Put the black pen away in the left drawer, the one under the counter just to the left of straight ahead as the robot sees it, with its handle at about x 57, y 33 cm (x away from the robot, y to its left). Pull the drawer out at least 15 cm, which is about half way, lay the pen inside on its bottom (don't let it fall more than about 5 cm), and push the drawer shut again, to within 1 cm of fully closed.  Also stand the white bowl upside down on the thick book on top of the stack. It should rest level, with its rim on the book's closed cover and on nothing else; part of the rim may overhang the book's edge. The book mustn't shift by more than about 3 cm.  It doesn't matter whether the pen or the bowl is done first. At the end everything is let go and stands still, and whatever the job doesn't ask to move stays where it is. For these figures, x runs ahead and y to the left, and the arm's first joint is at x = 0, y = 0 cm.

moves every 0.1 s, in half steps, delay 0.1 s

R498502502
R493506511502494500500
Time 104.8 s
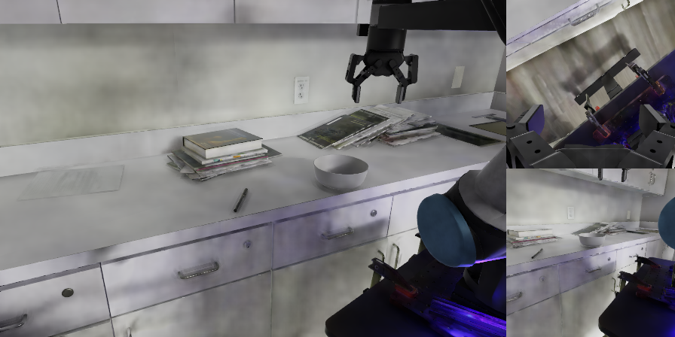C522 R568542449500600502600500495085

R484514522504486498500
R472524533506478497500
R461534542507472495500
R452544549509466495500
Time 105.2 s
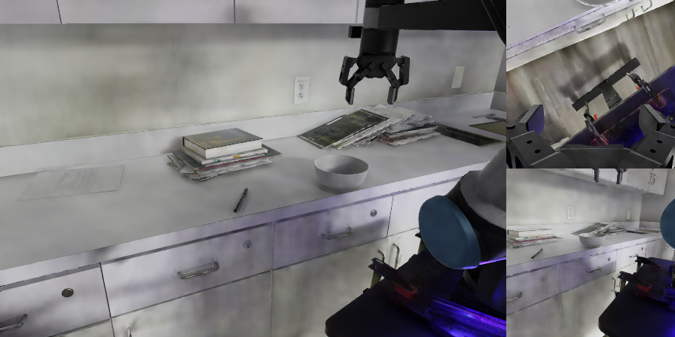C522 R563545455501600506600499507085

R442552552511460495500
R430562553513456493500
R418568552515452492500
R406578548515448492500
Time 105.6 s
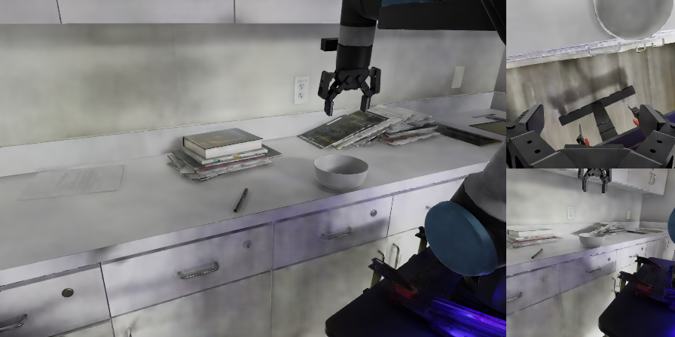C522 R551554465502599515594493533085

R397584539517444492500
R390592528517442490500
R386598516519440488500
R383602501519440488500
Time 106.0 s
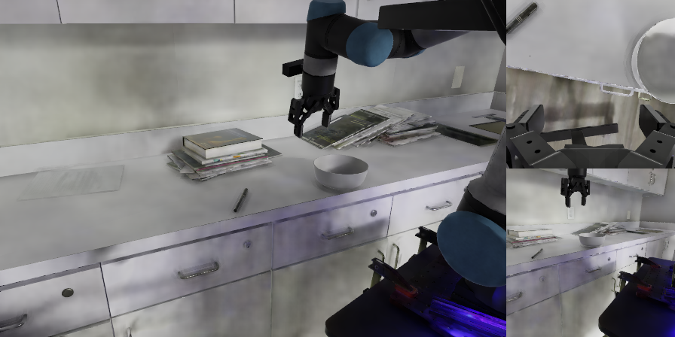C522 R531569472499596528576483563085

R381606487521438488500
R382608471521438488500
R388608458523440488500
R395608444523442488500
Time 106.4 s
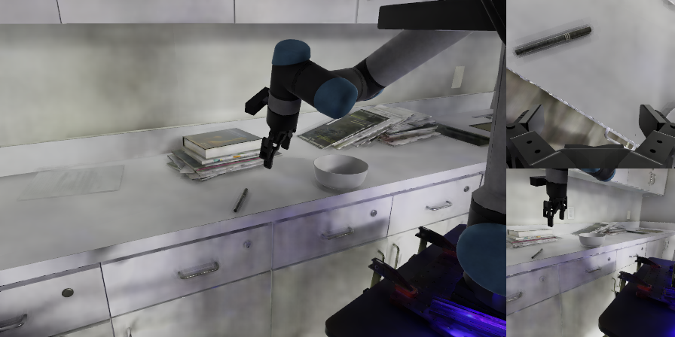C522 R509587468492591540546468583085

R405606431523442488500
R416604421521444488500
R429598414521446488500
R439592409523450488500
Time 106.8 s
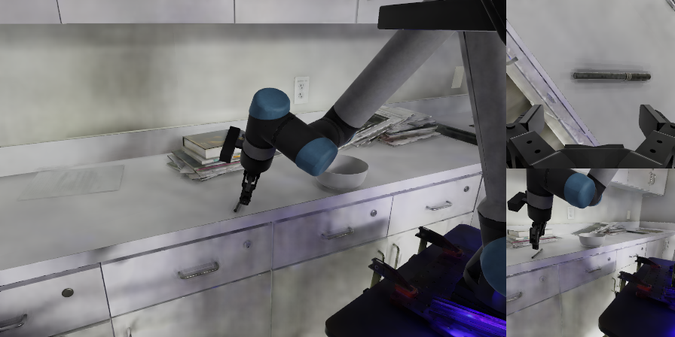C522 R490606454480584550509451587085

R452586408523454490500
R464578408521458490500
R473572413519460492500
R483562418517464492500
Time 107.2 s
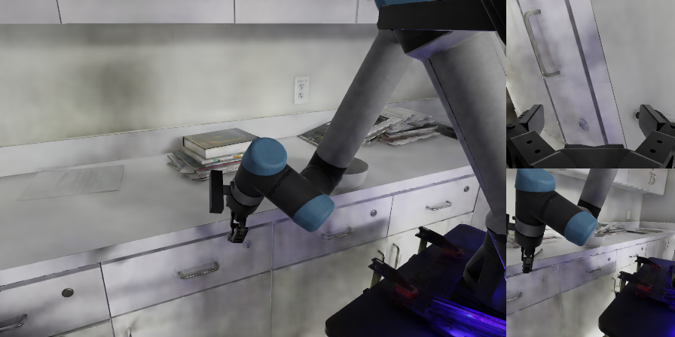C522 R483618439471579554486441579085

R492554427517470494500
R497546437515476494500
R502538448511480495500
R504528462507486495500
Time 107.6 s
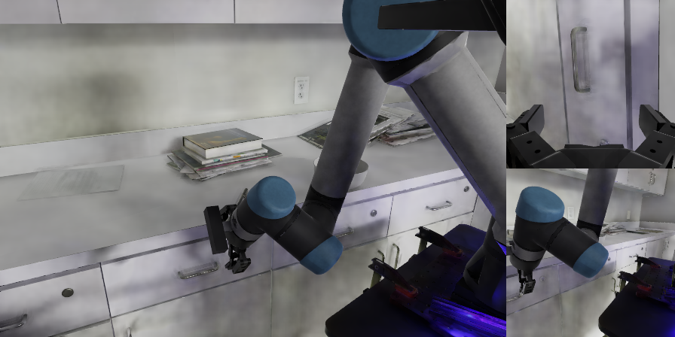C522 R481626428464574556472434570085

R505518476504492496500
R505512488
R505508494
R504506498
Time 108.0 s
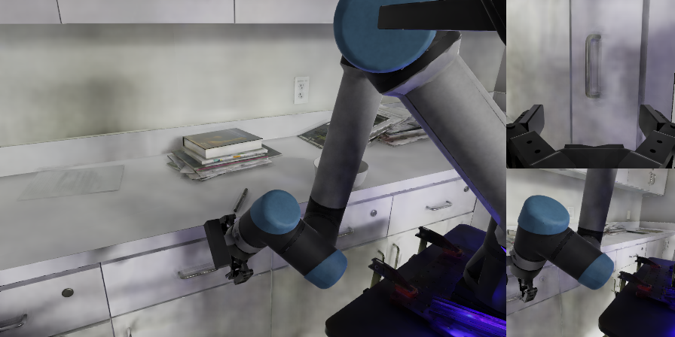C522 R481627425462574556469433567085

R504506498
R504506498
R504504498
hold
hold
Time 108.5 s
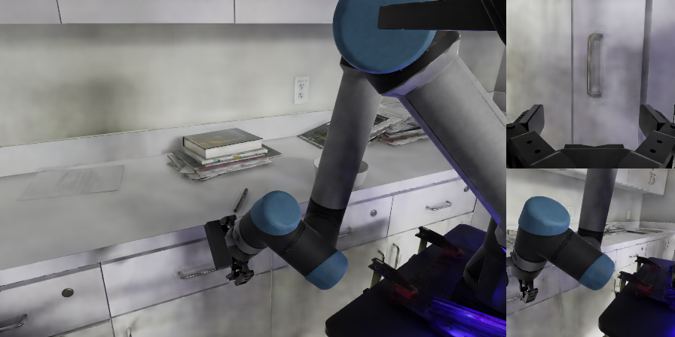C522 R482628425463574556469433567085

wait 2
R495510508498500500484
R489518513496500498484
R484524518496500498487
R484522518
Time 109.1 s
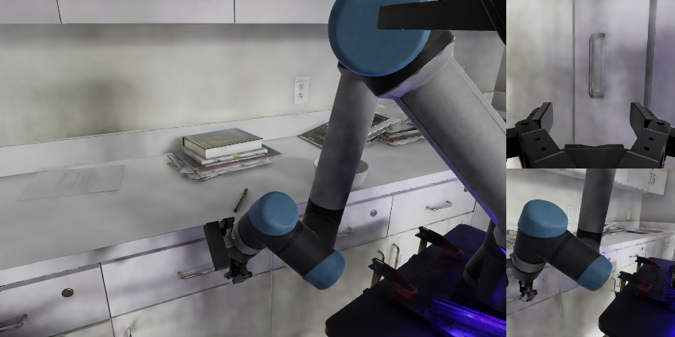C522 R480631427464575555468435569069

R491514513
R489514511496500500469
R487516513496500500469
R482522518494500499472
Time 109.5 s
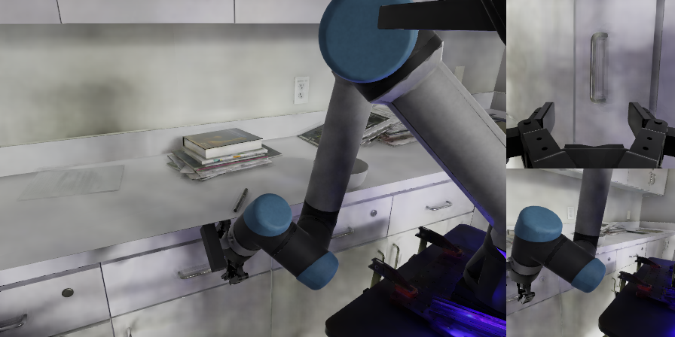C522 R478634429464577553468436570045

R484524520496500500486
R484522520
R484524518496500498500
R482522518
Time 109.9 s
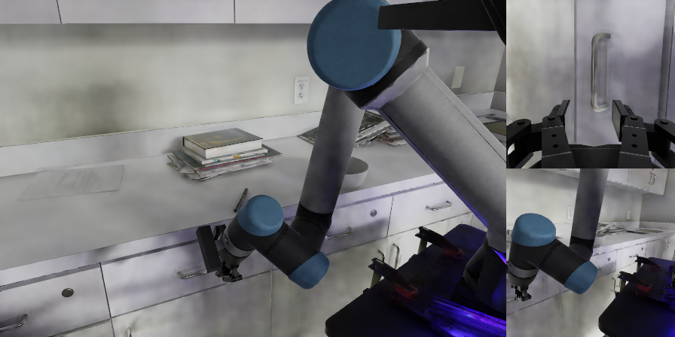C522 R476638432465578552467438571038

R482522518496500498500
R487514513
R489514513496500500487
R488518515496500500487
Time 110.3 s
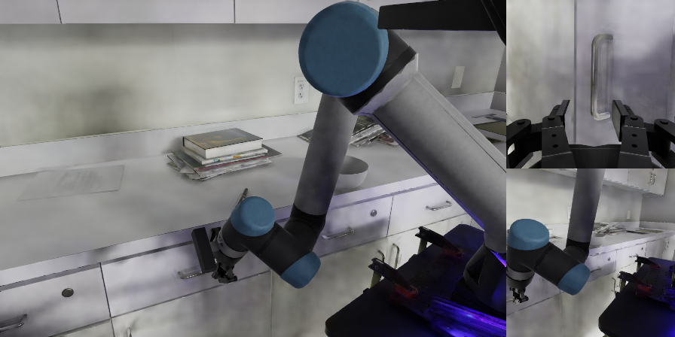C522 R474641434466579551466439572036

R484524518496500500489
R484524518
R484524518
R486526519
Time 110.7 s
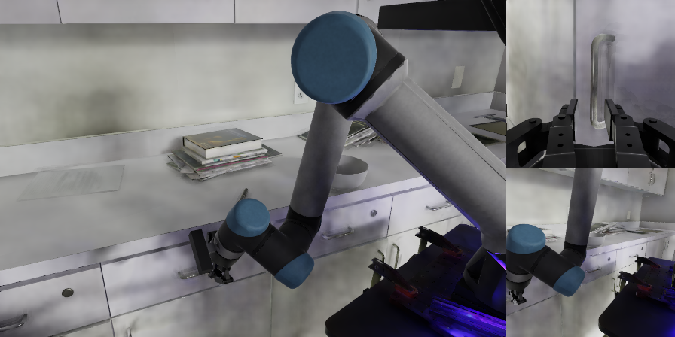C522 R471647438466580549466441573025

R486526519
R489518513
R489516513
R488518515
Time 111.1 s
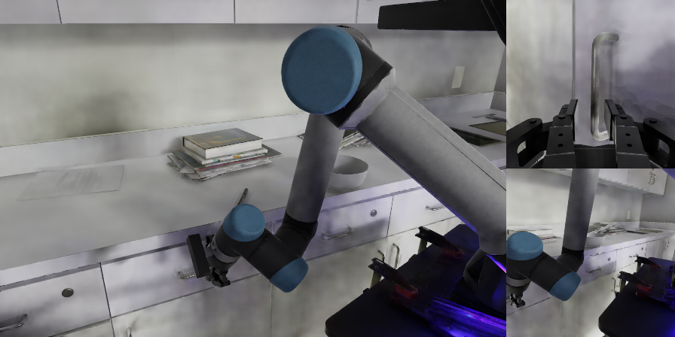C522 R469650440466580549466441573025

R491516513498500500486
R493506507498500500486
R498498502500500500489
R498494502
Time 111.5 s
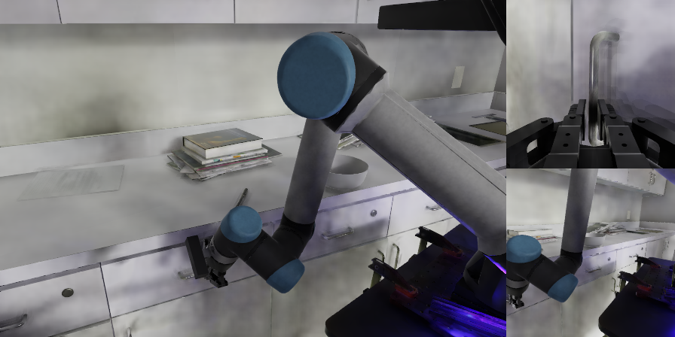C522 R469652441467581549466441573011

R496496500
R498494502
R498496502
R498496502
R496494502
R496494502
R501496490498500500500
R506496479
R511496471
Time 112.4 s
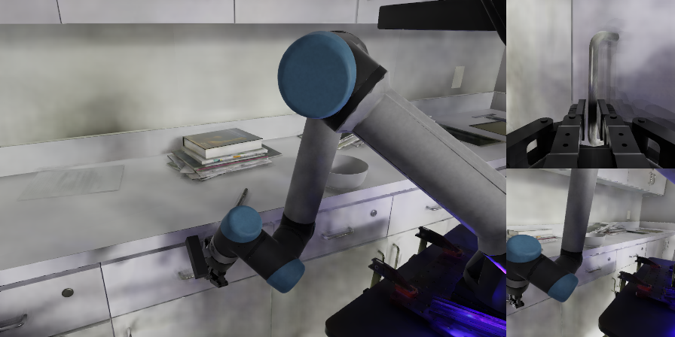C522 R469652439467581548466442574012

R511498473498500500500
R511498473
R513498471496500500500
R514498467
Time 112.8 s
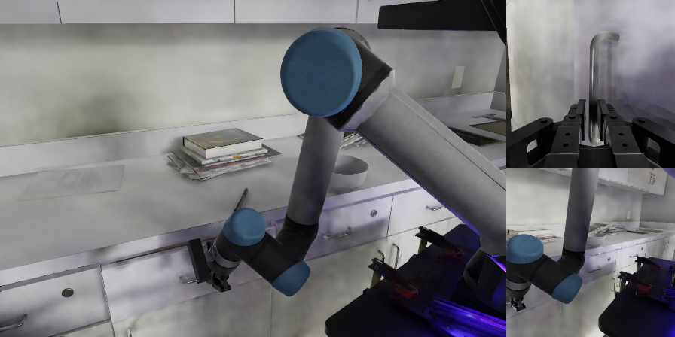C522 R471652435467582548466443574012

R514498465496500500500
R514498465
R514498465496500498500
R513500471
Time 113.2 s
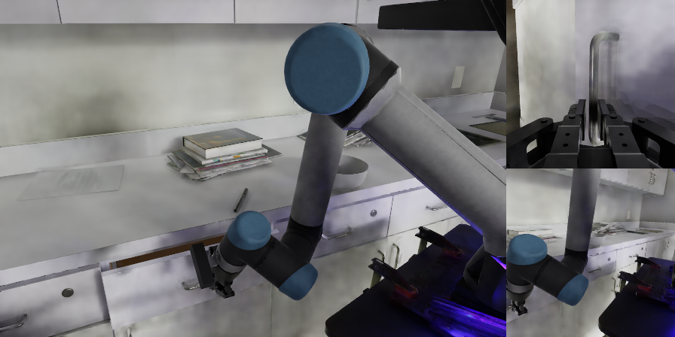C522 R474651430467583546465444575012

R513500471
R513500469498500500500
R516498465496500498500
R516500465
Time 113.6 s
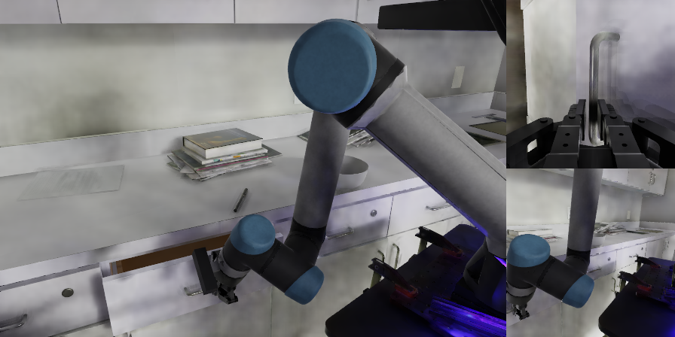C522 R476651425468583545465446576012

R516500465
R514500467496500500500
R513500469
R513500469
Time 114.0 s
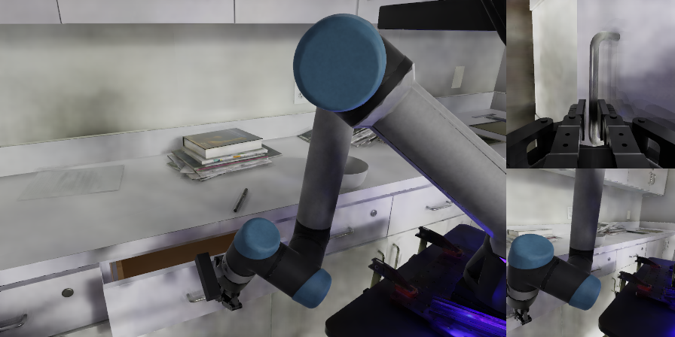C522 R478651420469585543465447577012

R513500469498500498500
R516500467
R516500465496500498500
R516500465
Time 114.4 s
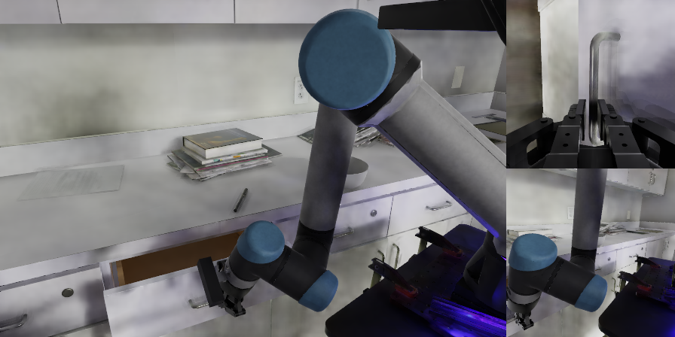C522 R481651414470585542464449578012

R516500465496500498500
R513500471
R513500469496500500500
R515500469
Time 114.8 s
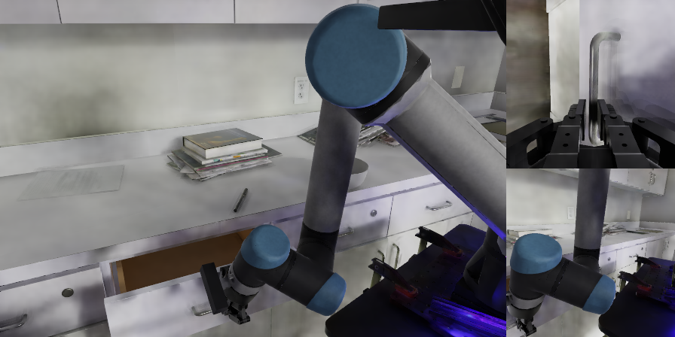C522 R483651409470586541464450579012

R516500465496500500500
R516500467496500498500
R516500467
R516500465496500498500
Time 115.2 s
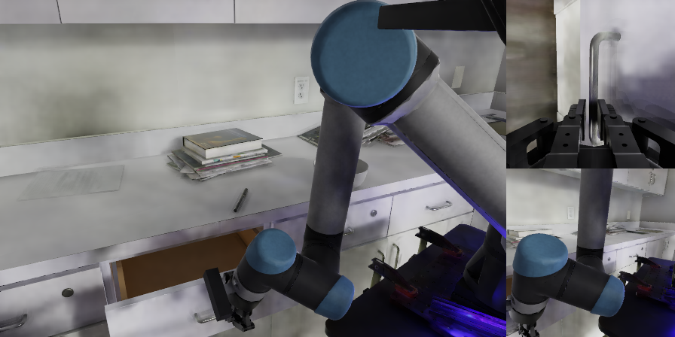C522 R486651404471587539464452580012

R515500469
R510500481498498498510
R505500490498498500510
R500498496500500500509
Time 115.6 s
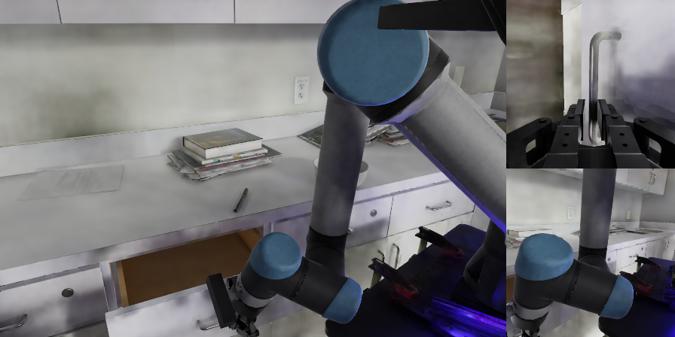C522 R487652400471588538463453580021

R500498498
hold
hold
hold
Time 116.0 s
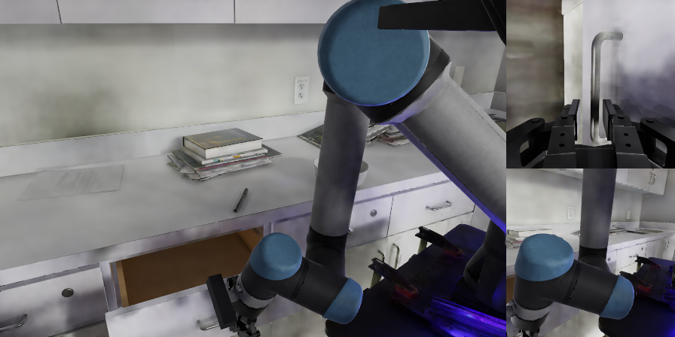C522 R487651400471588538463453580022

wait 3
R507478491
R514458483
R514416481498494498509
R509390487497488494509
R503370494495482489515
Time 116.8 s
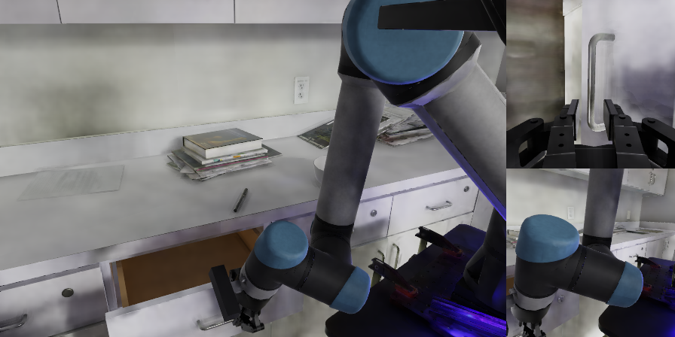C522 R489636397472589536459455579031

R500370500495478489507
R495372508491472487513
R495374512492468483506
R490380517490464481511
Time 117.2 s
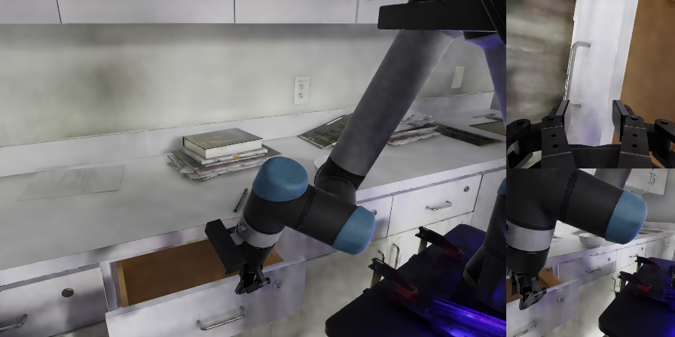C522 R489613398475593527441463572044

R488388517490462481505
R486394519490462481511
R486394519490462481505
R491432513493476487500
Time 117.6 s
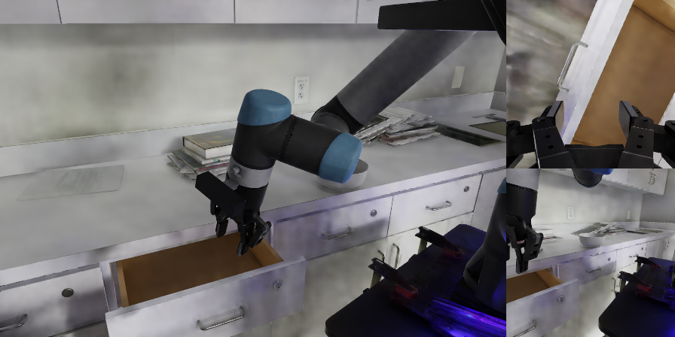C522 R487594401482597516422476558055

R495468508496488496500
hold
hold
hold
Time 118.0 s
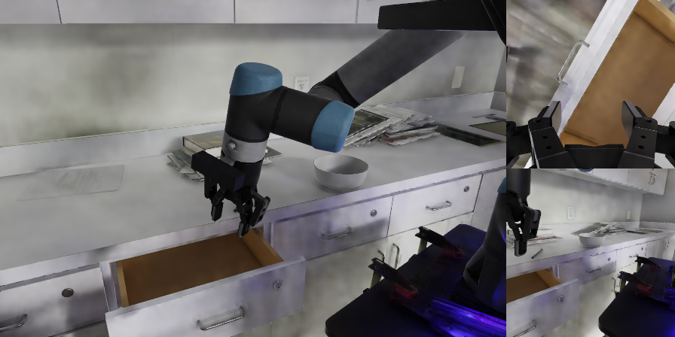C522 R487591402482597514420477556055

hold
R497502508
R491502529500496496500
R483502561501492492500
R478504594499486488500
R477506620497482488500
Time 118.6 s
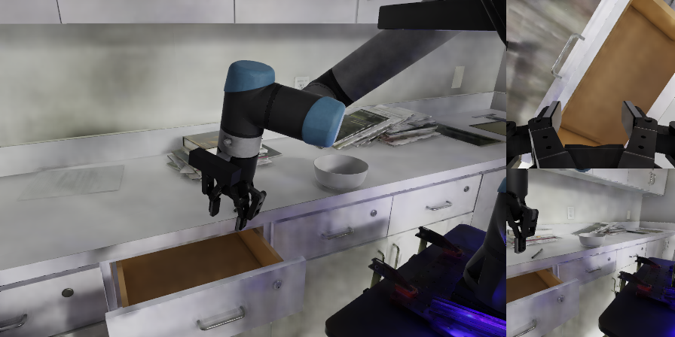C522 R484591411485598514417480552055

R481510643496478485500
R487510660496476485500
R498512671494476483500
R507512676494476485500
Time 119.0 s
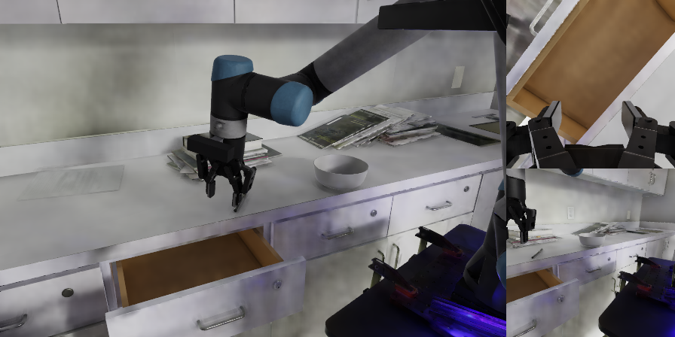C522 R482592439492599510409489540055

R520514673491476487500
R527516662491478491500
R533514644489480491500
R533514620491482493500
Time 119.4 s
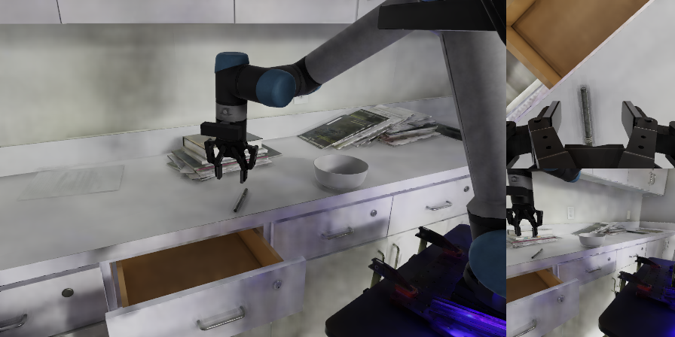C522 R486594469498600504404497527055

R530512592492486495500
R520510558494492497500
R509506525
R501504506
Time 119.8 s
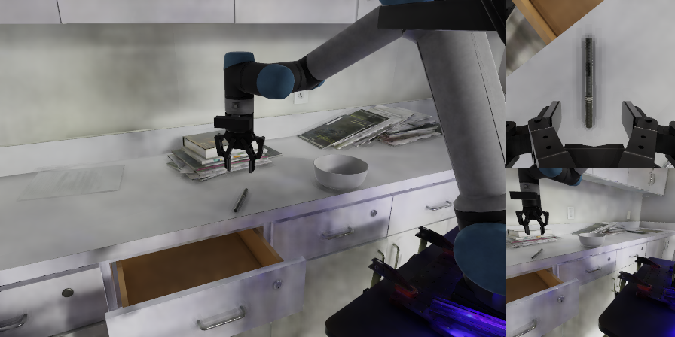C522 R490595481500600500402500521055

R500506500
R500506500
R500506498
R500504498
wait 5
R500514498
R500526498
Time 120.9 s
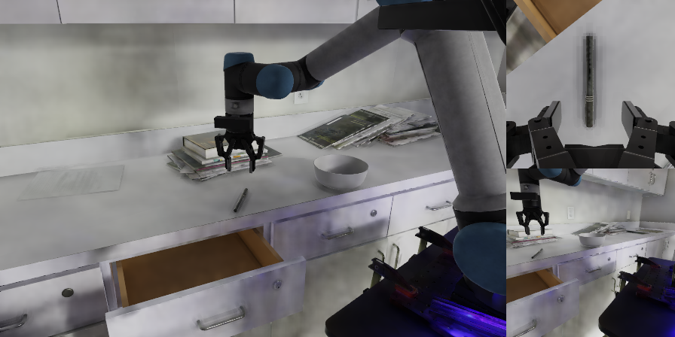C522 R490597481500600500402500521055

R500534498
R502530498
R502530498500500500495
R500532496500500500495
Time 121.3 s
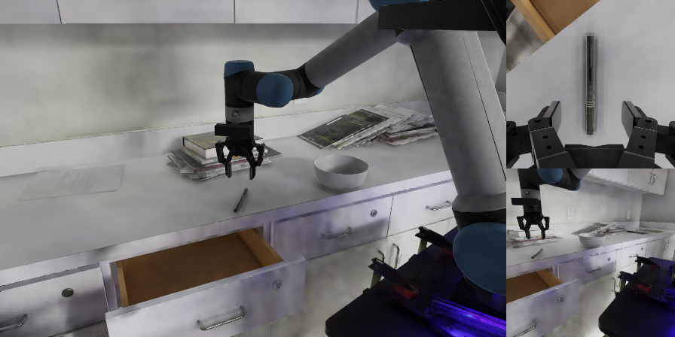C522 R490602481500600500402500521052

R500534498
R500534498
R502534498
R502534498
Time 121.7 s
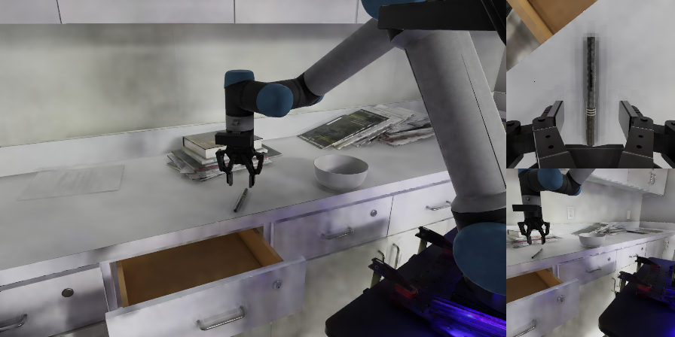C522 R490608481500600500402500521050

R500522498
R500522500
R500526500
R500526500
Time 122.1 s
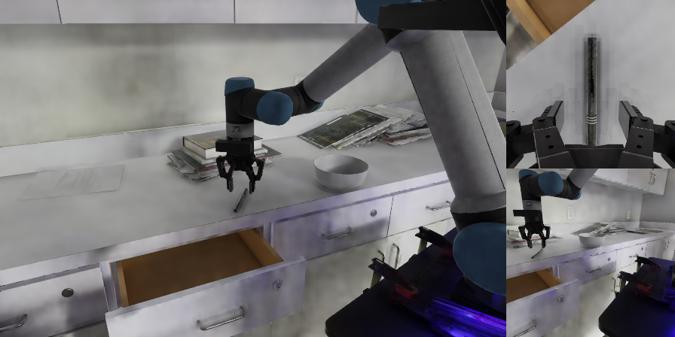C522 R490612480500600500402501521050

R500526500
R500526500
R500522500500502500460
R500510500500502500460
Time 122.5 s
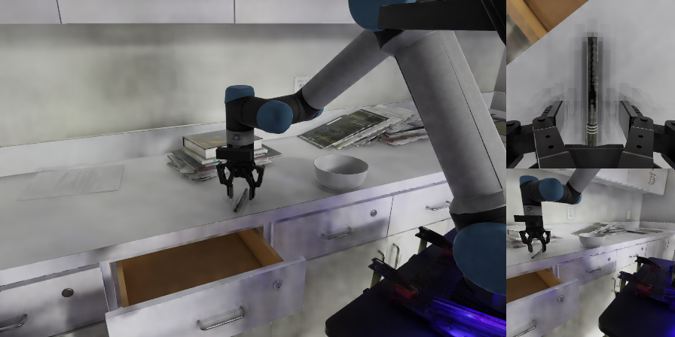C522 R490617480500600500402501521040

R500502500500502500460
R500500500502500500467
R500500500502500500481
R500500500500500500491
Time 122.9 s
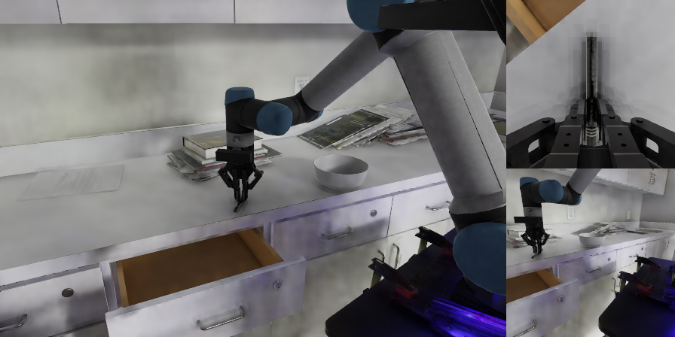C522 R490617480500600500402500522009

R502500500500500500491
R502500500500500500491
hold
hold
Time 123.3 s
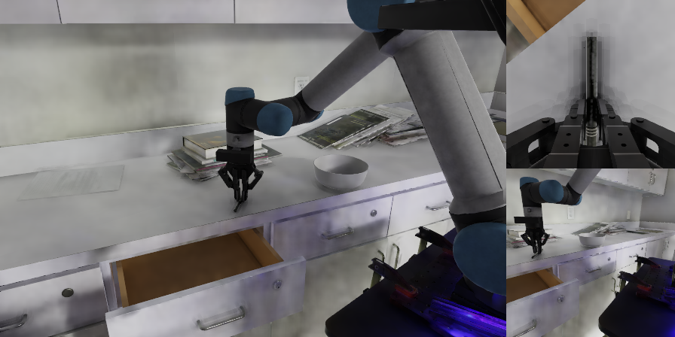C522 R490617480500600500402500521009

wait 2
R500474498
R500448498
R489414473500506500491
R479396451500510500491
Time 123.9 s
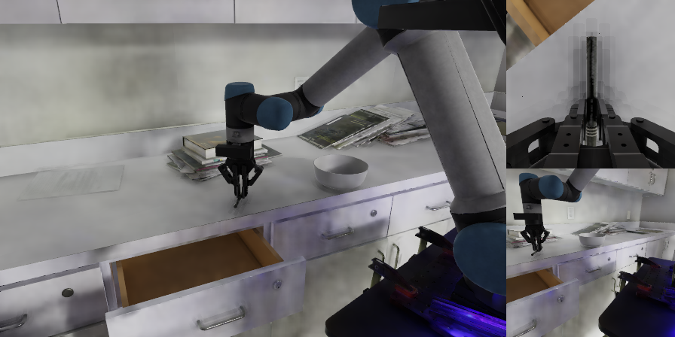C522 R489608477501600499403501523009

R469386430502514502491
R466386428502514502491
R464388424502516502491
R464386424502516500491
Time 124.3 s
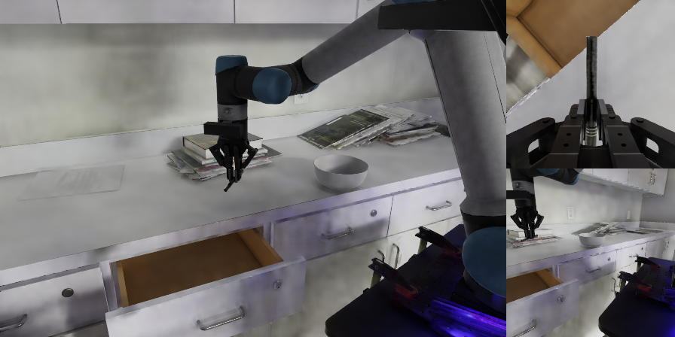C522 R484591465501600499405501531009

R479424453502510500491
R490462483
R500492502
R498492502
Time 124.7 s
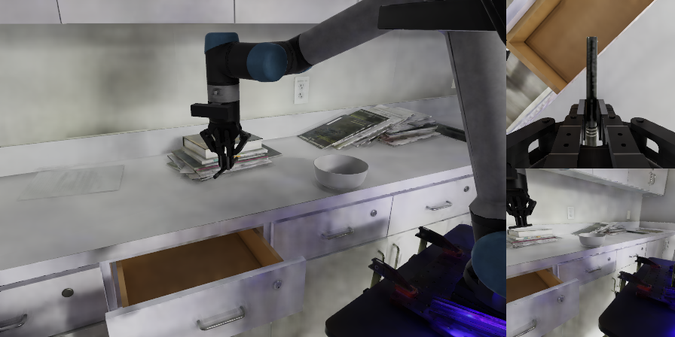C522 R482583459501600500406501535009

R500492502
R500492502
R500494500
hold
hold
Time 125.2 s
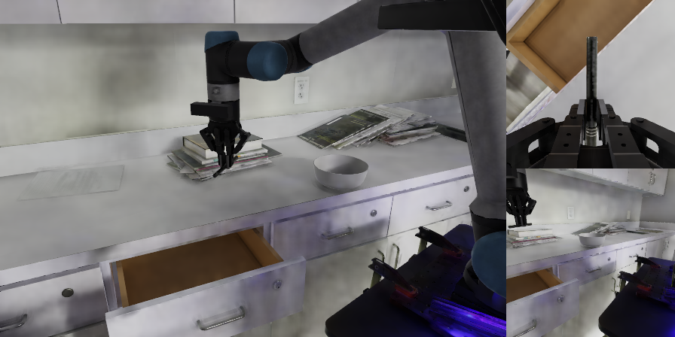C522 R481582459500600500406500535009

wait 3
R476540465
R434632384
R411712301
R442660347
R474610389
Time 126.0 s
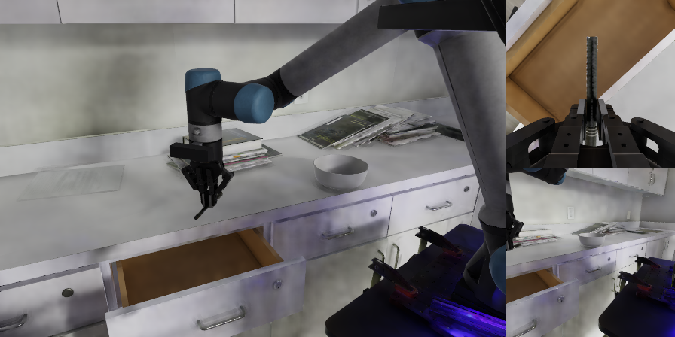C522 R469609433500600501406500535009

R495544457
R495536467
R502506500
R502506498
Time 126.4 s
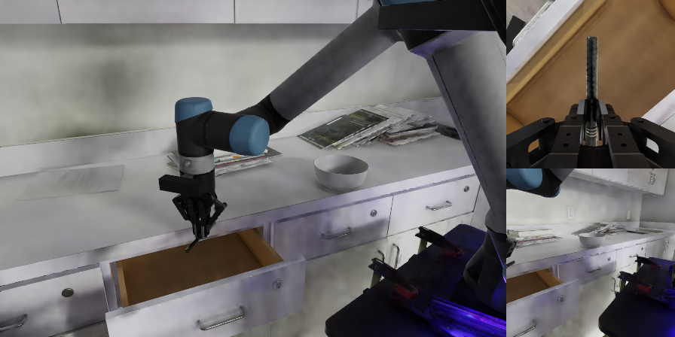C522 R469614428500600500406500535009

R502506498
R502506498
R500506500
R500504500
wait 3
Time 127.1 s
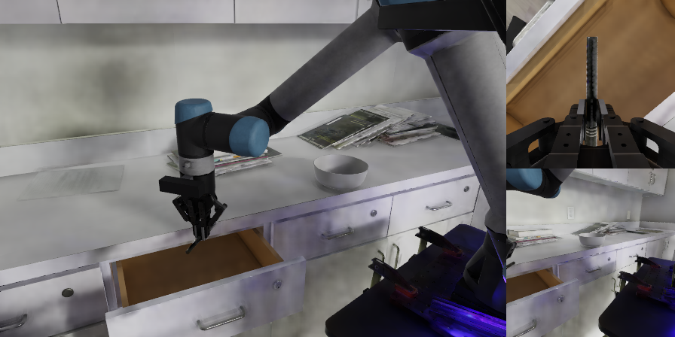C522 R469614428500600500406500535009

R500514500
R500526500
R500534500
R500532500
R502532498
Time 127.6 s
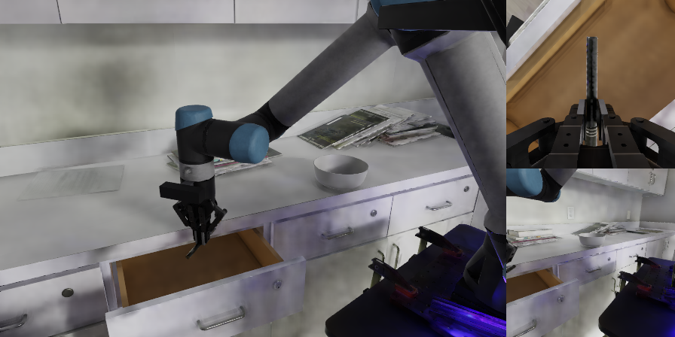C522 R469620429500600500406500535009

R502534498
R502534498
R500536500
R500534500
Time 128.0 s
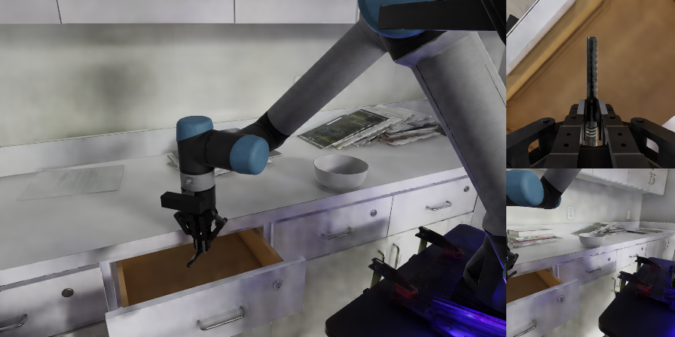C522 R469625429500600500406500535009

R500536500
R502534498
R502532498
R502532498
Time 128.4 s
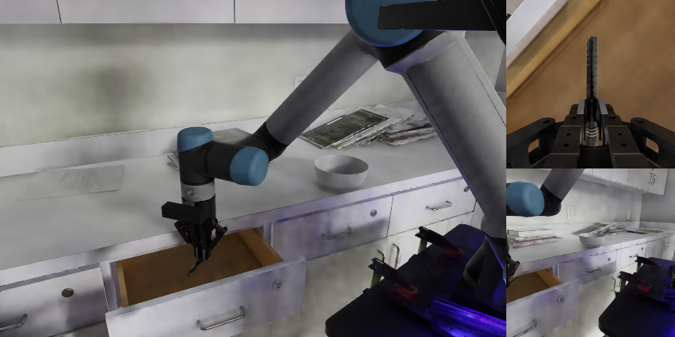C522 R469631428500600500406500535009

R502534500
R502536498
R502534498
R500534498
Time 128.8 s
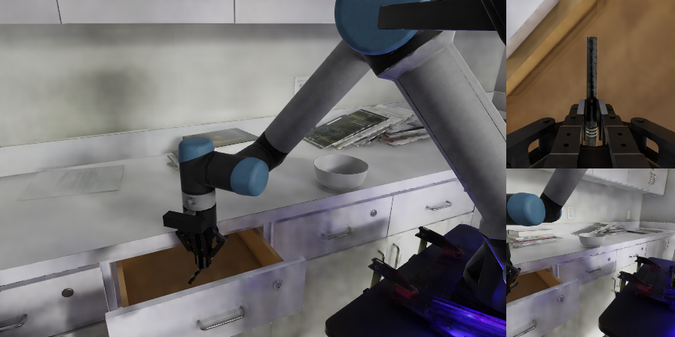C522 R469637429500600500406500535009

R500534500
R500536498
R500532500
R500532500
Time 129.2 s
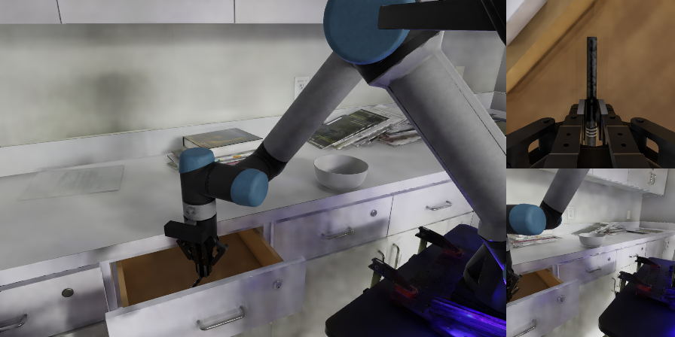C522 R469643428500600500406500535009

R500532500
R500534498
R500532500
R498532500
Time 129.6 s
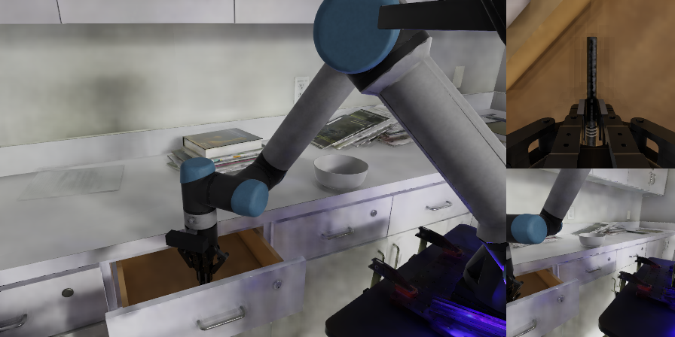C522 R469648428501600500406500535009

R498526500
R498526500
R498526500
R498520500500500500517
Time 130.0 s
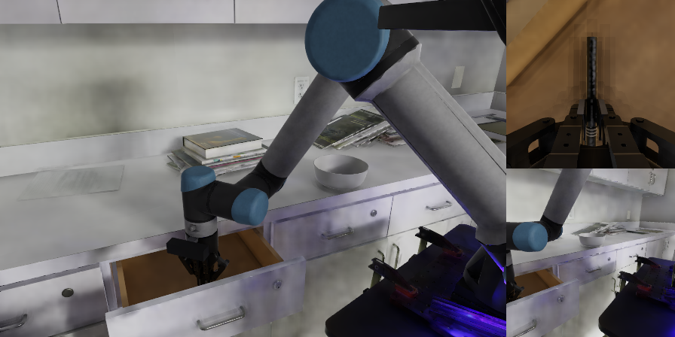C522 R469653428501600500406501535009

R498508500500500502517
R498500500500500502517
R498500500500500500507
hold
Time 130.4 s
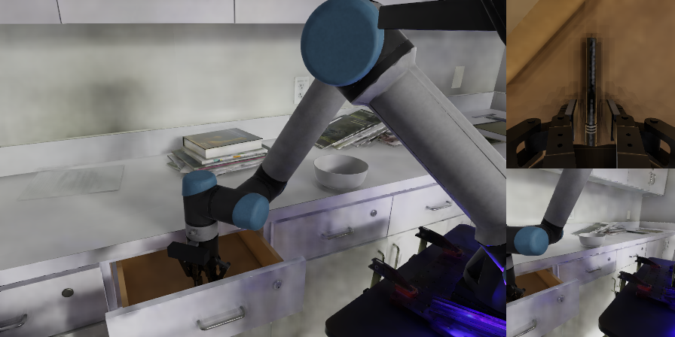C522 R469654428500600500406500535026

hold
hold
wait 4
R500466500
R500432500
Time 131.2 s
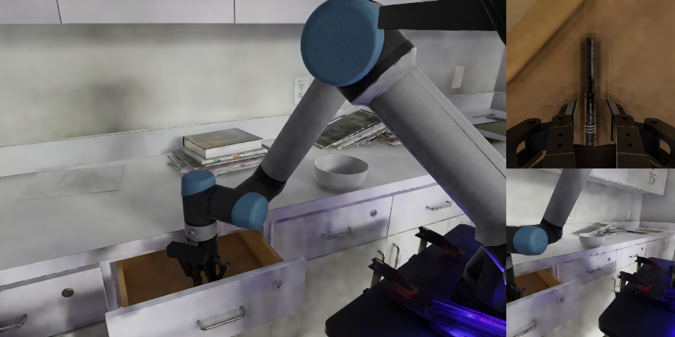C522 R469654428501600500406501535026

R500390500
R500374500
R503364490502504504500
R508366481503510506500
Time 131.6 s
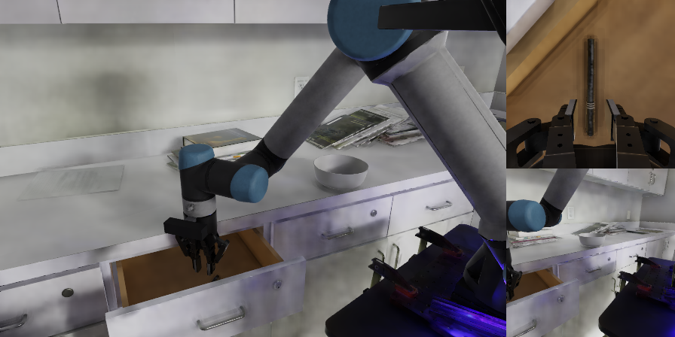C522 R469630427500600500407500536026

R519380456508522515500
R527392437512532519500
R534404423514538524500
R532406425514538524500
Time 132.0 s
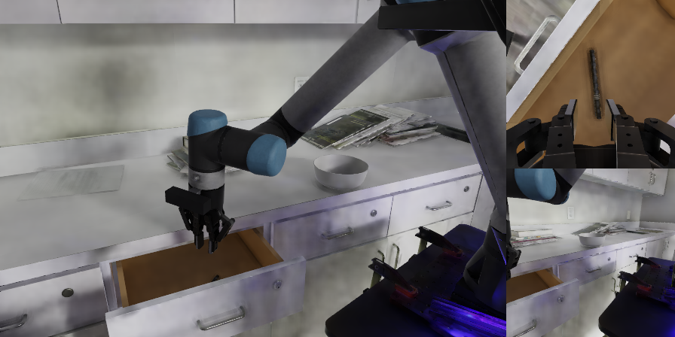C522 R473613418491599507415488551026

R534408425514536524500
R534408423514538524500
R521440452508524515500
R508472479505510507500
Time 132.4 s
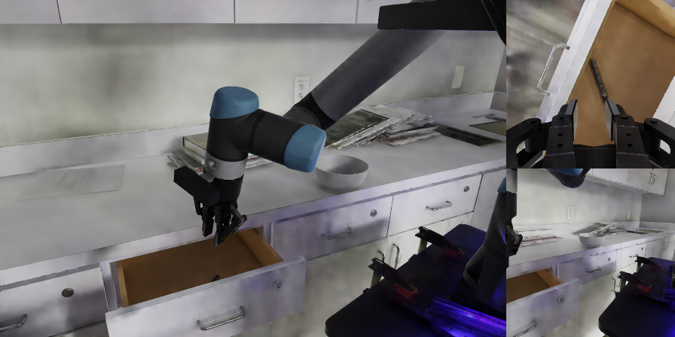C522 R479598405480596518431473567026

R500496502
R502496500
hold
hold
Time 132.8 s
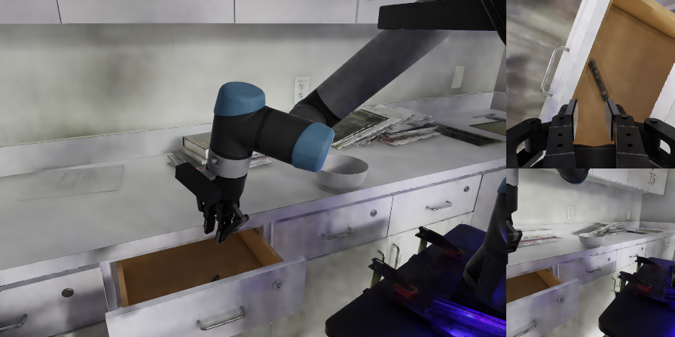C522 R479599405480596519431472567026

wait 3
R500508500500502500500
R498530496502506502500
R499562490506512505500
R502592484507518509500
R510614479509522511500
R521622472509526513500
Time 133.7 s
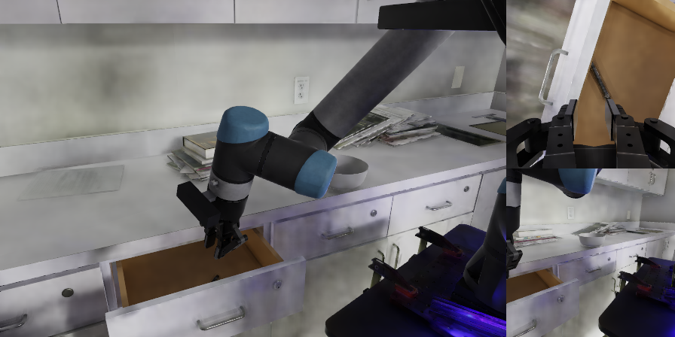C522 R479612403477594525439466571026

R533622469509526513500
R542612468509526513500
R547600471507524513500
R547582473507522513500
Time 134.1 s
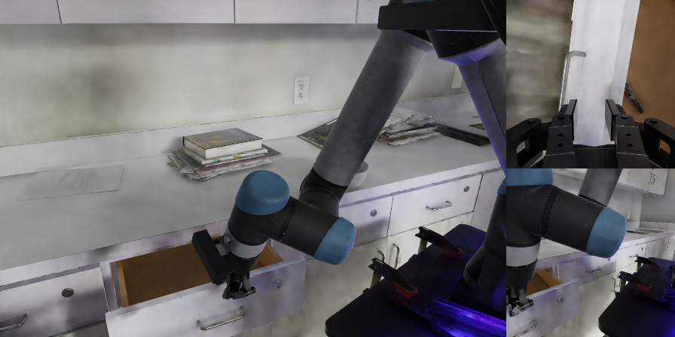C522 R487633397473590535456456579026

R541562478505516511500
R528538485503510508500
R515520494
R506508497
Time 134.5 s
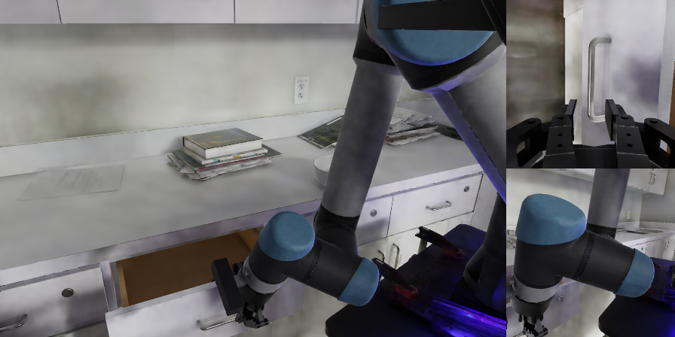C522 R491639395470587538463453580026

R504506498
R502506498
R502506500
R502506500
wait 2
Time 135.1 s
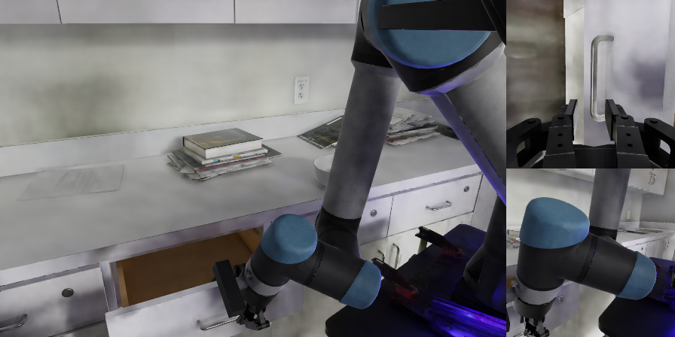C522 R491640395471588538463453580026

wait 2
R495510506
R491518511
R488526517
R488526517
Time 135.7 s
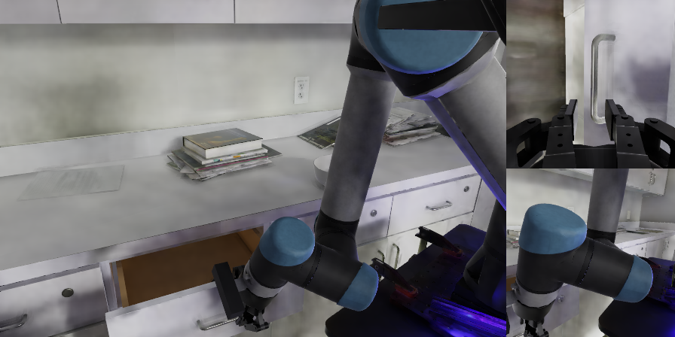C522 R490642396471588538463453580026

R488526517
R488524515
R488526515
R489524513
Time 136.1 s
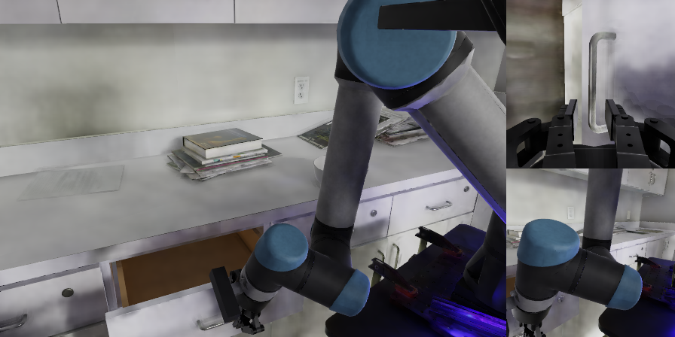C522 R489648399471588538463453580026

R489526513
R489526513
R491518509500500500485
R494506503500500500485
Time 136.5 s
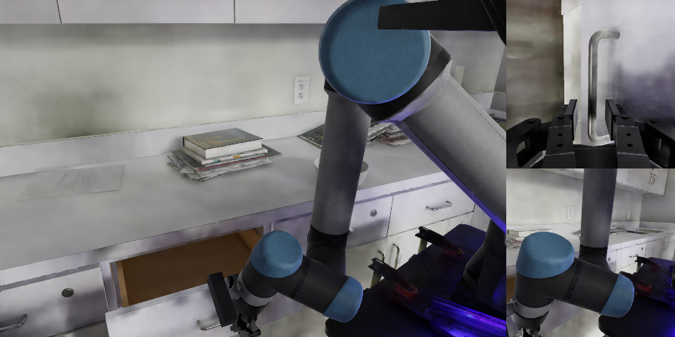C522 R487652401471588538463453580018

R498498500500500500488
hold
R496498502
R496498502
hold
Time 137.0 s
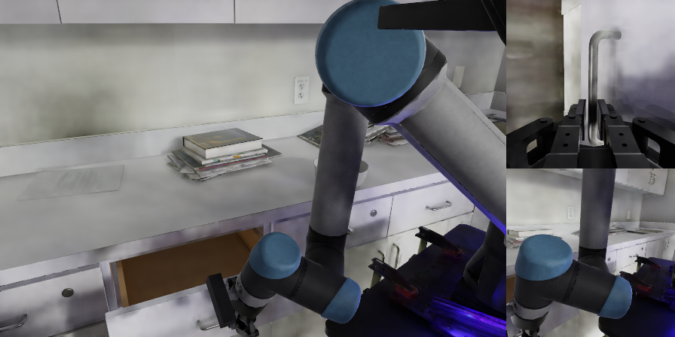C522 R487652401471588538463453580012

hold
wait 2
R495498512
R490498521502500500500
R487498531
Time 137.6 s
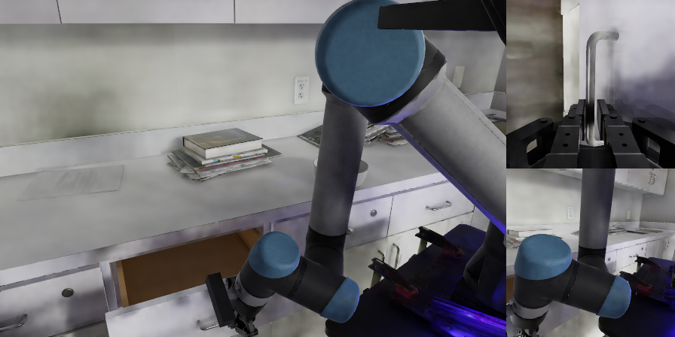C522 R486652403471588538463453580012

R485498531504500502500
R484500533
R484500533504500502500
R489500525
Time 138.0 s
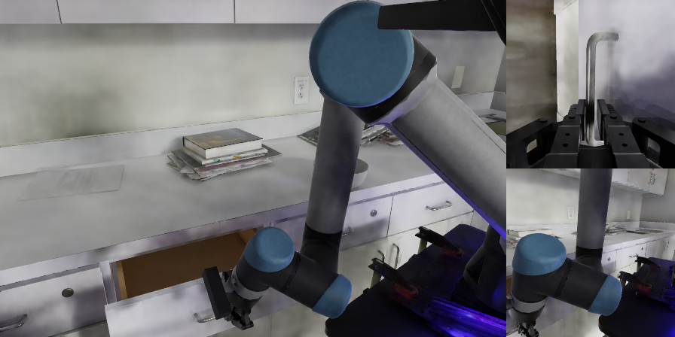C522 R483652408470587540464451579012

R489500525504500500500
R487500527
R484502533504500502500
R484502533
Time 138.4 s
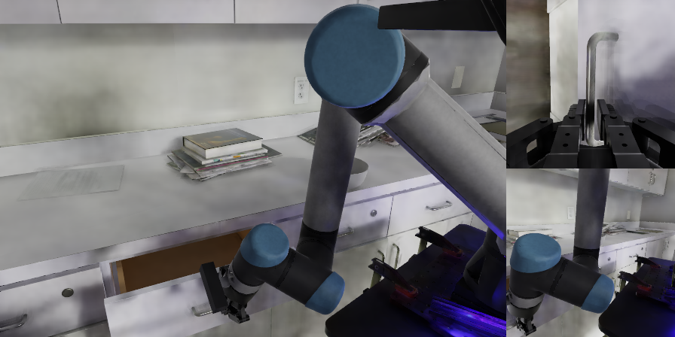C522 R482652412470586541464450579012

R484502533504500502500
R484500533
R487500529504500502500
R487500529504500502500
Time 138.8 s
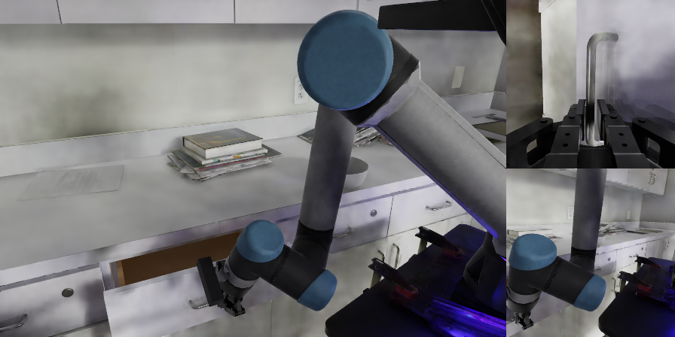C522 R479652418469585542464448578012

R487500531
R484500535504502500500
R484500535
R484502533504502502500
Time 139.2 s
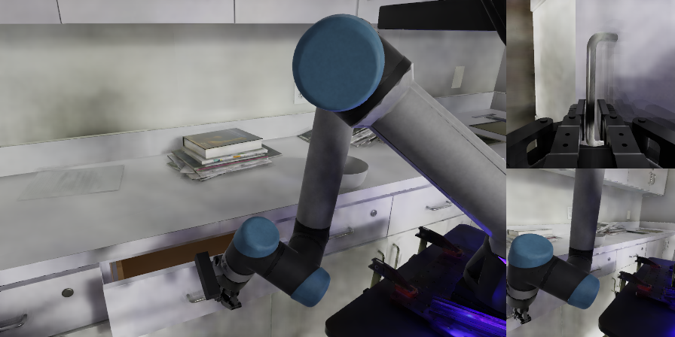C522 R476652423469584544465446577012

R486502533504500502500
R489502529
R487500531504500500500
R487500531
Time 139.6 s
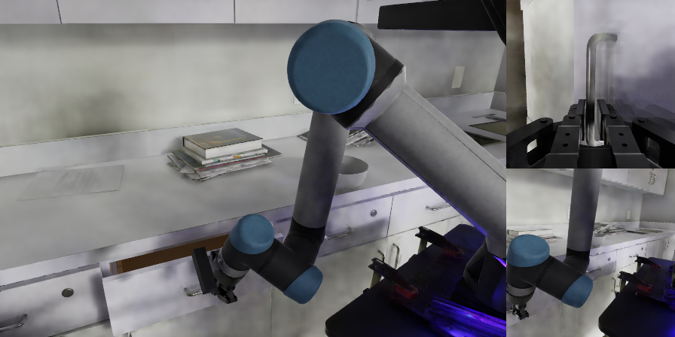C522 R474652428468583545465445576012

R484500533504500502500
R486502533
R486502533504500502500
R486502533
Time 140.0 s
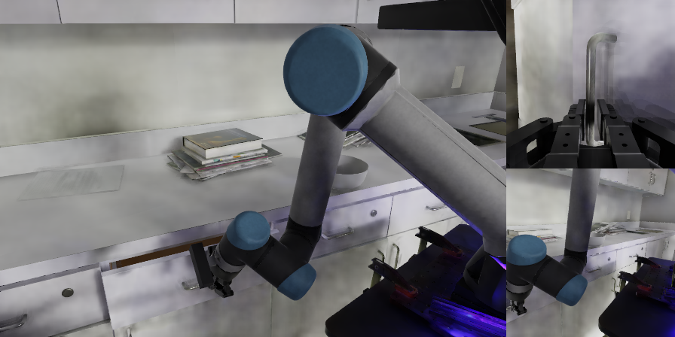C522 R472652434467582547466443575012

R487502529504500500500
R487502529
R487502531
R489500525
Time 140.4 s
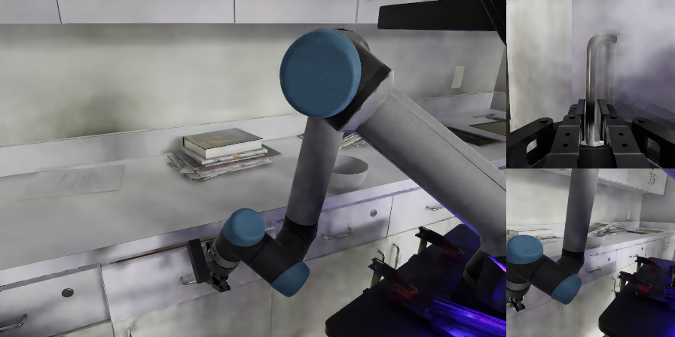C522 R470652438467581548466442574012

R492500519
R494502515
R495502513502500500510
R497502508502500500510
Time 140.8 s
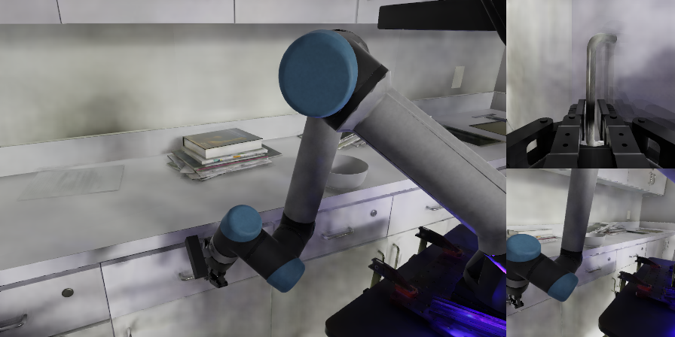C522 R468652441466581548466442574018

R500502502502502500509
hold
hold
hold
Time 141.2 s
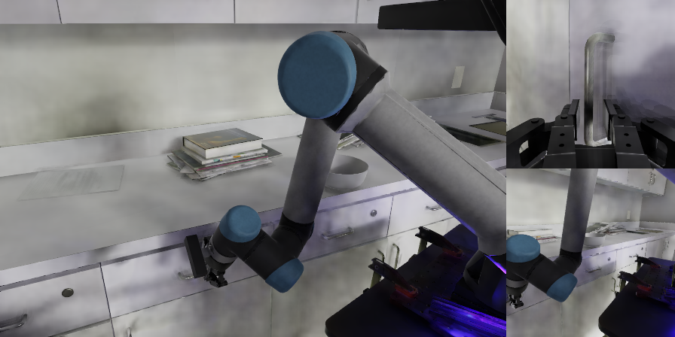C522 R468652442467580549466441573022

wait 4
R507480489
R515462477
R522422468500500500506
R522398468500500502506
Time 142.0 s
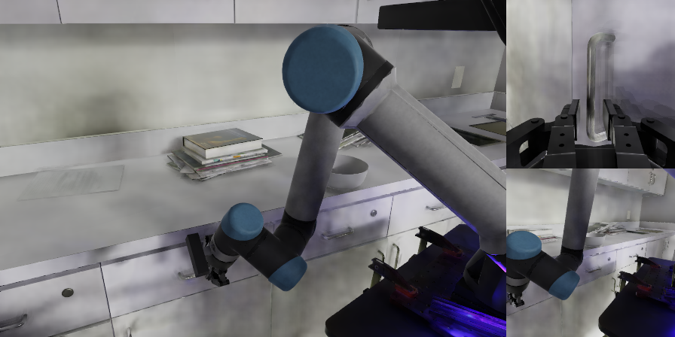C522 R471646438467581549466441574023

R523376474498500500513
R524374478496502500508
R531374491490508495521
R540376498487512493514
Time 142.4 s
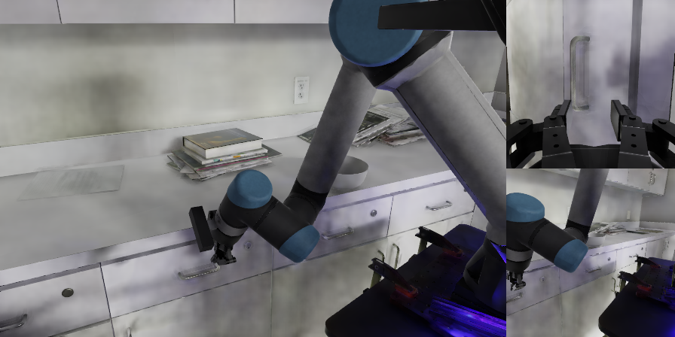C522 R475625434469582547467444576038

R549380509479518486529
R557384514476520483518
R558384520474522483533
R558384520475522485522
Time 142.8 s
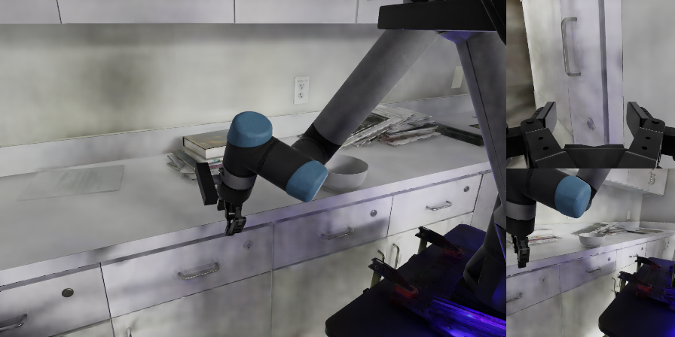C522 R485604436483591538471459586067

R537424514485514490518
R515464506494506497506
R500496500
R500496500
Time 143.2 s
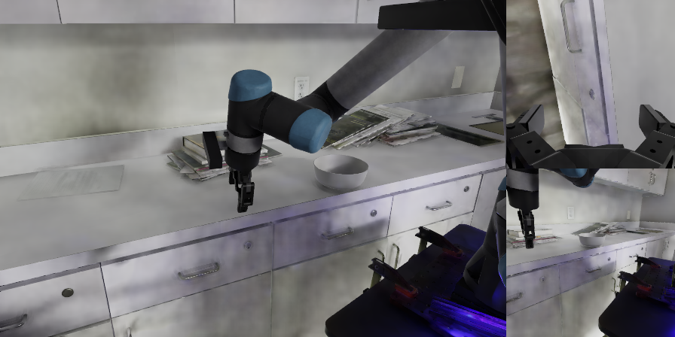C522 R489595438489594533475466590085

hold
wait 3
R507498509
R528496535498500498500
R559494569496502498500
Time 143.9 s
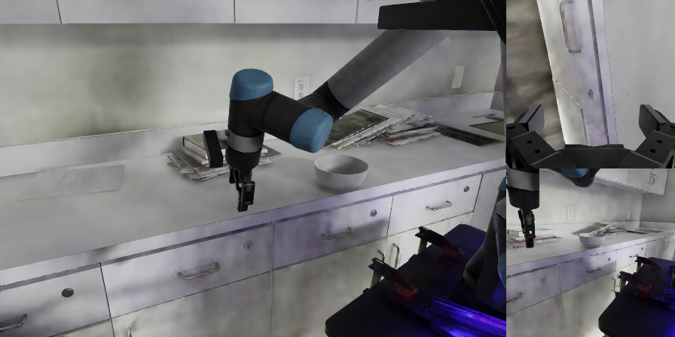C522 R492594442489594532475466591085

R592492600494502495500
R620492620494502495500
R645490626494502495500
R666490622
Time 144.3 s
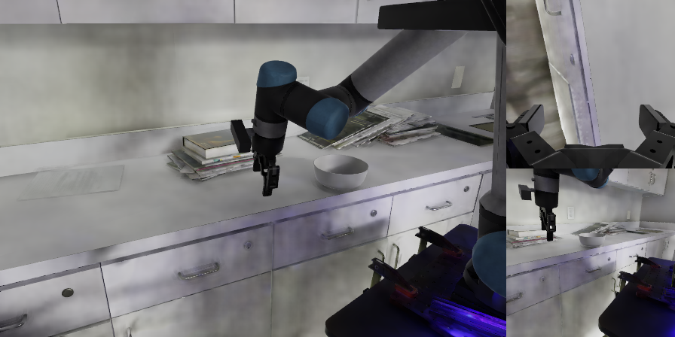C522 R515593463492595529476470592085

R679490614496502498500
R685494598
R680496580
R669498558498502500500
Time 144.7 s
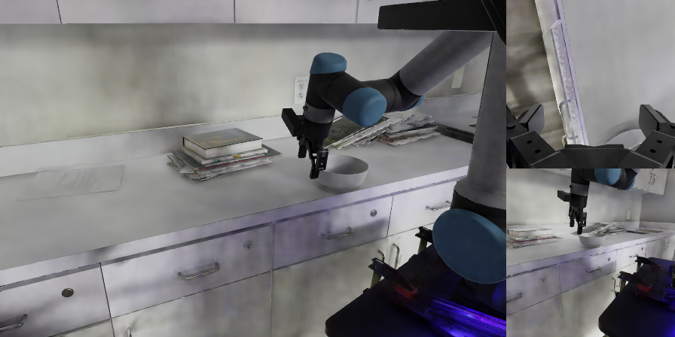C522 R548592480493596528476472593085

R651498540
R626500526
R593500514
R557500508
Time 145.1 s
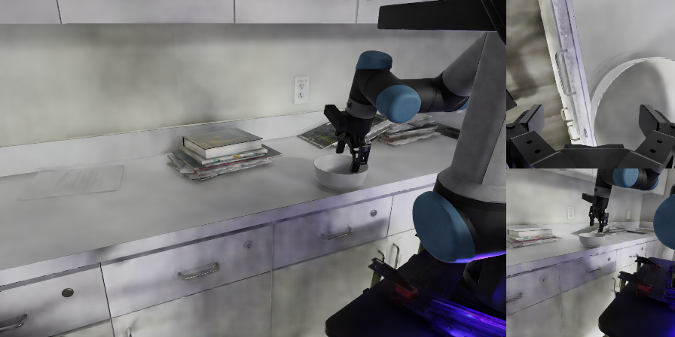C522 R568592485494596527477472593085

R524500503
R506502499
hold
hold
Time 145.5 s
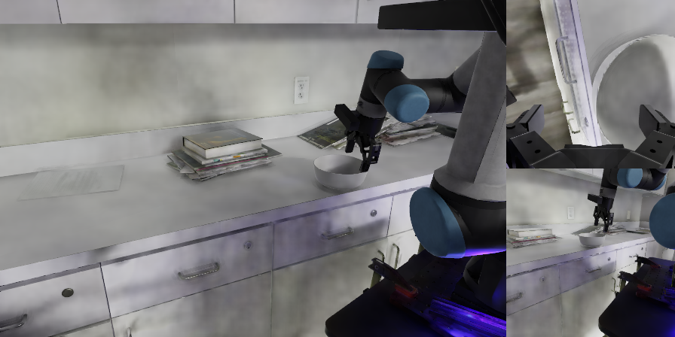C522 R571592485494596527477472593085

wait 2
R502512504502502500460
R503522508502502500460
R503532512500502500463
R505532513498502500477
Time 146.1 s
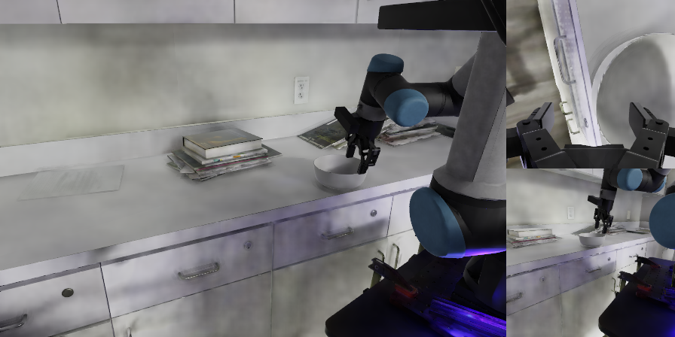C522 R571595487494596528478472593050

R505534511498502500491
R505532513
R503534512
R503532512
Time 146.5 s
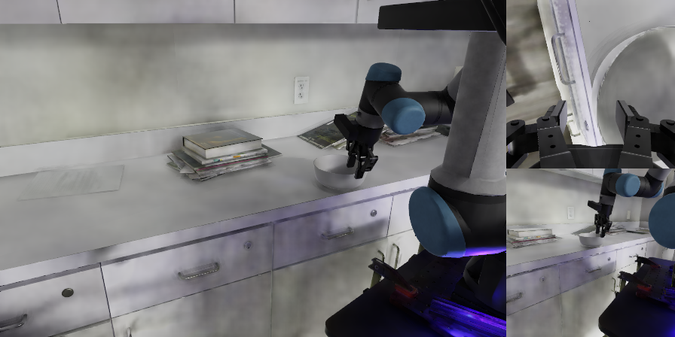C522 R572601489494596527478472593045

R503532510500502500488
R503532510500502500488
R501534510500502500490
R501534510
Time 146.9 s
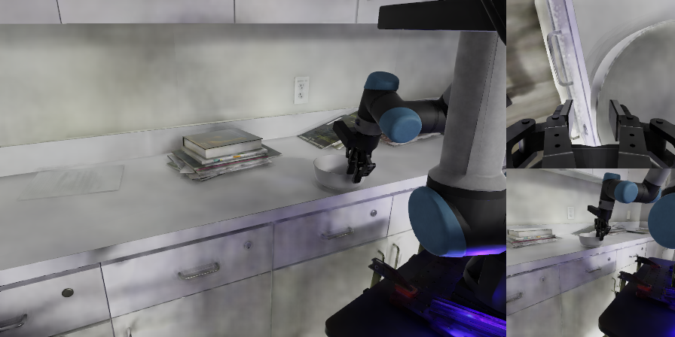C522 R572606491494596528479471594033

R501524506
R501526506
R499528506
R499530506
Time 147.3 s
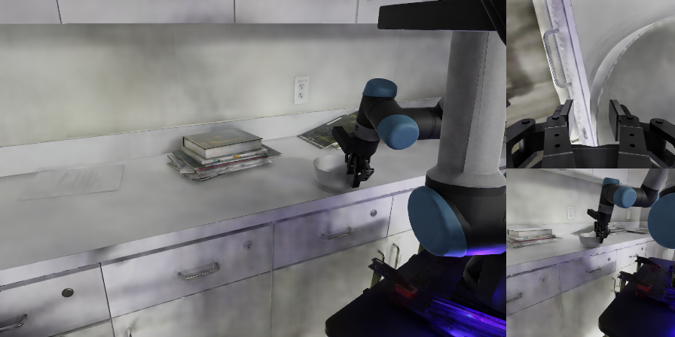C522 R572610492494596528479471594033

R500518502500500500467
R500508500500500500467
R500504500498500500470
R500504500498500500484
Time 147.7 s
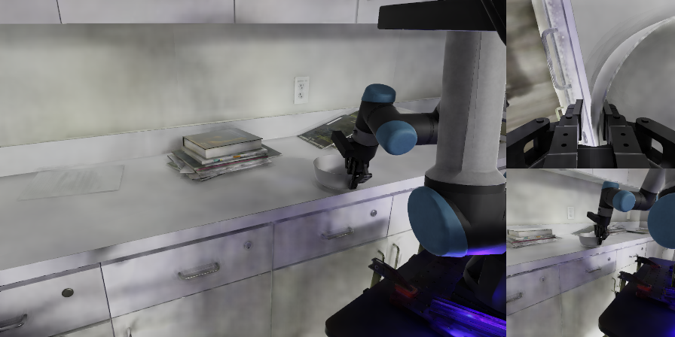C522 R572612493494596528479471594005

R500504500498500500495
R500504498500500500495
R500504498500500500495
hold
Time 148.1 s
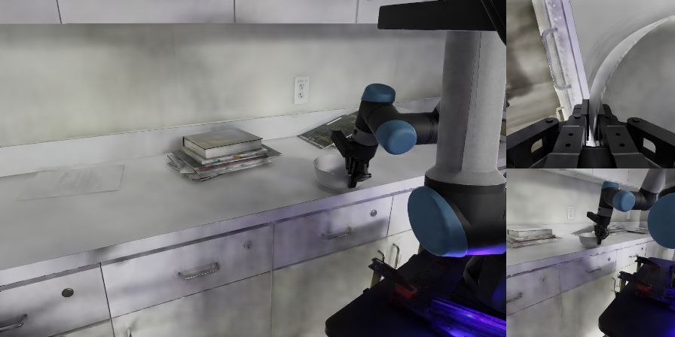C522 R572612493494596528479471593005

hold
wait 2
R496478500496500504495
R490452499493500507495
R476438501488502521495
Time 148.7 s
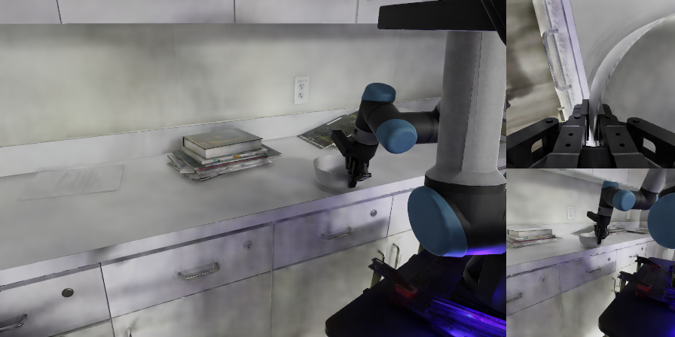C522 R571607492491596525480474594005

R463444504485502531495
R455452507482504538495
R455456507482504538495
R457458509482506538495
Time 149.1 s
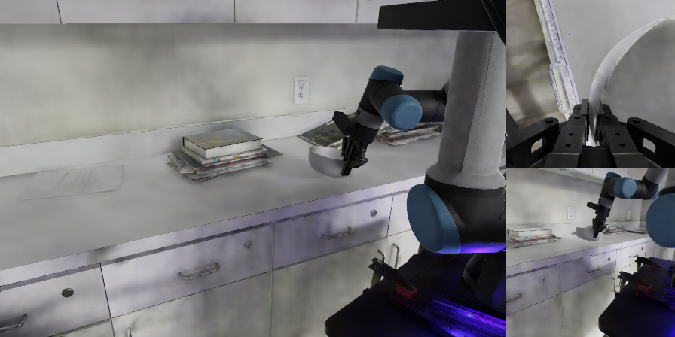C522 R563599493469594514488482598005

R457458509482506538495
R457458509484508538495
R457458509484508538495
R457460509484508538495
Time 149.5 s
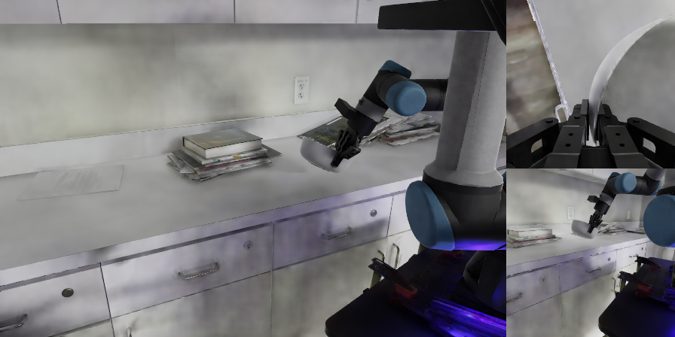C522 R556593493450586506495490599005

R457460509484508538495
R457460507486508539495
R459460508486508539495
R459462508486508539495
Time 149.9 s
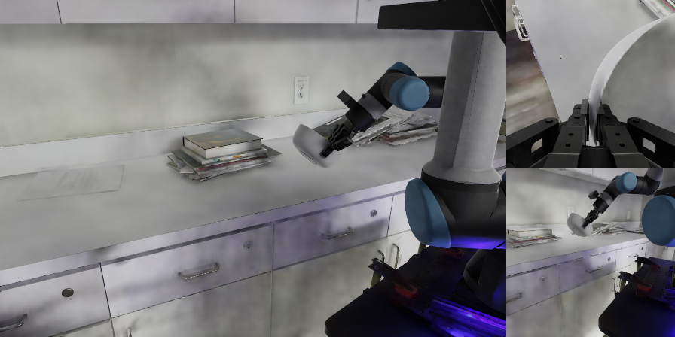C522 R548586494431572501501499600005

R459462510484508538495
R457462509484508538495
R459460510486508539495
R459460508486508541495
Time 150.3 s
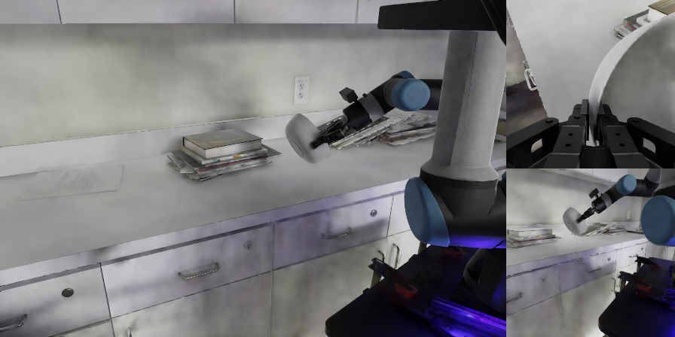C522 R540579495415553498504510599005

R459460508486508541495
R457462507484508540495
R457462507484508538495
R457462507482506538495
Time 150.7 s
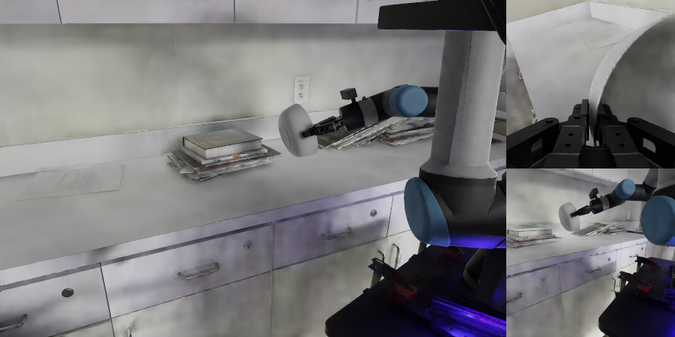C522 R532571497404526499505523597005

R457462505482506538495
R457462505482504538495
R457460505482506538495
R455458507482504538495
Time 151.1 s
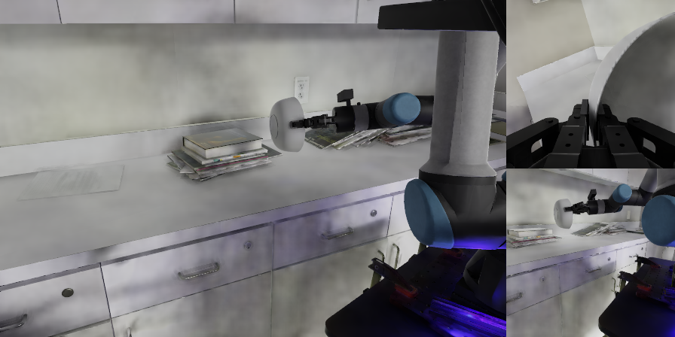C522 R525565498400505500502534594005

R455458507482506538495
R455460505480504536495
R455460505480504536495
R453460507478504536495
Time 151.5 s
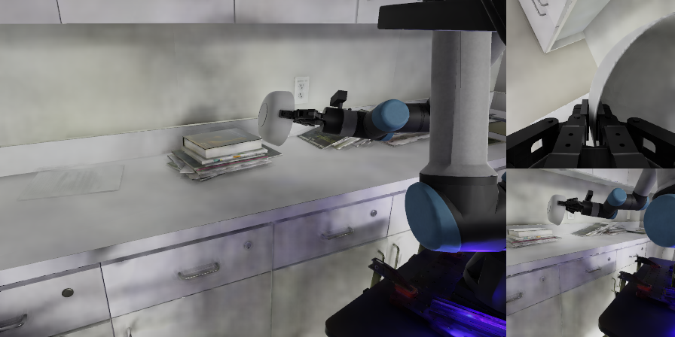C522 R516557499402479505495547588005

R453458507476504536495
R471472505485502523495
R488488503495500510495
hold
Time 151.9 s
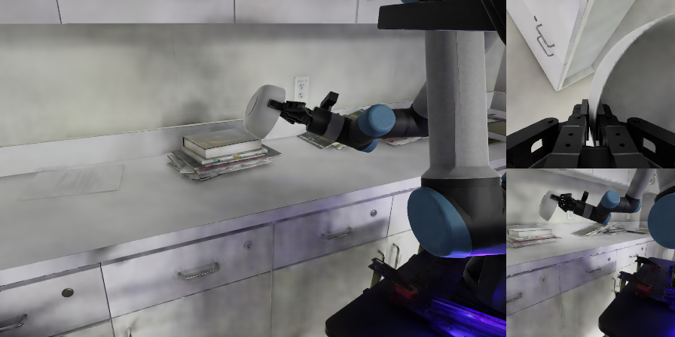C522 R511552500406467509490553584005

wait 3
R497496506498500502495
R490488521493502507495
R481478544488504515495
R471470567484506522495
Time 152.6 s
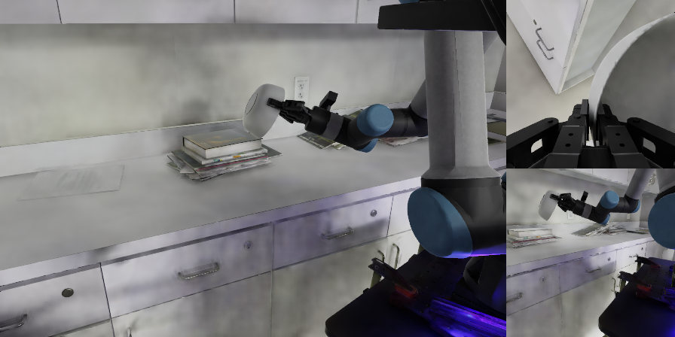C522 R509550505408462512488556582005

R460466588477508526495
R452464606472512531495
R445468619468514533495
R440478624466516535495
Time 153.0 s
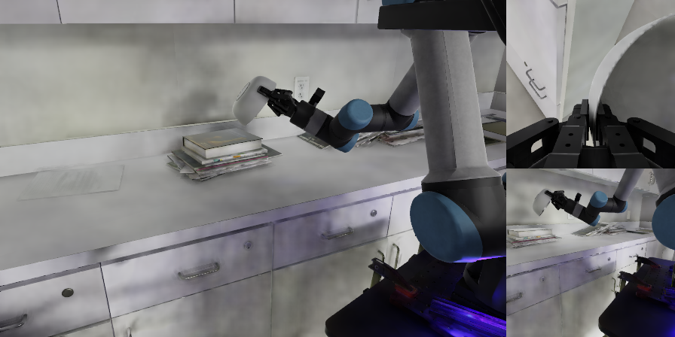C522 R502544521417450524482565574005

R434490628462518532495
R430504625461520530495
R429518619461522528495
R430528607461522524495
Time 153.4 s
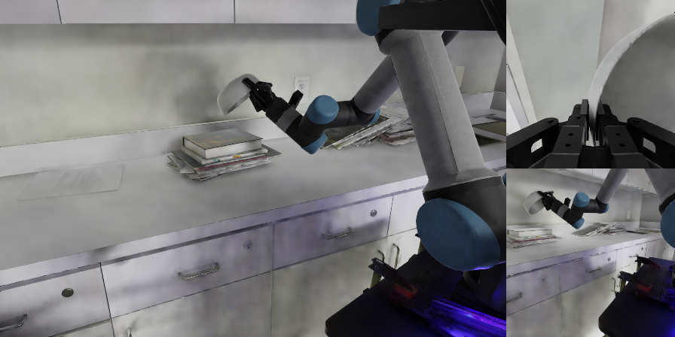C522 R489544544431444546477577559005

R434538591464524520495
R440542576468522517495
R447546559472520513495
R457542544477516510495
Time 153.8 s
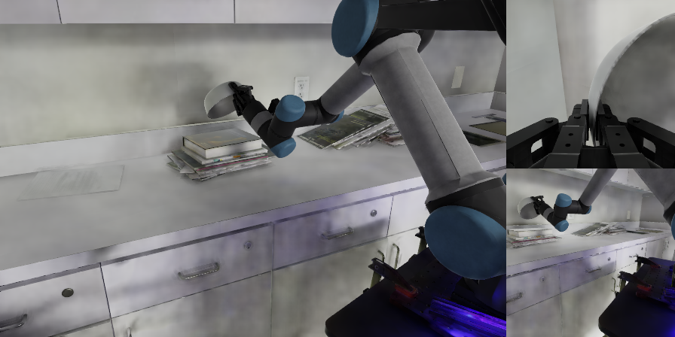C522 R477552560447450568475586544005

R467534529481514506495
R478522518489508505495
R489510507496504502495
R498502502
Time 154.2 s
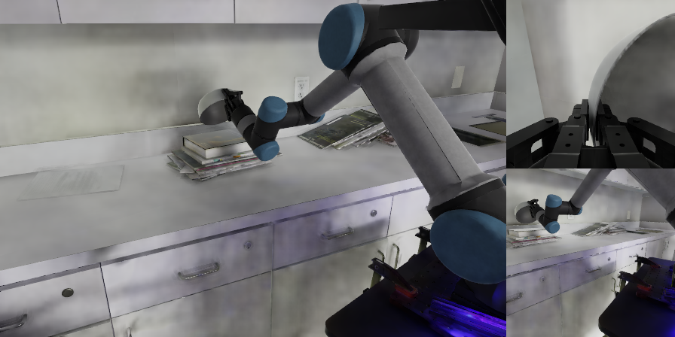C522 R474556564452453574474588540005

hold
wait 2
R500510500
R500522500
R500532500
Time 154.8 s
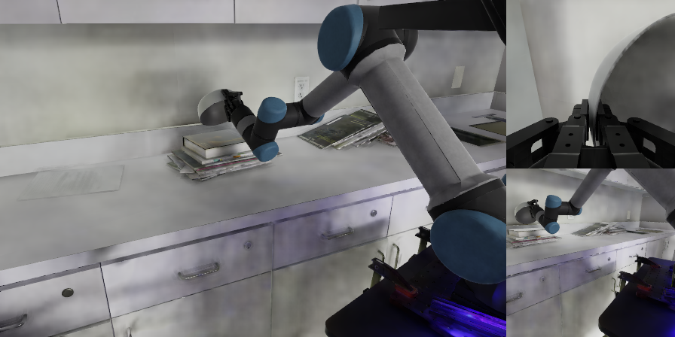C522 R474558564452453574475588540005

R500530498
R500532498
R500534498
R500528500
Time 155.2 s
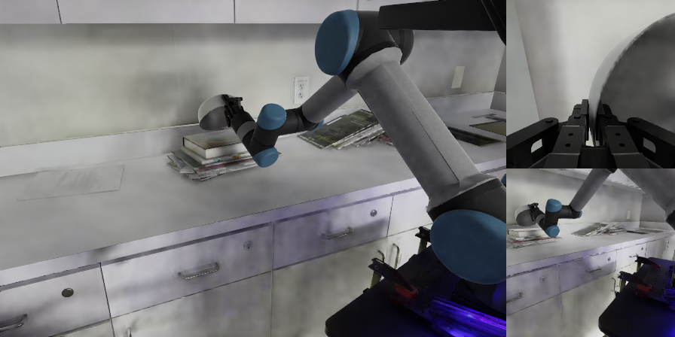C522 R474563563452453574475588540005

R502518496496500498515
R505510492492500495515
R509510489483500490527
R509506487477500485516
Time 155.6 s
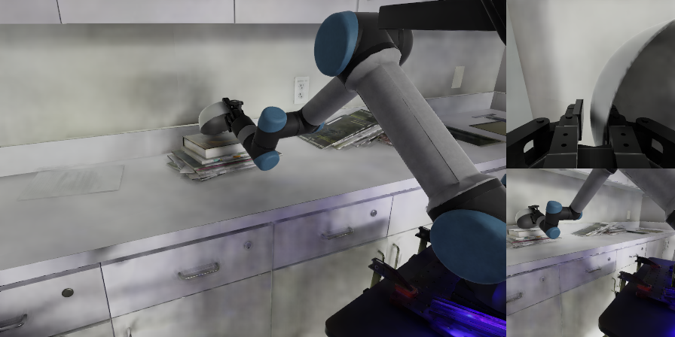C522 R474565562451458576477591535020

R509504487474500483524
R507502489474500483513
R507504493474500483521
R505504494474500481510
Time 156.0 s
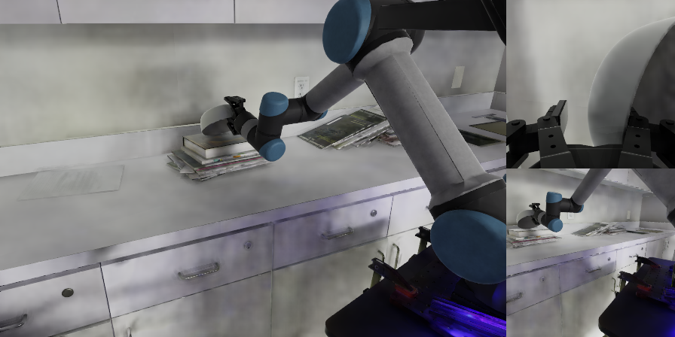C522 R475567560447478582488597519046

R504502496472500481517
R504502496472500481509
R504502496472500483516
R502502498472500481509
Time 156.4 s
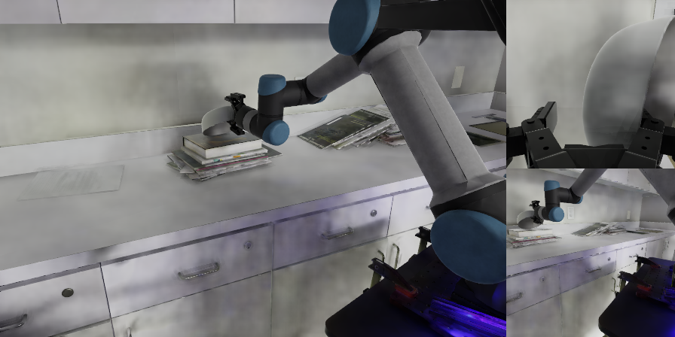C522 R476570559446500584500600500063

R502502500472500481517
R502502502472500481510
R502510502472500483512
R500514504472500481505
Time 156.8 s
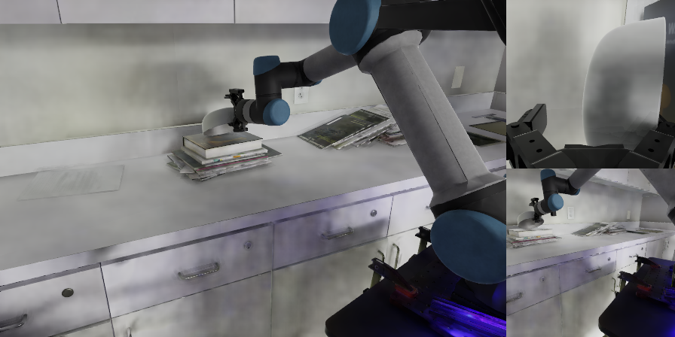C522 R476571559447522582512598481082

R505518494481500488500
R512518485491500493500
R515518477
R514512479498500498500
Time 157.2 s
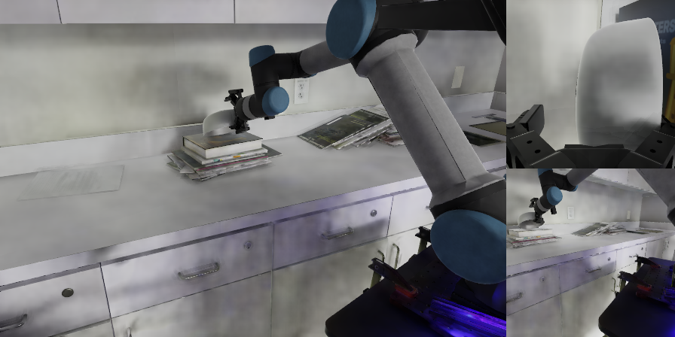C522 R478575556449533579518595473085

R516512480496500498500
R516510482
R514512483504500502500
R510516485511500507500
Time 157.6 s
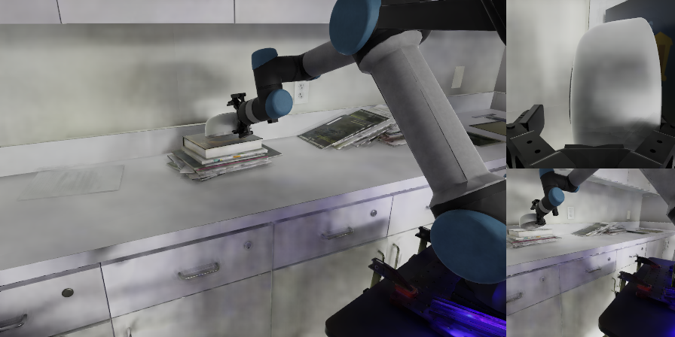C522 R480577554449534579518594472085

R507512491511500507500
R507514491511500507500
R507516491511500507500
R507514491511500507500
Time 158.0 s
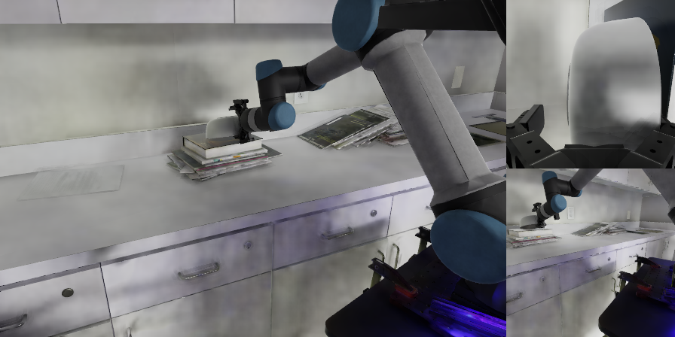C522 R481582551447525581514597479085

R507512495509500507500
R507516495509500507500
R507524493511500507500
R505526492511500507500
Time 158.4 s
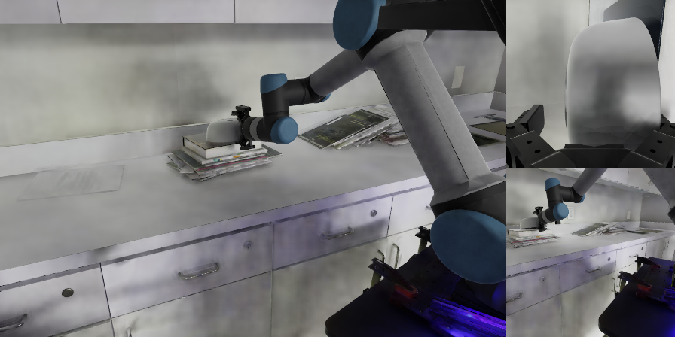C522 R482585550447518583510598485085

R505532494508500505500
R502536498
R502534498
R507524489
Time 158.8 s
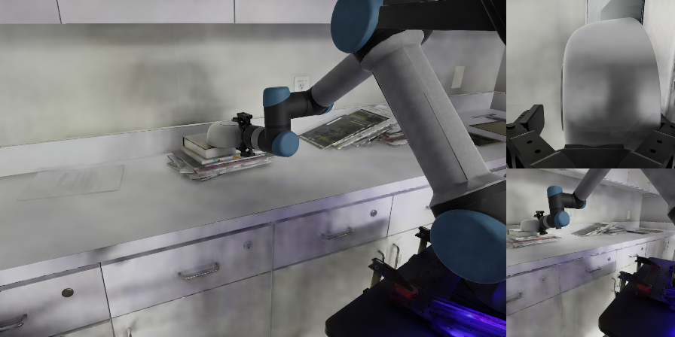C522 R482590550446514583507599488085

R514514479
R516508478
R516500478
R517496476
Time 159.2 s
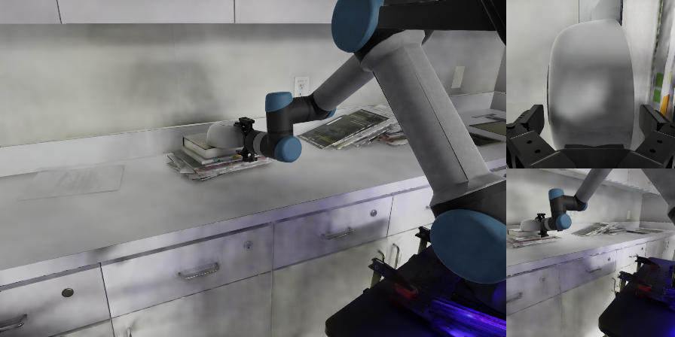C522 R485592546446514583508599488085

R519496472
R519496474
R519494476
R531466455
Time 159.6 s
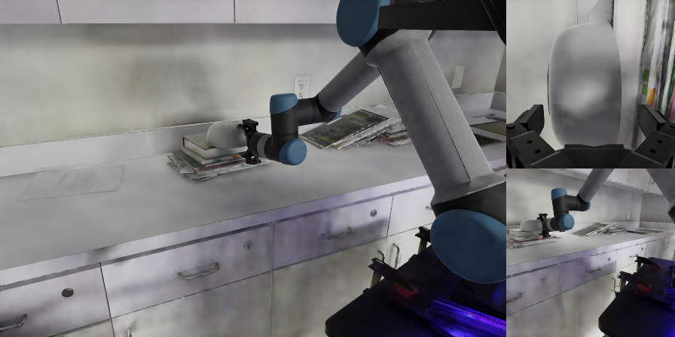C522 R488592540446514583508599488085

R545440432
R550406425
R543390436
R538380444
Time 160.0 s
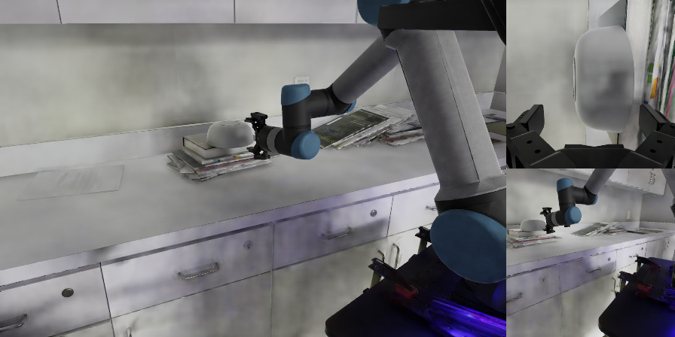C522 R495579529446514583508599488085

R538380444
R526424465
R512466485
hold
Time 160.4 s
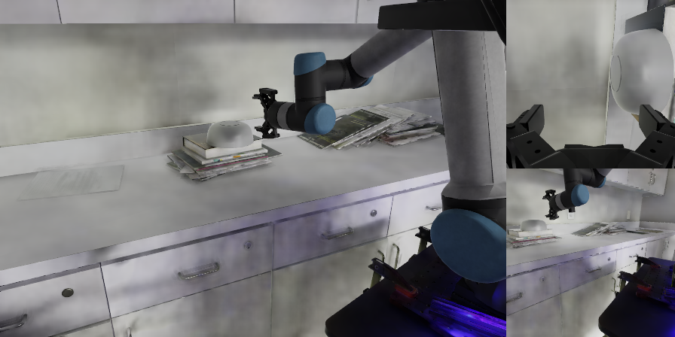C522 R500564522446514583507599488085

hold
hold
hold
hold
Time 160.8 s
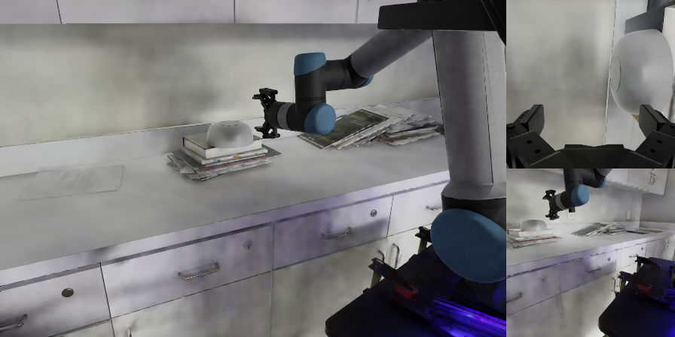C522 R500564522446514583507599488085

hold
hold
hold
hold
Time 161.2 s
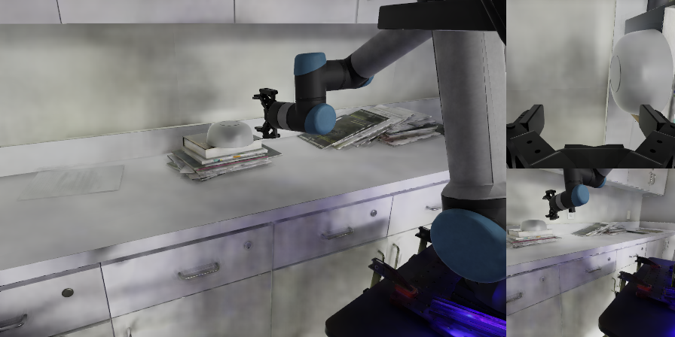C522 R500564522446514583508599488085

hold
hold
hold
hold
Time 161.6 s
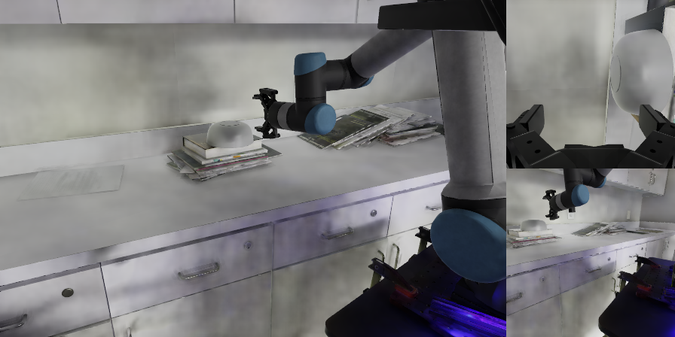C522 R500564522446514583507599488085

done
